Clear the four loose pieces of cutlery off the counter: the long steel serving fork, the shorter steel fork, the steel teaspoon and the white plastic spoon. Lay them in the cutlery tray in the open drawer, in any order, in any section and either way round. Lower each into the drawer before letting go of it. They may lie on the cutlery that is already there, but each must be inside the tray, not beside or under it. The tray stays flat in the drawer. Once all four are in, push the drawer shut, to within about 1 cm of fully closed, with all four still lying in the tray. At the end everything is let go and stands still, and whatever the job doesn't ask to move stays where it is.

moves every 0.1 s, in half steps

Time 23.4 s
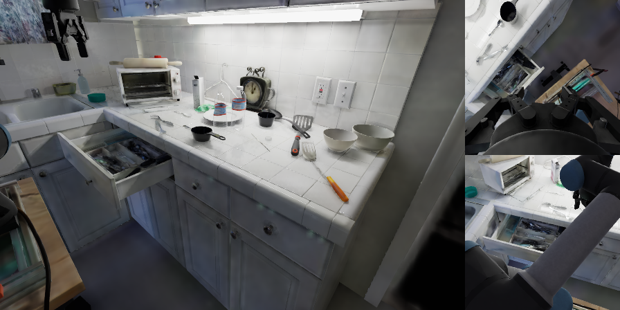C529 R394522418499600501506501400085

R504508510500502500500
R507516519500504500500
R514536546500514500500
R520554568500520500500
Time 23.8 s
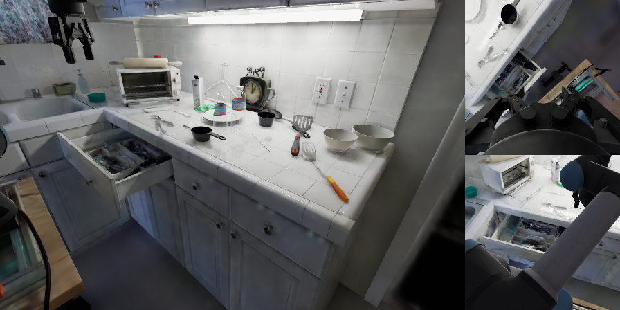C529 R396525424500600501500501400085

R529576594498534502488
R533586606498542502488
R534592612498552502478
R534594612498556500488
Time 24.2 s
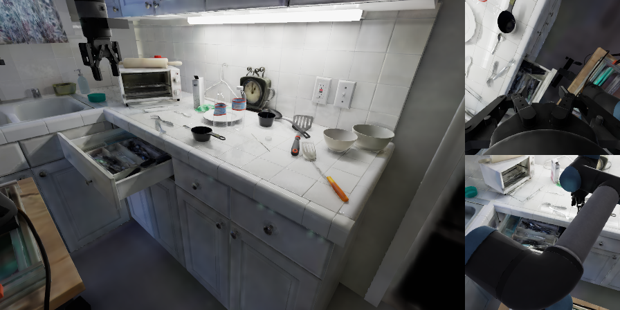C529 R403539443500600501473501404068

R534594612498560502479
R534594612498560502488
R536592612498560502480
R536590613498560500489
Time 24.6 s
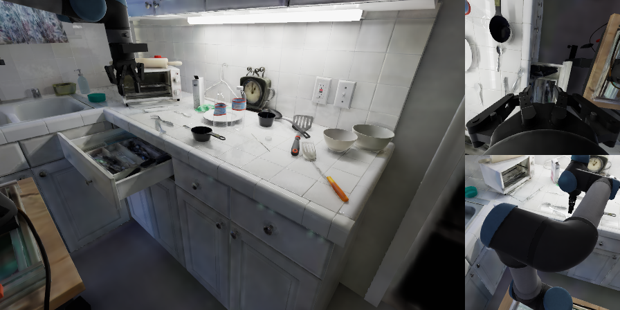C529 R409555463500600501440500420048

R536590613498558500480
R534590614500554500489
R533590610498546500488
R533586608498540500500
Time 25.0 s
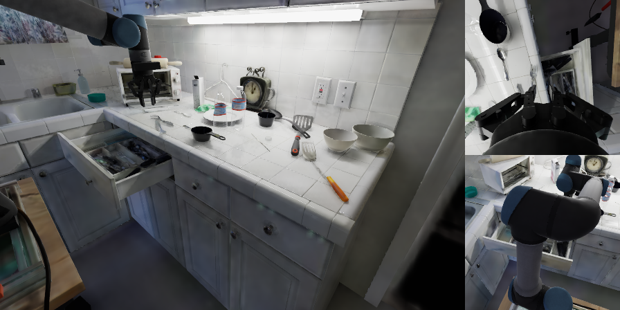C529 R416571483500600500417500444031

R528572591498528500500
R524562577500518500500
R513542549500508500500
R508530533
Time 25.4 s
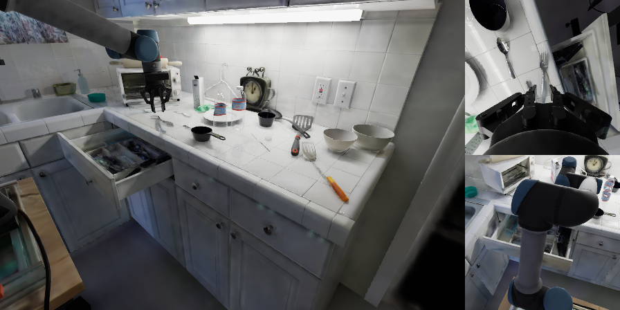C529 R420580496500600500411501454030

R502514514
R499508508
R498504500
R496504501
R498504500
R498504500
R498504498
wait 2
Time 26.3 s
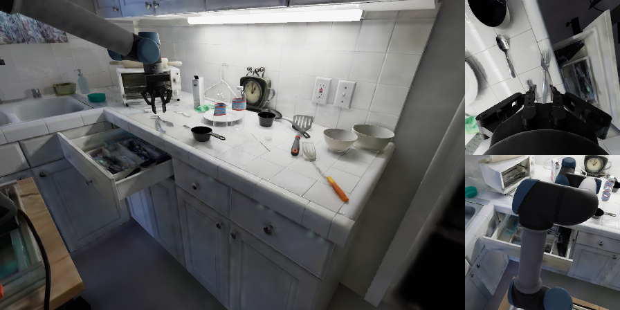C529 R421581497500600500411500454030

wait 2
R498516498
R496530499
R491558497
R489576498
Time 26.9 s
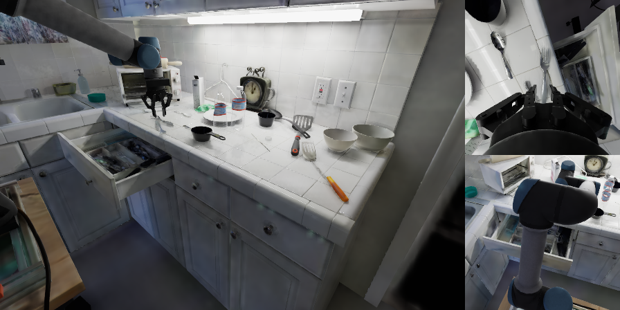C529 R420588497500600500411500454030

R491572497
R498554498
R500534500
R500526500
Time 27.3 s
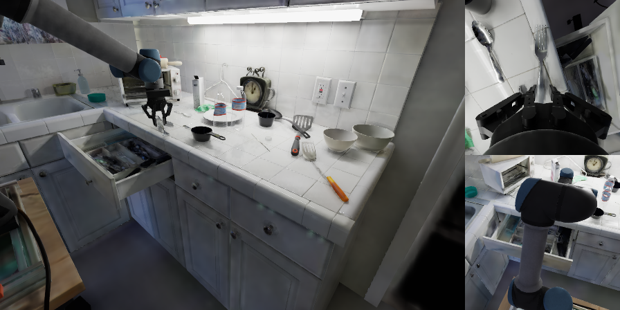C529 R419597497500600500411500454030

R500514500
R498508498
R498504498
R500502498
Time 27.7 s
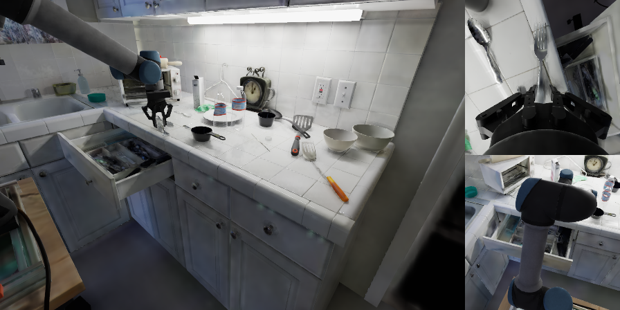C529 R419598497500600500411500454030

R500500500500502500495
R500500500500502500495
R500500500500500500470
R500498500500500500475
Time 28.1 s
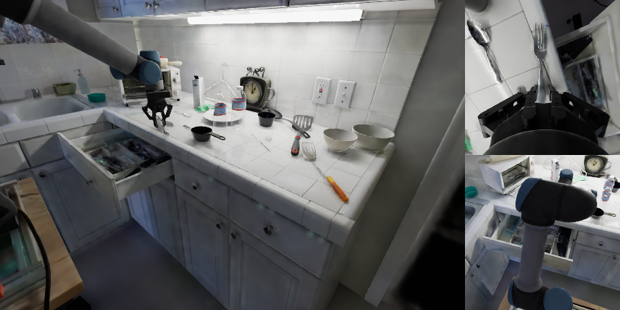C529 R419598497500600500411500454019

R500498500500500500475
R500500500500500500486
R500500500500500500485
R500500500500500500485
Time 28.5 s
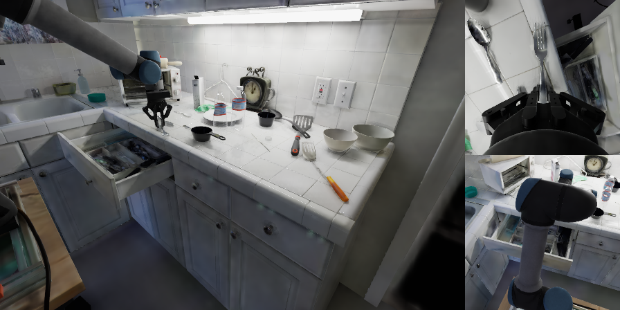C529 R419598497500600500411500454015

R500484500
R500470500
R487446498502494498490
R475432498504490497490
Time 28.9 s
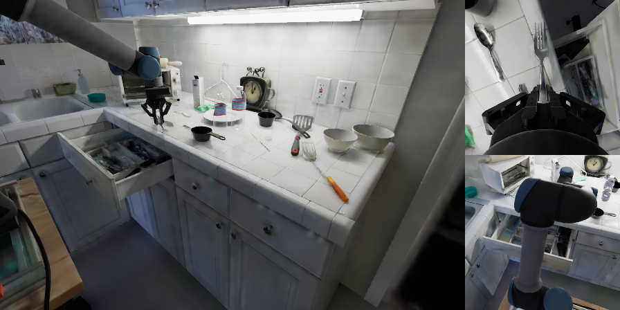C529 R418593497500600500412500453015

R430436496505482493490
R393456494507478493490
R356478491508470488490
R348490490510468488490
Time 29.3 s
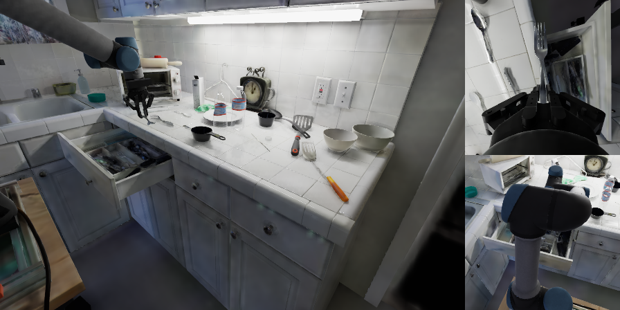C529 R398586495505600504420506440014

R348516490510466488490
R359536492510466488490
R391576493507472491490
R418602494505482493490
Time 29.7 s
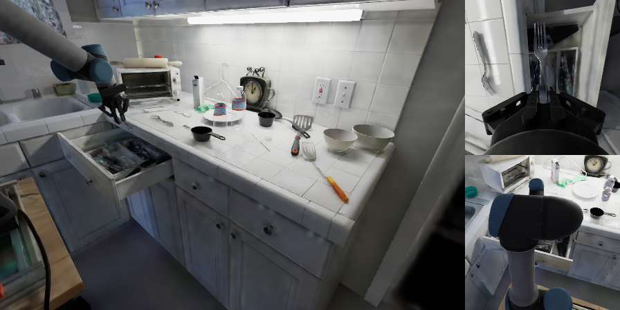C529 R375595494510599511433515427014

R459612497502492498490
R480604500
R498574500
R498552498
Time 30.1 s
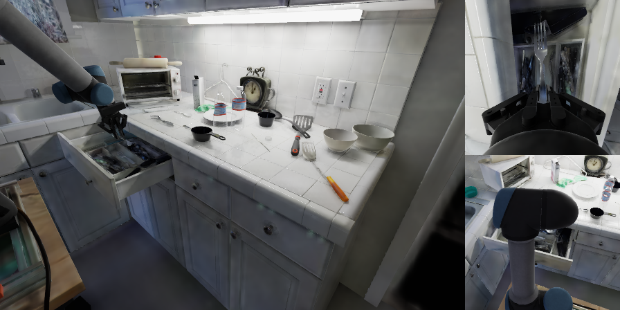C529 R371612494510599512435515425014

R500522498
R500512498
hold
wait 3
R498512500
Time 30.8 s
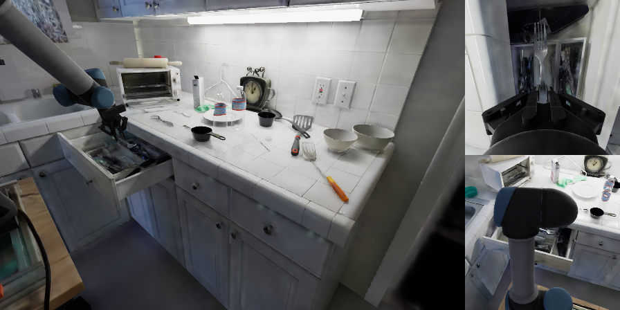C529 R371614493510599512435515425014

R498524500
R496554503
R494574503
R494584501
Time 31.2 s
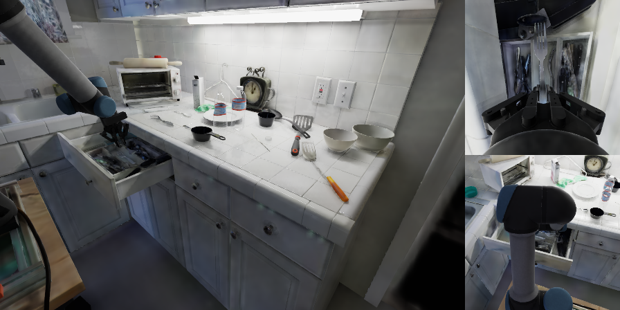C529 R371624494510599512435515425014

R496578501
R498560500
R498544500
R498528500
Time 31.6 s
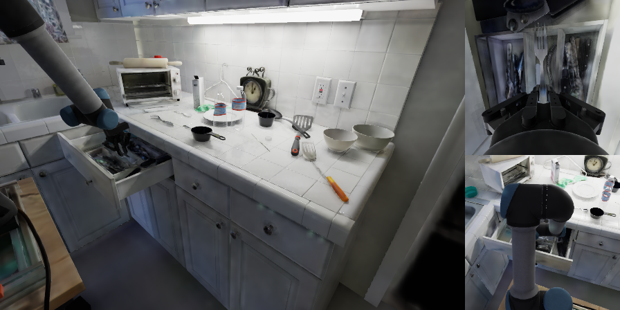C529 R370634494510599512435515425014

R498522500
R500514500500500500514
R500506500500500500511
R500502500500500500511
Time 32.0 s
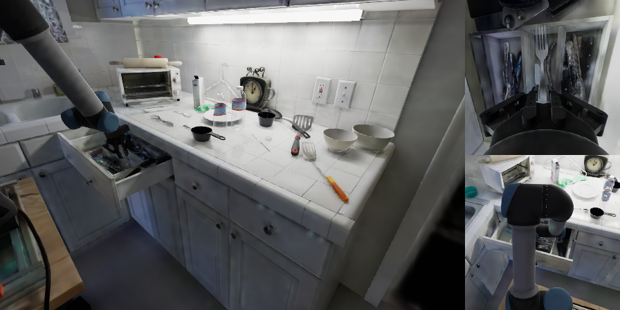C529 R370637494510599512435515425023

R500500500500500500505
hold
hold
hold
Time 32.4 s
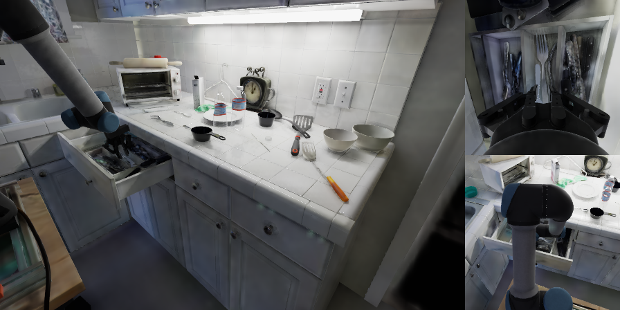C529 R370637494510599512435515425025

R500488500
R500474500
R500446500
R500426502
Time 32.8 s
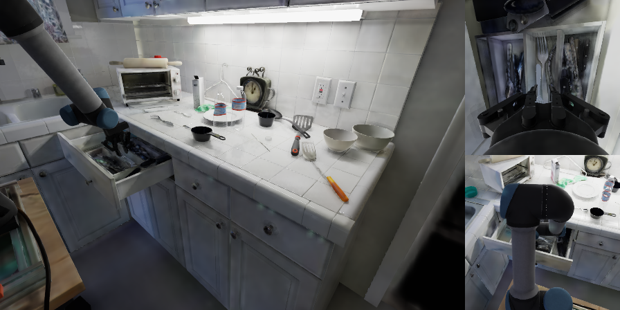C529 R370631494510599511435515425025

R503410506
R506408509
R513386514
R520364519
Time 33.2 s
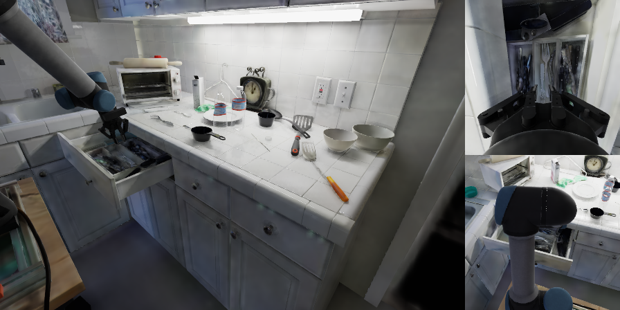C529 R371614495510599511435515425025

R537352536498500502500
R549358548496498503500
R573384570495496505500
R585402583495496505500
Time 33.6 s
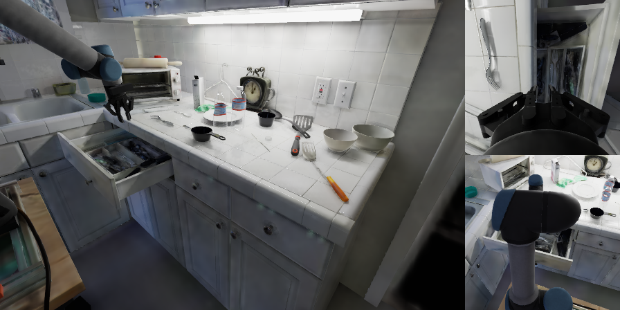C529 R380592504507599508436511424025

R602438596495496507504
R607460599495498505500
R612486604495498505505
R612492606495498505500
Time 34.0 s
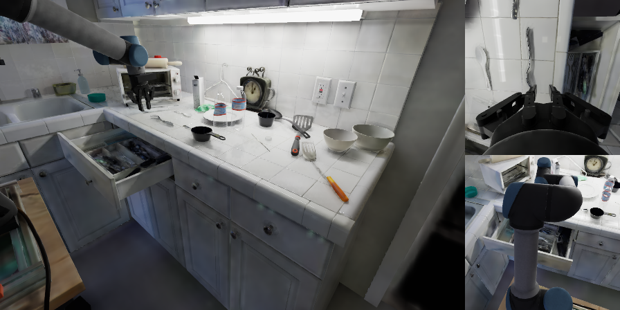C529 R399585522504600504437506422030

R612500604495496505500
R614500604495496505500
R611502600495498505500
R609500601
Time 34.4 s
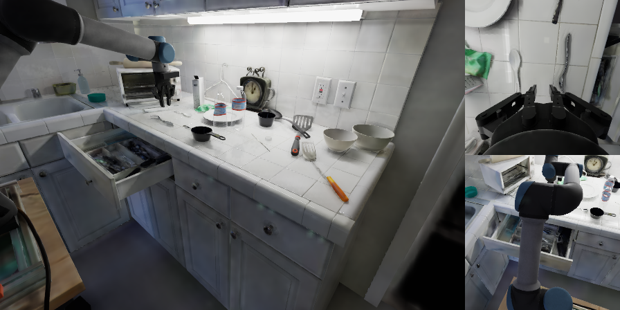C529 R419585540501600501439501421030

R590500584
R578500572498500500500
R550500544
R538500530
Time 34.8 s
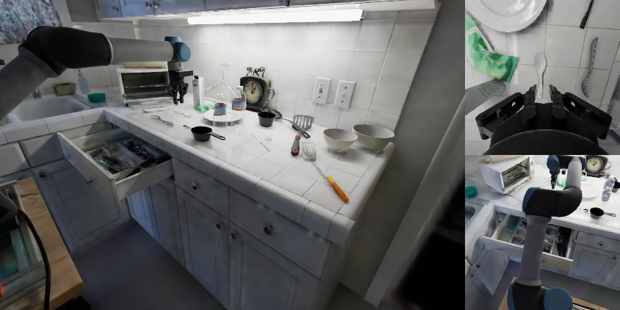C529 R431586552500600499439500421030

R516500511
R511498506
hold
hold
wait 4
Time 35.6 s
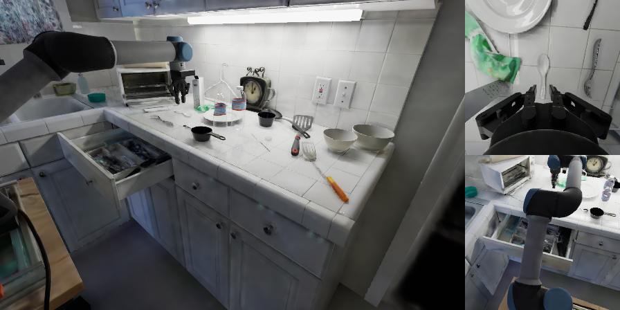C529 R432585553500600499439500421030

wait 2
R496512501500504500500
R494524501500506500500
R492548501500510500500
R490560502502508500500
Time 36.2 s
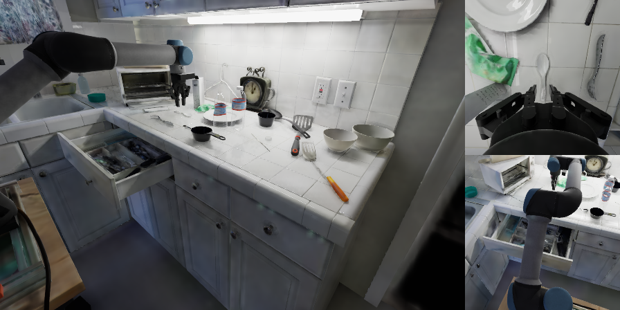C529 R432591553500600500435500424030

R490558502500506500500
R492542501
R494524501
R494518501
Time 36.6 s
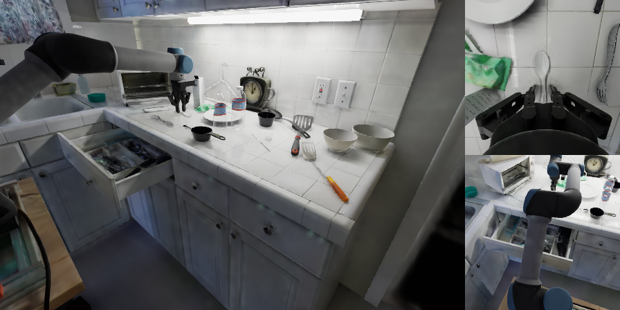C529 R432598553500600500434500425030

R494512501
R494504501
R494502501
R494502501
R494502501
R494500501
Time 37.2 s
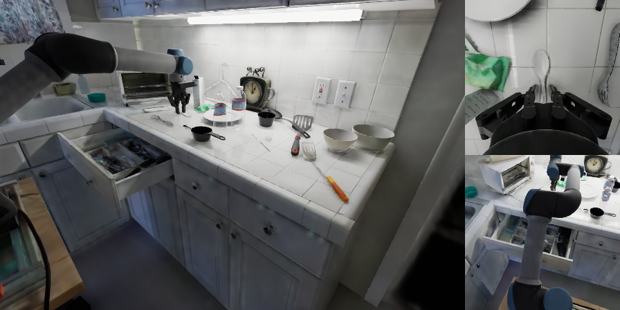C529 R431599553500600499434500425030

R496500501
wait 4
R500496502
hold
R500496500502500500470
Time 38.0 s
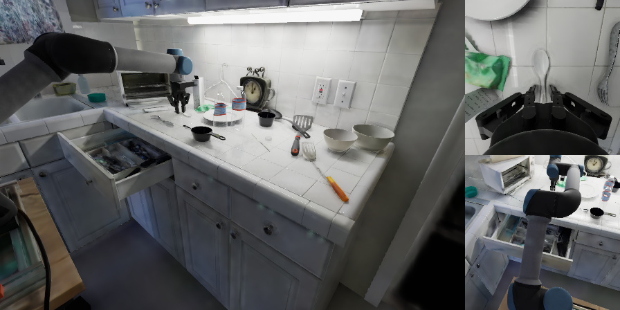C529 R431599553500600500434500425030

R500500500500500500470
R500498500500500500470
R502498502500500500484
R502502500500500500484
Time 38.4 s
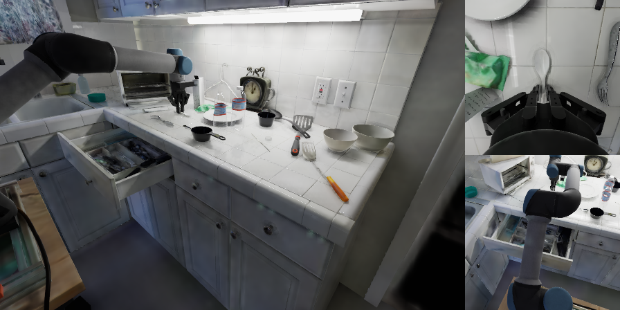C529 R431599553500600500434500425016

R502502500500500500484
hold
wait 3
R500488500
R500476500
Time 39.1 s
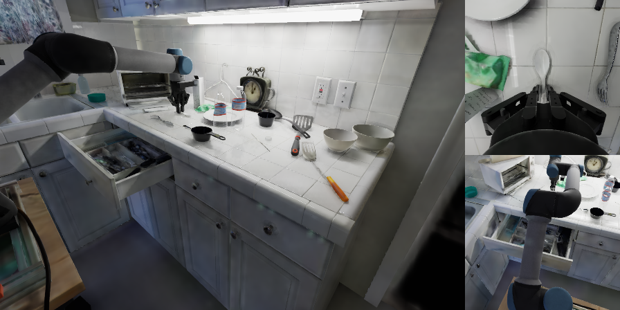C529 R431598553500600500434500425016

R493450495
R486432492
R455432475504500497490
R426446462506500497490
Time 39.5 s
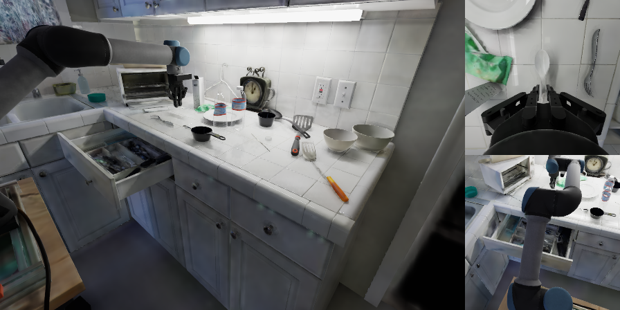C529 R427589550500600500434500425016

R391470444505500495490
R378480438505500495490
R368492432505500495490
R368492432507500495490
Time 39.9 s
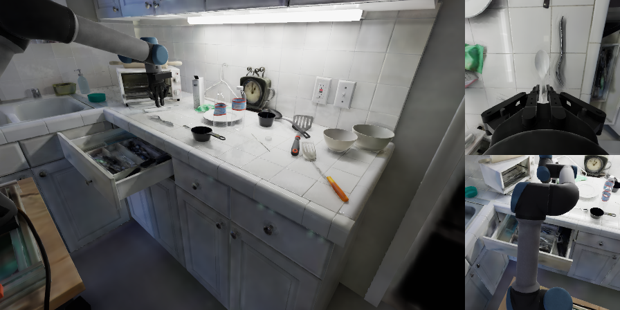C529 R405587539503600503434504425016

R371492433507500495490
R369492434507500495490
R371492433507500495490
R368494432507502495490
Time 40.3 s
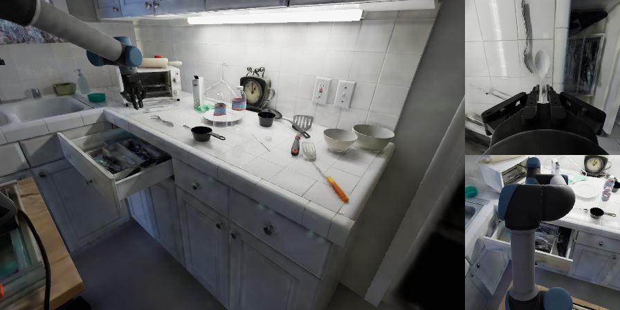C529 R382586526506600507434510425016

R370500431505502495490
R370504431505500495490
R382528439
R393552444
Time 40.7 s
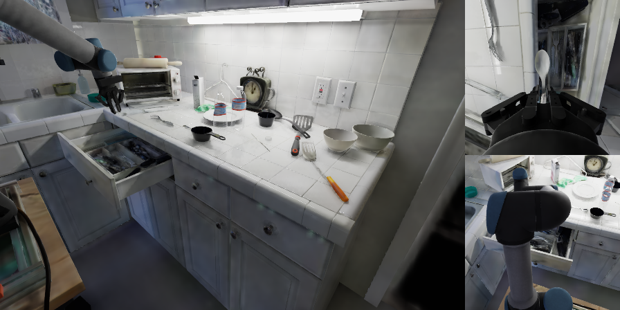C529 R360589515509599510434513426016

R424588460
R446606471
R476604488
R484594493
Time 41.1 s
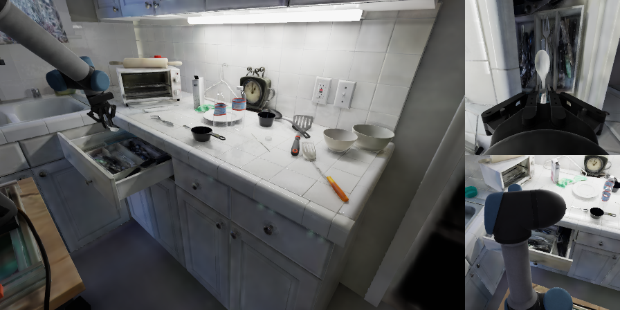C529 R352607510509599510434514426016

R496564499
R495546497
R498520498
R497512496
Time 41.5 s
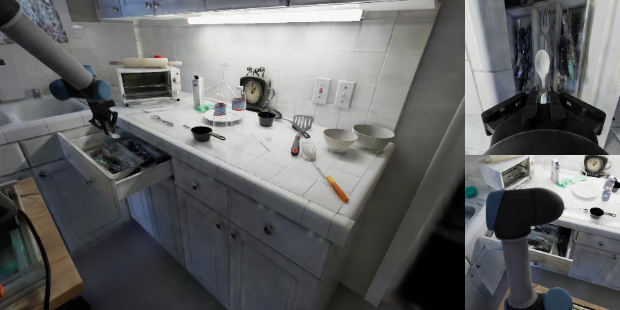C529 R352614510509599510434514426016

R497504496
R497504496
R498502498
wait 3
R498514500
R498524500
R500552500
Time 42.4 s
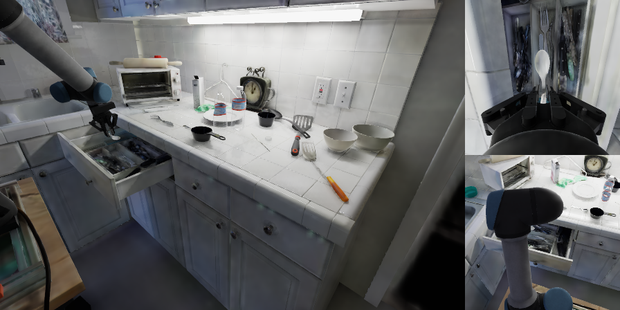C529 R351617510509599510434514426016

R500570500500502500490
R502582500
R502574500
R500556500
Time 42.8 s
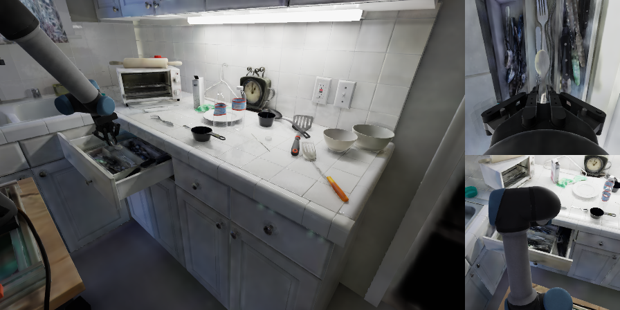C529 R351630510509599510434514426016

R500542500
R500528500
R502522500
R502512500500500500514
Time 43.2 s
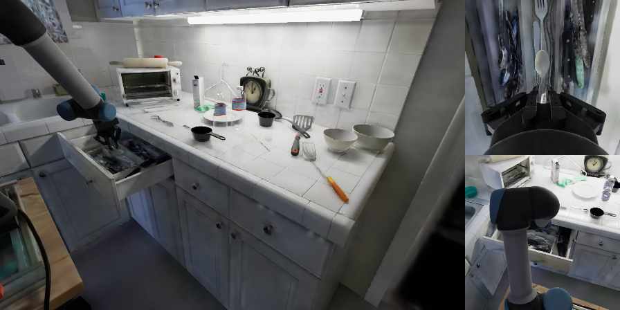C529 R351635510509599510434514426016

R502506500500500500511
R502502500500500500511
R502502500500500500505
hold
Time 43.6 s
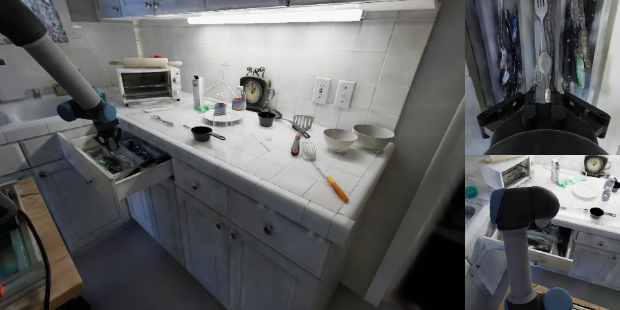C529 R351635510509599510434514426027

hold
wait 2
R500488500
R500474500
R500444500
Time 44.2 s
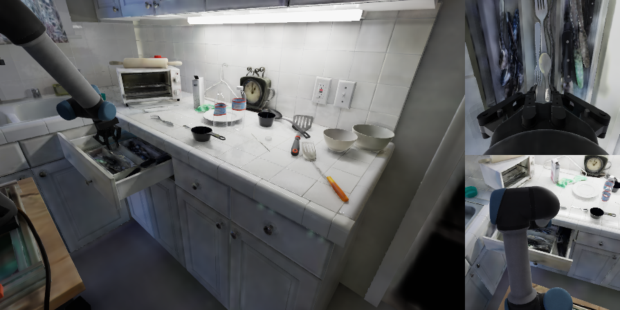C529 R351633510509599510434513426027

R500424500
R503406504
R507402505
R518380509
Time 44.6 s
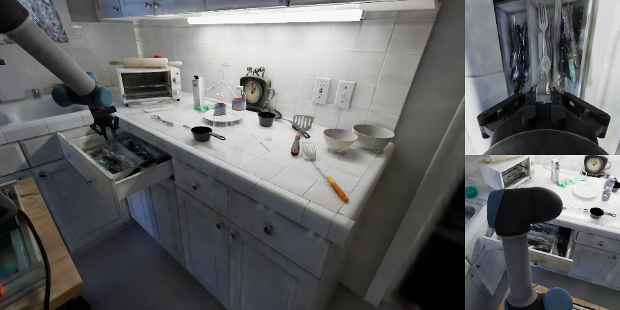C529 R352618510509599509434513426027

R526360510500504502500
R549352516499508504500
R568358519495510507500
R604386524495510507500
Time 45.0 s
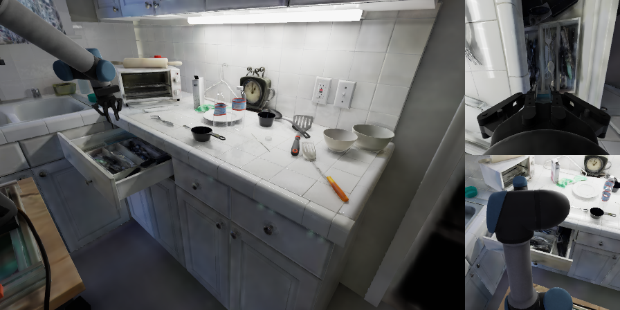C529 R361595512506600506430509429027

R623410527493512507500
R641446530495512507500
R644468532493510507500
R646488531495508505500
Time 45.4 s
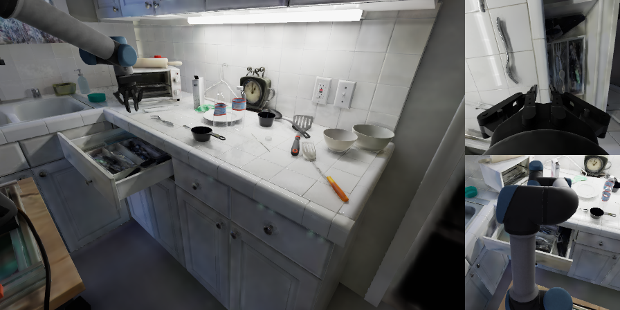C529 R386586516502600502425502433027

R641494530495506505500
R620498526498506502500
R603498523
R568498515
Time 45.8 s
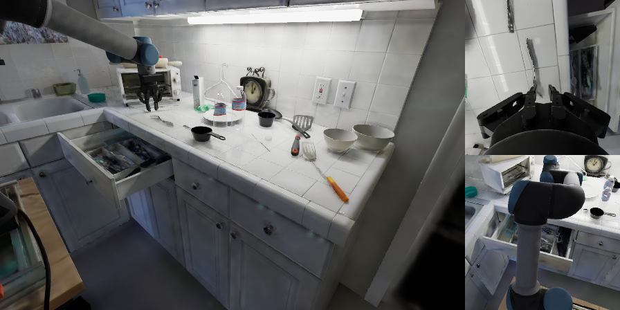C529 R407586521500600500423500436027

R546496510
R519496505
R509496505
R502496502
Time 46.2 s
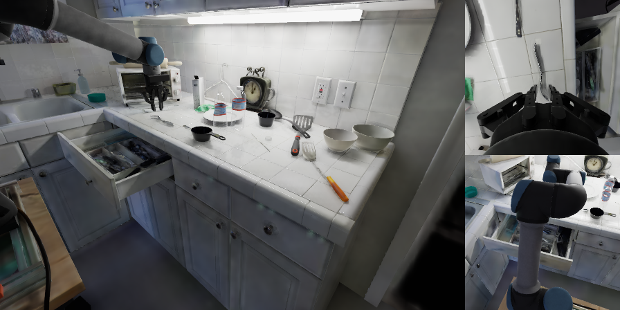C529 R411586521500600500423500436027

R502496502
R500496502
R500496502
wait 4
R500510502500502500500
R503522504500506500500
R505546505500506500500
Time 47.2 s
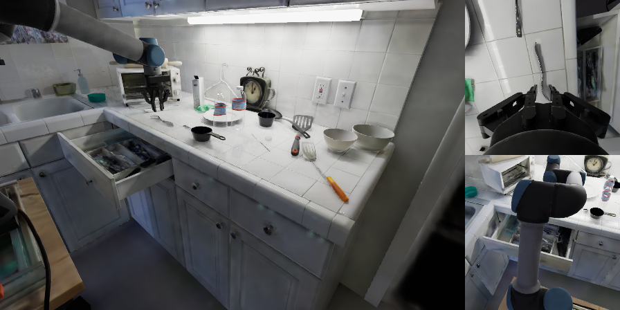C529 R411588522500600500422501437027

R505564503500506500500
R502560502
R500546498
R500530498
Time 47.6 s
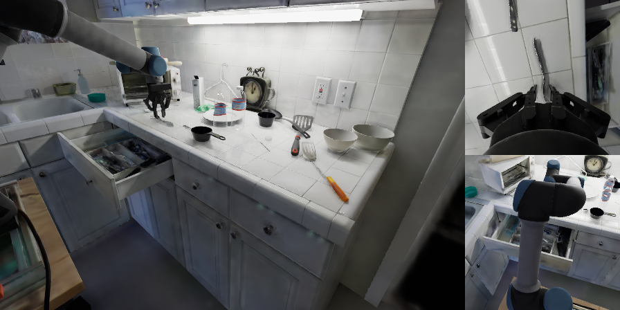C529 R412596523501600501421501439027

R499526496
R500516498
R499510496
R499506496
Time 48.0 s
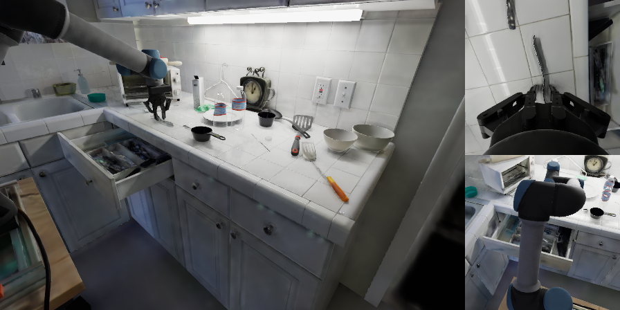C529 R412598523501600500421501439027

R499504496
R500504498
R500504498
hold
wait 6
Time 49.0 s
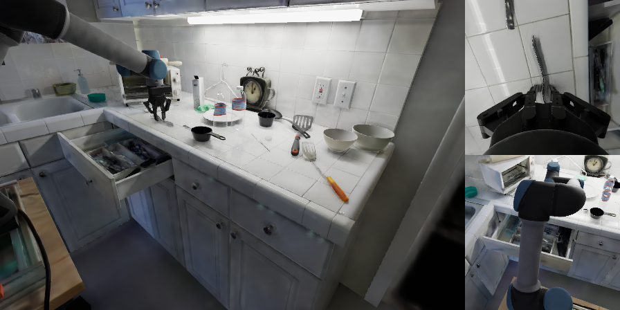C529 R412599523500600500421500439027

R500498500500500500473
R500498500500500500473
R500498500500500500473
R500498500500500500487
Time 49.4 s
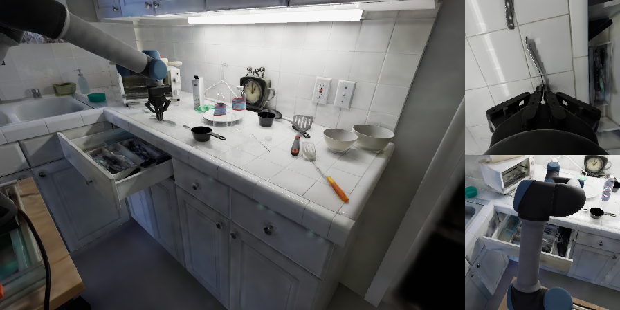C529 R412599522500600500421500439004

hold
hold
R500486500
R500474500
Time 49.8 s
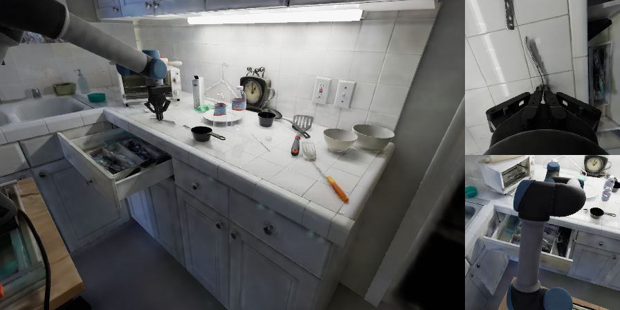C529 R412598522500600500421500439004

R495448497502502500496
R489432494504504497496
R459432475506508497496
R430448457507510495496
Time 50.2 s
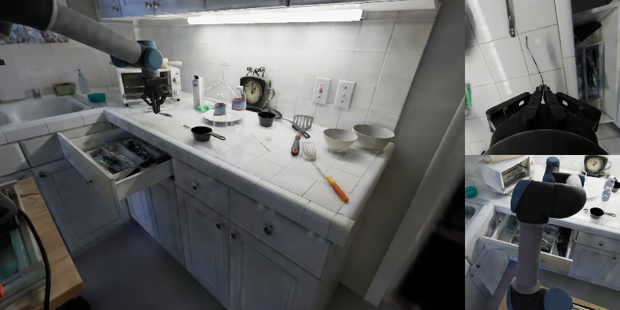C529 R408589519501600502419502442004

R396470439509512494496
R385482433511512492496
R375498426511514492496
R375504426512514490496
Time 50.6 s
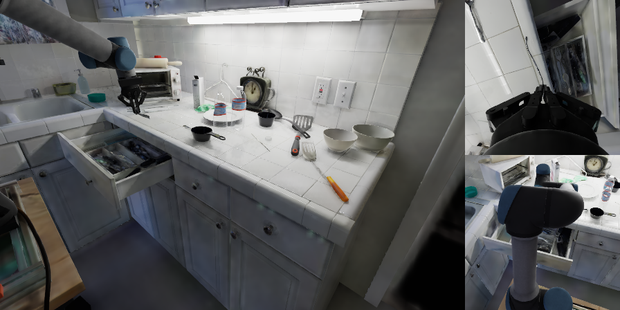C529 R387587507506600507414509449004

R387530434512514490496
R401552442511512492496
R430586459507508495496
R448604472504504497496
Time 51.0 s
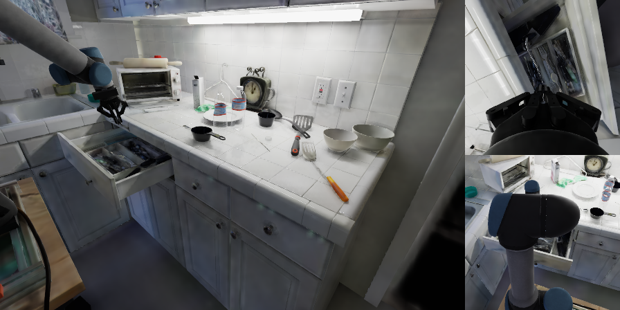C529 R372598497511599513411516456004

R476604488
R487592494
R496562499
R496544499
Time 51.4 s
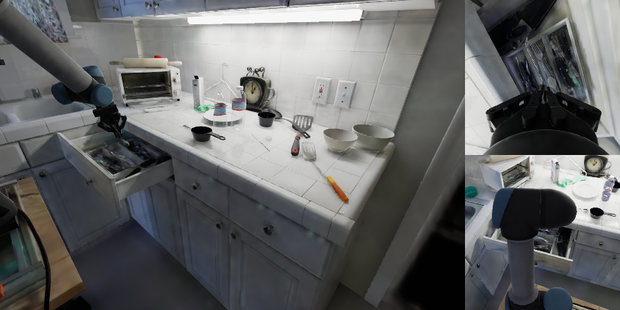C529 R370612496511598513411516457004

R496520499
R496510499
R496502499
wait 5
R500512500
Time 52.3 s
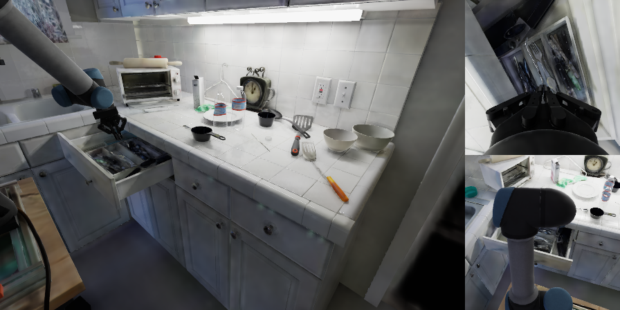C529 R369614496511599513411516456004

R500522500
R500550500
R500568500
R500578500
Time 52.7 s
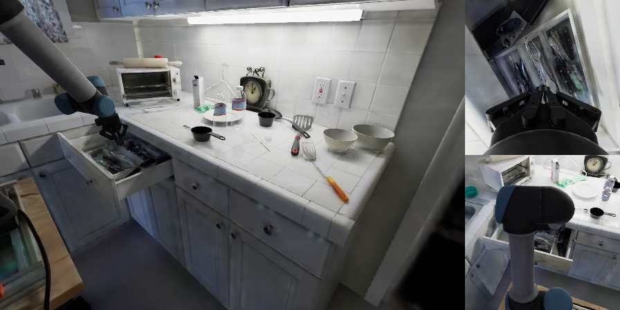C529 R369623496511598513411516456004

R500570500
R500552498
R500540498
R500526500
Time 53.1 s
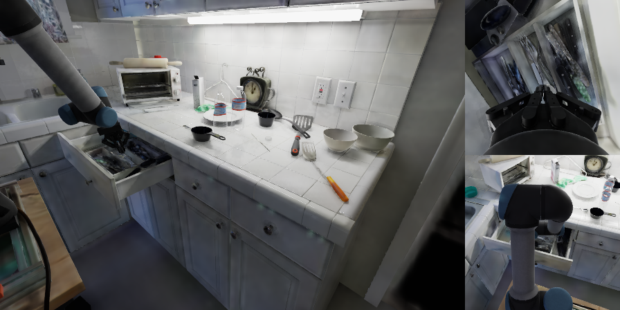C529 R369632496511599513411516456004

R500522500
R500512500500500500514
R500506502500500500514
R500502502500500500514
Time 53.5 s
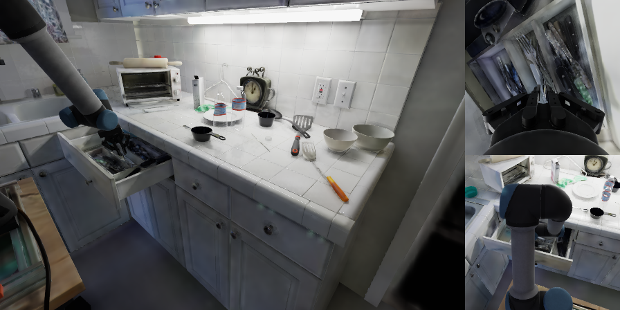C529 R369635495511599513411516456015

R500500502500500500505
hold
hold
hold
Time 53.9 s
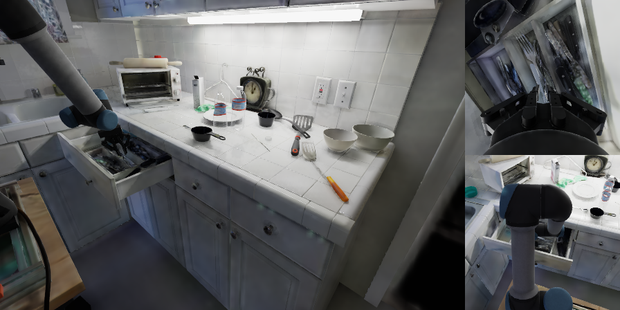C529 R369635496511599513411516456018

hold
R500488500
R500474500
R500448502
R500430502
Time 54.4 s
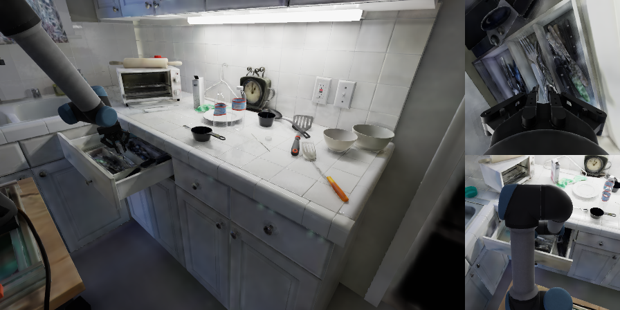C529 R369630495511599512411515456018

R504416501
R509414503
R519394503
R525374504
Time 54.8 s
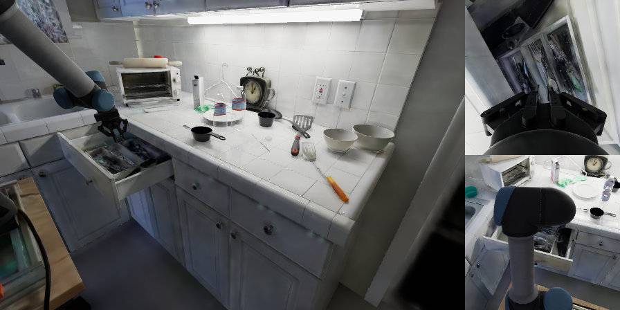C529 R370614495511599512411515456018

R547362502498494502507
R565366503496490503507
R598386501495488505510
R614404502493488505500
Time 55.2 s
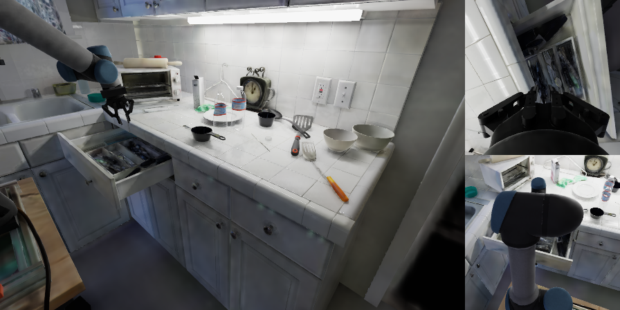C529 R382592496508599509414512451026

R634438501493488507505
R642458501493486505500
R648484500493488505500
R650494500493488505500
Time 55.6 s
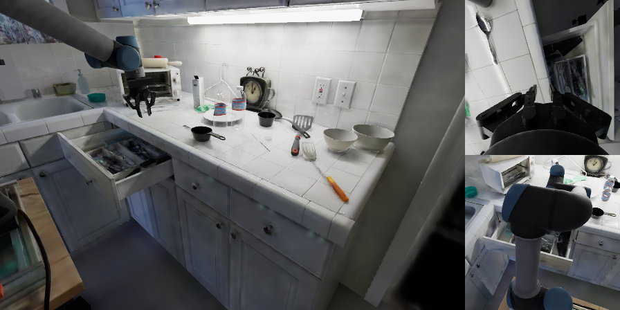C529 R407585496504600505418506443029

R650500500493490505500
R650502500495490505500
R646500501494490503500
R642502500494492503500
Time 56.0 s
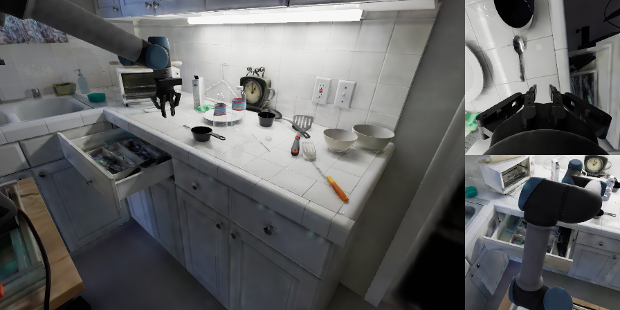C529 R434585496501600501422502438029

R619502497496494503500
R601502499
R566500497
R546500498
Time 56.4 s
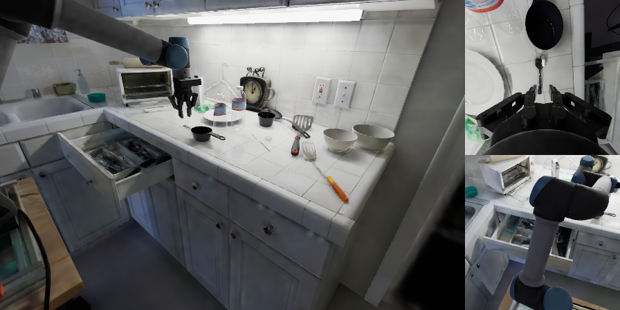C529 R450585496500600500423500437029

R522502496
R512502498
R504500497
R504500499
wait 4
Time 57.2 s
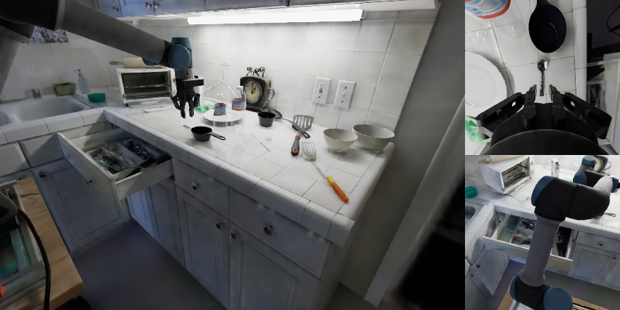C529 R452586496500600500423500437029

R502512500
R504524499500502500500
R504546499500504500500
R504562499
R502560498
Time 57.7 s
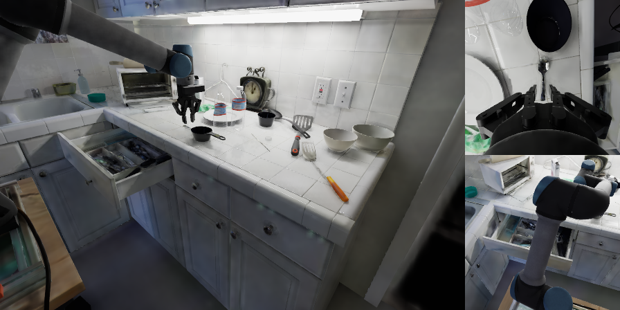C529 R453593496500600500422500438029

R500546498
R498528498
R498522498
R498514498
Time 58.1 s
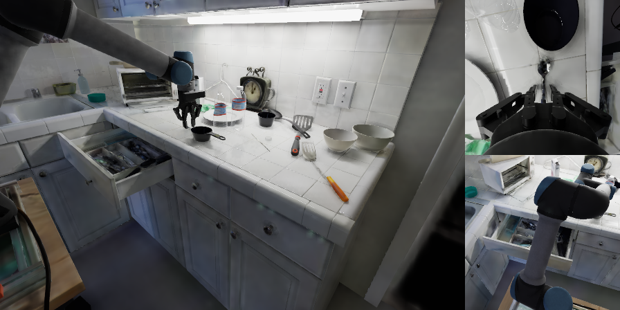C529 R453598496500600500422500438029

R498510498
R498506498
R498504498
hold
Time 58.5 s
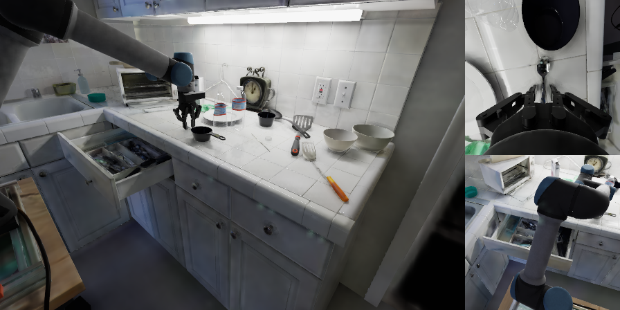C529 R453599496500600500422500438029

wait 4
R498500500500502500492
R498500500500502500492
R500500500500500500490
hold
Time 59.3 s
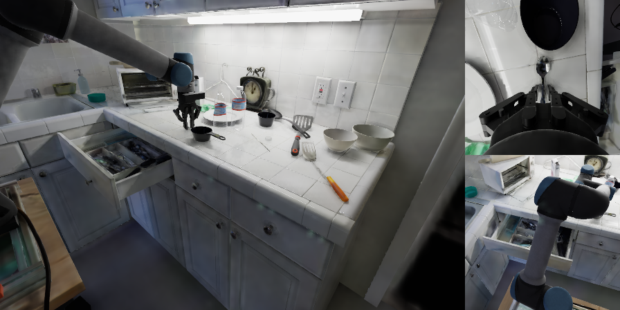C529 R453599496500600500421500438021

R500498500500500500478
R500496500500500500480
R500496500500500500481
R500498500500500500493
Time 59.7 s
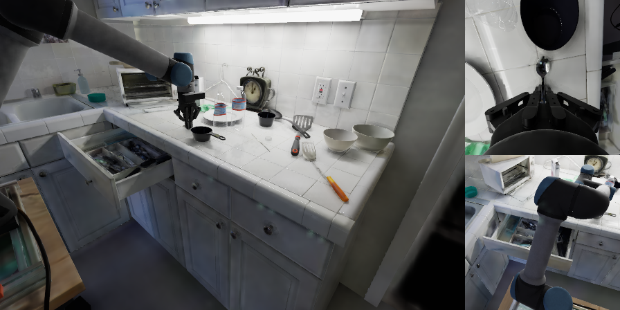C529 R453599496500600500421500438007

R500498502500500500493
R500498502500500500493
R500482500
R500470500
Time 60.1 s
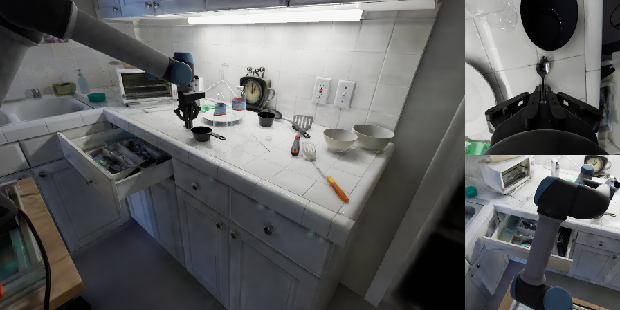C529 R453598496500600500421500438007

R488444500502498498493
R478430500
R432436494503494495493
R397454490505492495493
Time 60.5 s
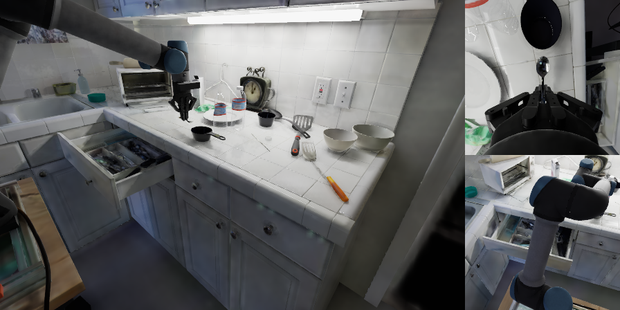C529 R445588495501600501423501437007

R357478484507488493493
R349486486507488493493
R341496483507488493493
R343496485507488493493
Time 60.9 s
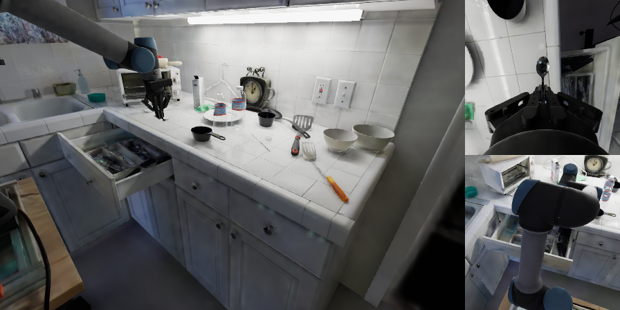C529 R419586492505600505428507431007

R343498483509488492493
R341498483507488491493
R351520483507490493493
R359540484507490493493
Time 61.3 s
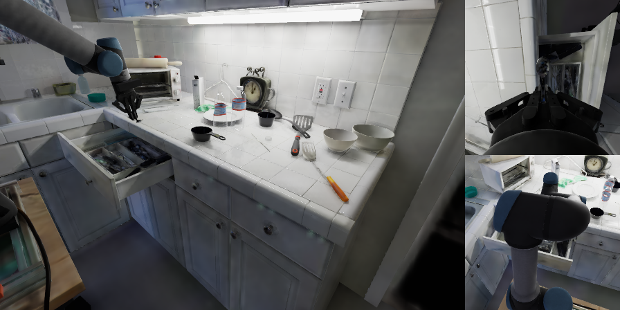C529 R391588489509599510433514427007

R392582488506494497493
R417606490
R459616495
R479606498
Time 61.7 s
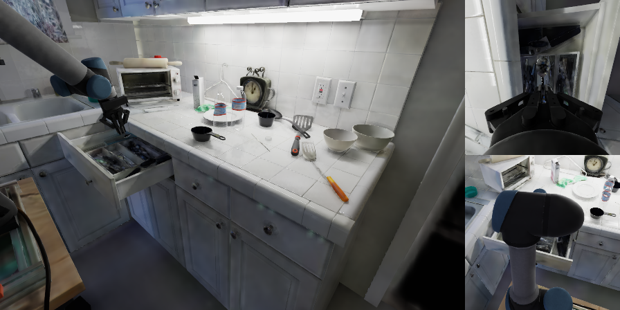C529 R378605488510599512435516426007

R496574499
R496552499
R498524498
R498514498
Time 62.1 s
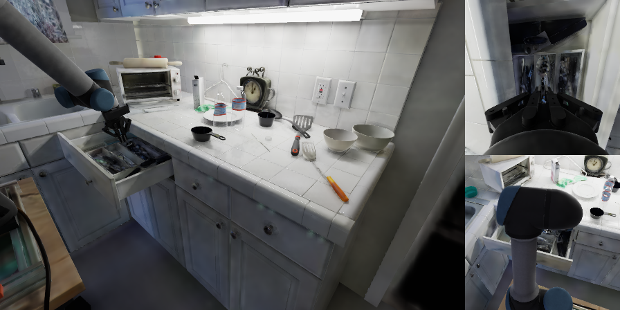C529 R378614488510599512435516426007

R498504498
R498504498
R498502498
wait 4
R500512500
R498522500
R496550503
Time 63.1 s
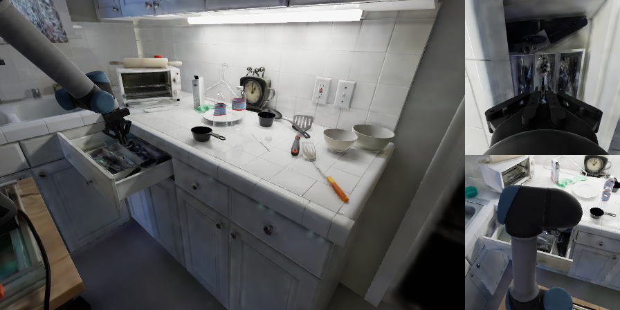C529 R377617488510599512435516426007

R496568503
R498578502
R498572500
R498554500
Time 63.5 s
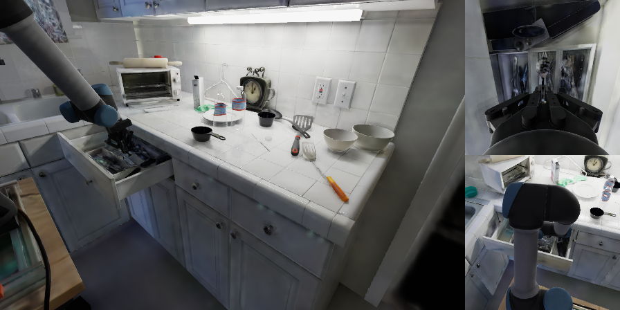C529 R377629488510599512435516426007

R498540500
R500526500
R500522500
R500514500500500500514
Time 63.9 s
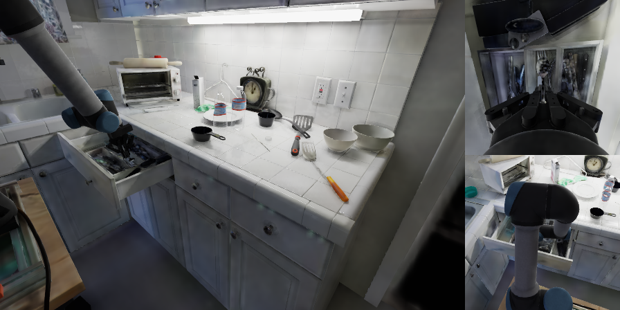C529 R377634488510599512435516426007

R500508500500500500511
R500502500500500498511
hold
hold
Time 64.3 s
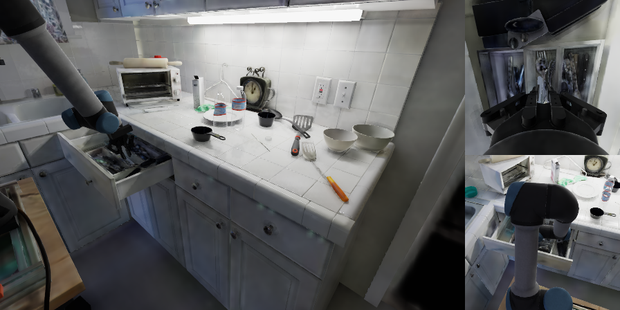C529 R377634488511599512435516426018

hold
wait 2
R502488500
R500474500
R500446500
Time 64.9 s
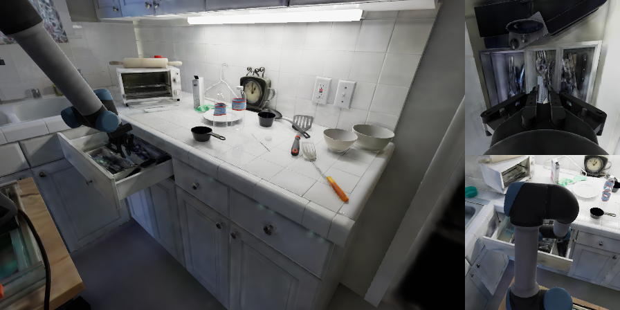C529 R377632488511599512435516426018

R502428500
R500418498502500498500
R495420497506500497500
R475410486514500489493
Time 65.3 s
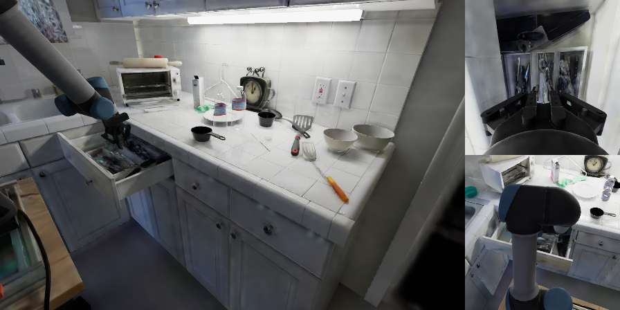C529 R376619487512598513435518426018

R455398475519500482493
R419410457526500475487
R397432447530500472494
R375464435534500472490
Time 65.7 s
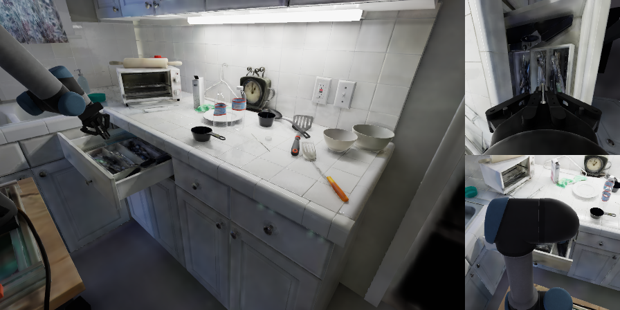C529 R361606479526592528439538431005

R373480435532500474495
R371492435530500474495
R371494435528500477500
R387510445526500477500
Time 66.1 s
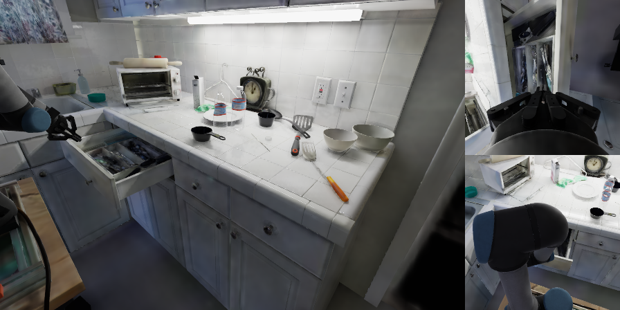C529 R338604467540580545447560440001

R405528454523500480500
R441564478516500485499
R466588494512500490499
R498598511505500495499
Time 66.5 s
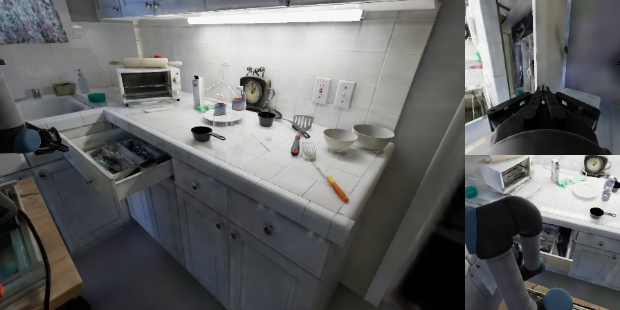C529 R328616463546571552453570446001

R507590515
R511562516
R508544511
R503516508
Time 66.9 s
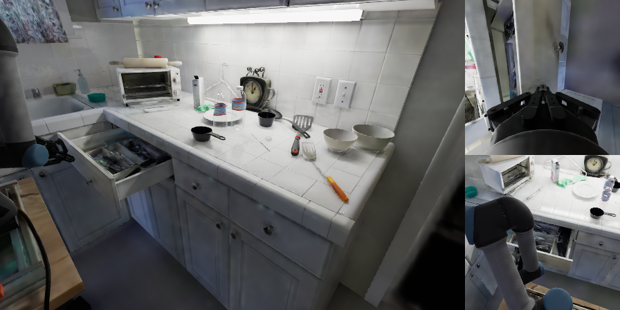C529 R329627465547571553453570447001

R503506506
R501498504
R501498504
R501498504
R501498504
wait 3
R503498504
R505500505
R508500509
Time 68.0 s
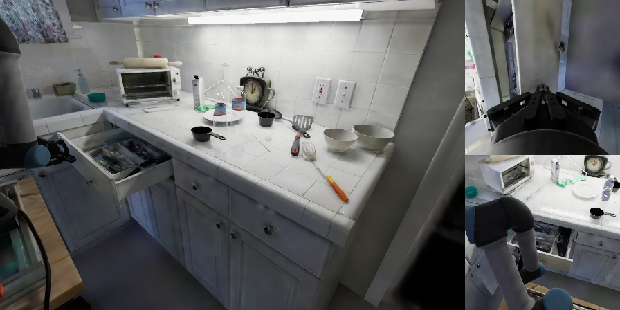C529 R330627466547571553453570447001

R508500509
R508500511
R508500511
R510500512
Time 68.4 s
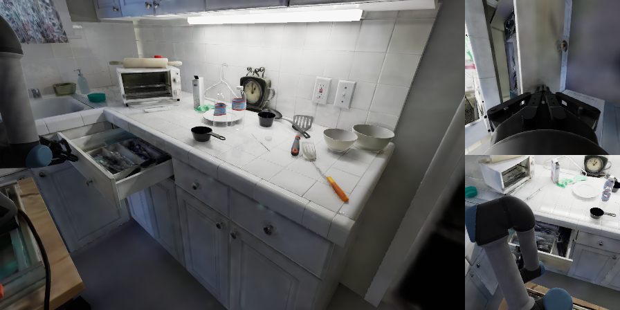C529 R331627468547571553453571447001

R513498514
R518498521
R523498526
R533498535
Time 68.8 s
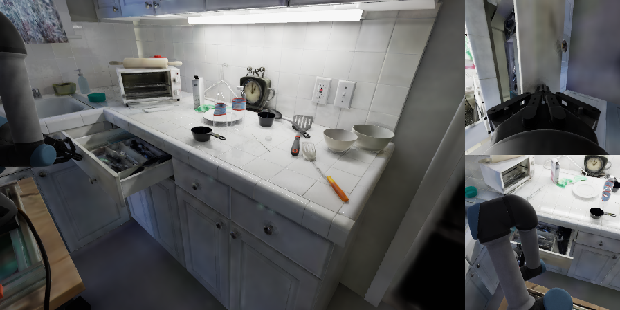C529 R334627471547571553453570447001

R537498540
R545498549
R548498553
R550500556
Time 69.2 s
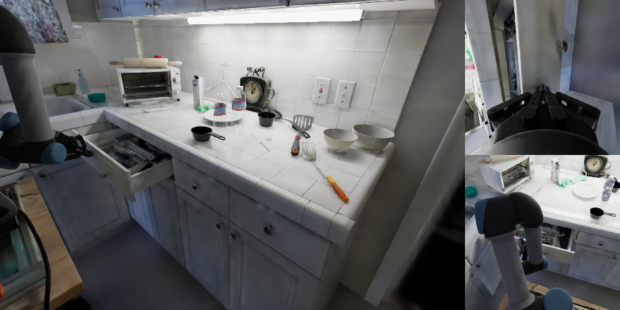C529 R342627480547571553453570447001

R548500555
R550498554
R548500553
R550498554
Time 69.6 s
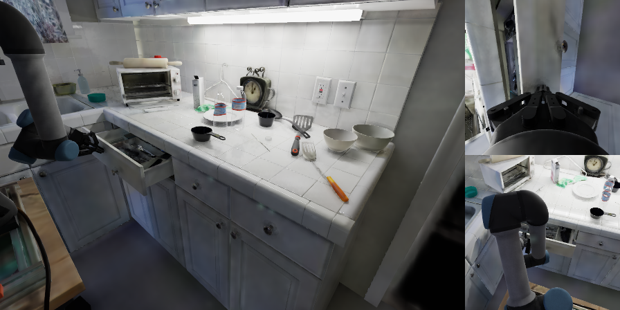C529 R350627489547571553453570447001

R550500554
R550500554
R550500554
R550500554
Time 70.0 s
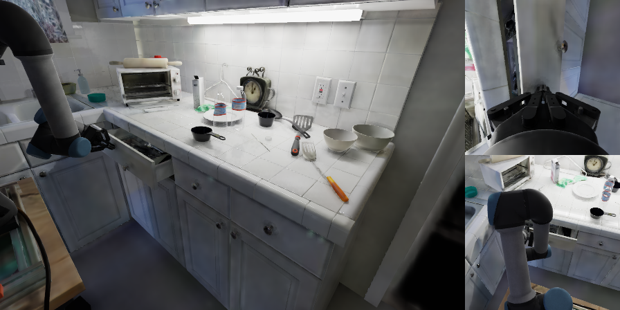C529 R359627499547571553453570447001

R550500554
R545500549
R542500545
R535500539
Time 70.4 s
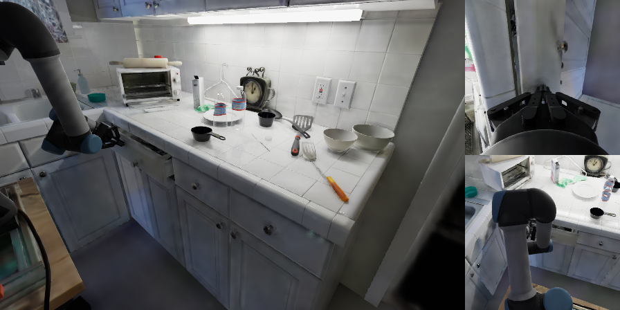C529 R366627508547571553453570447001

R533502535
R525502526
R522502523
R517502515
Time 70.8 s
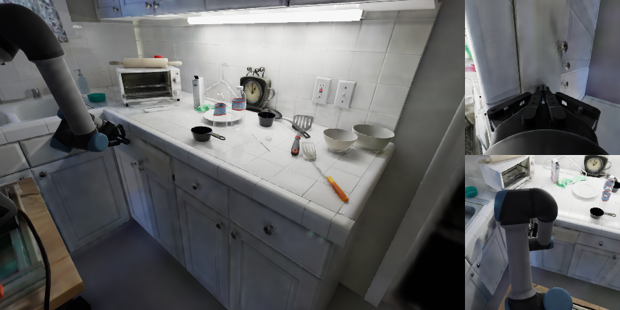C529 R370627512547571553453570447001

R514502512
R510502508
R509502507
R507502505
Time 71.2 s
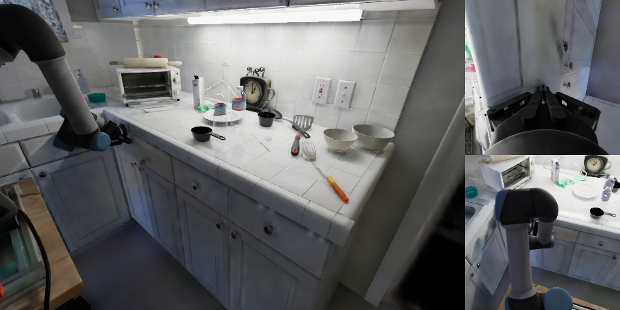C529 R371627514547571553453570447001

R504502501
R504502501
R504502499
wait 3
R492498487
R482496477
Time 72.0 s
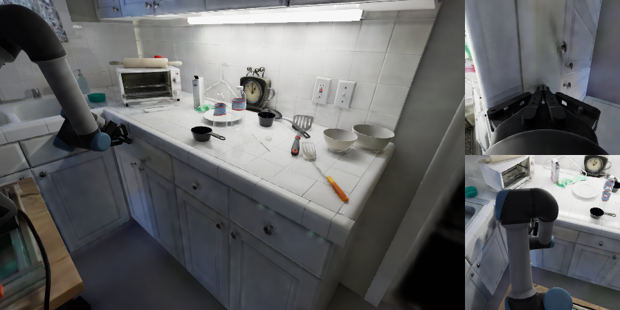C529 R371627513547571553453570447001

R455476449500500500535
R435456430502500500535
R430434425502500500540
R440426437502500500540
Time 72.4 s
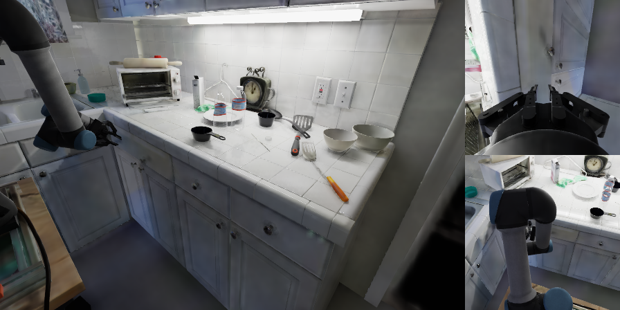C529 R362620502547571553453571447030

R461436460500498500540
R471454475500498500540
R486480490500498500537
R489490494500500500525
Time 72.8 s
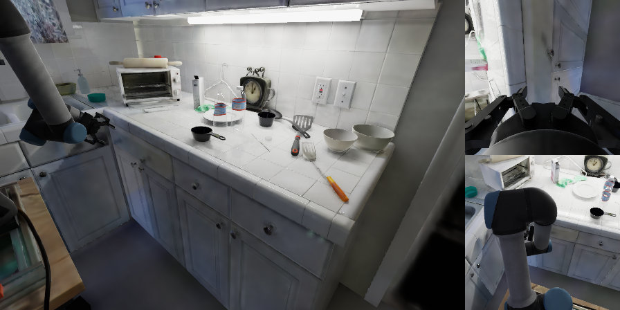C529 R358612497547570553454571447077

R493498497500500502513
R493498497
R494500499
R496498499
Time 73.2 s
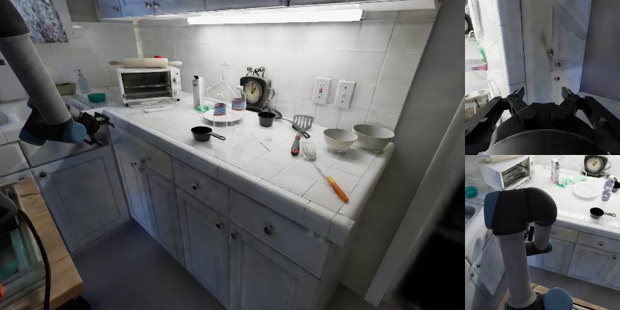C529 R358612497547571553453571447085

hold
hold
hold
hold
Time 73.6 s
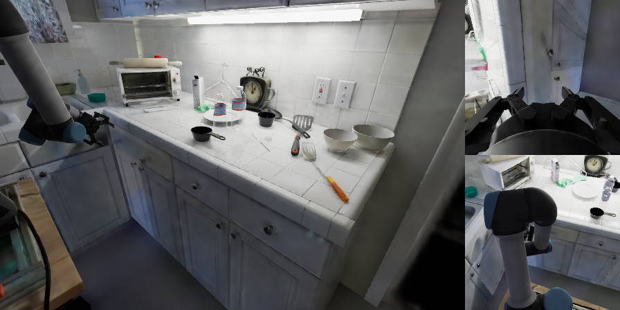C529 R357612497547571553453571447085

hold
hold
hold
hold
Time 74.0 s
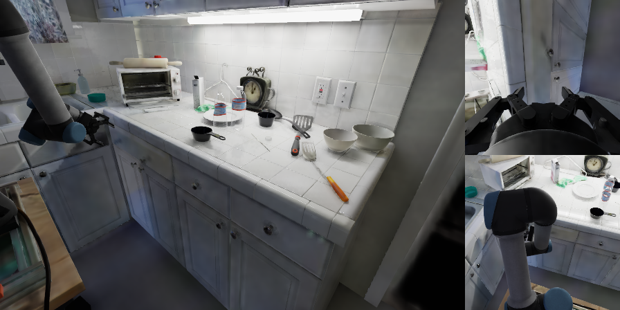C529 R357612497547571553453571447085

hold
hold
hold
hold
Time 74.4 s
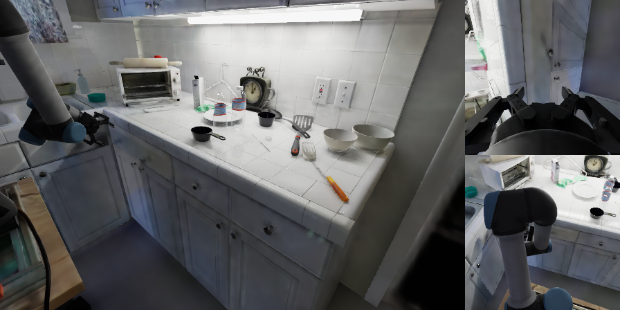C529 R357612497547571553453571447085

done
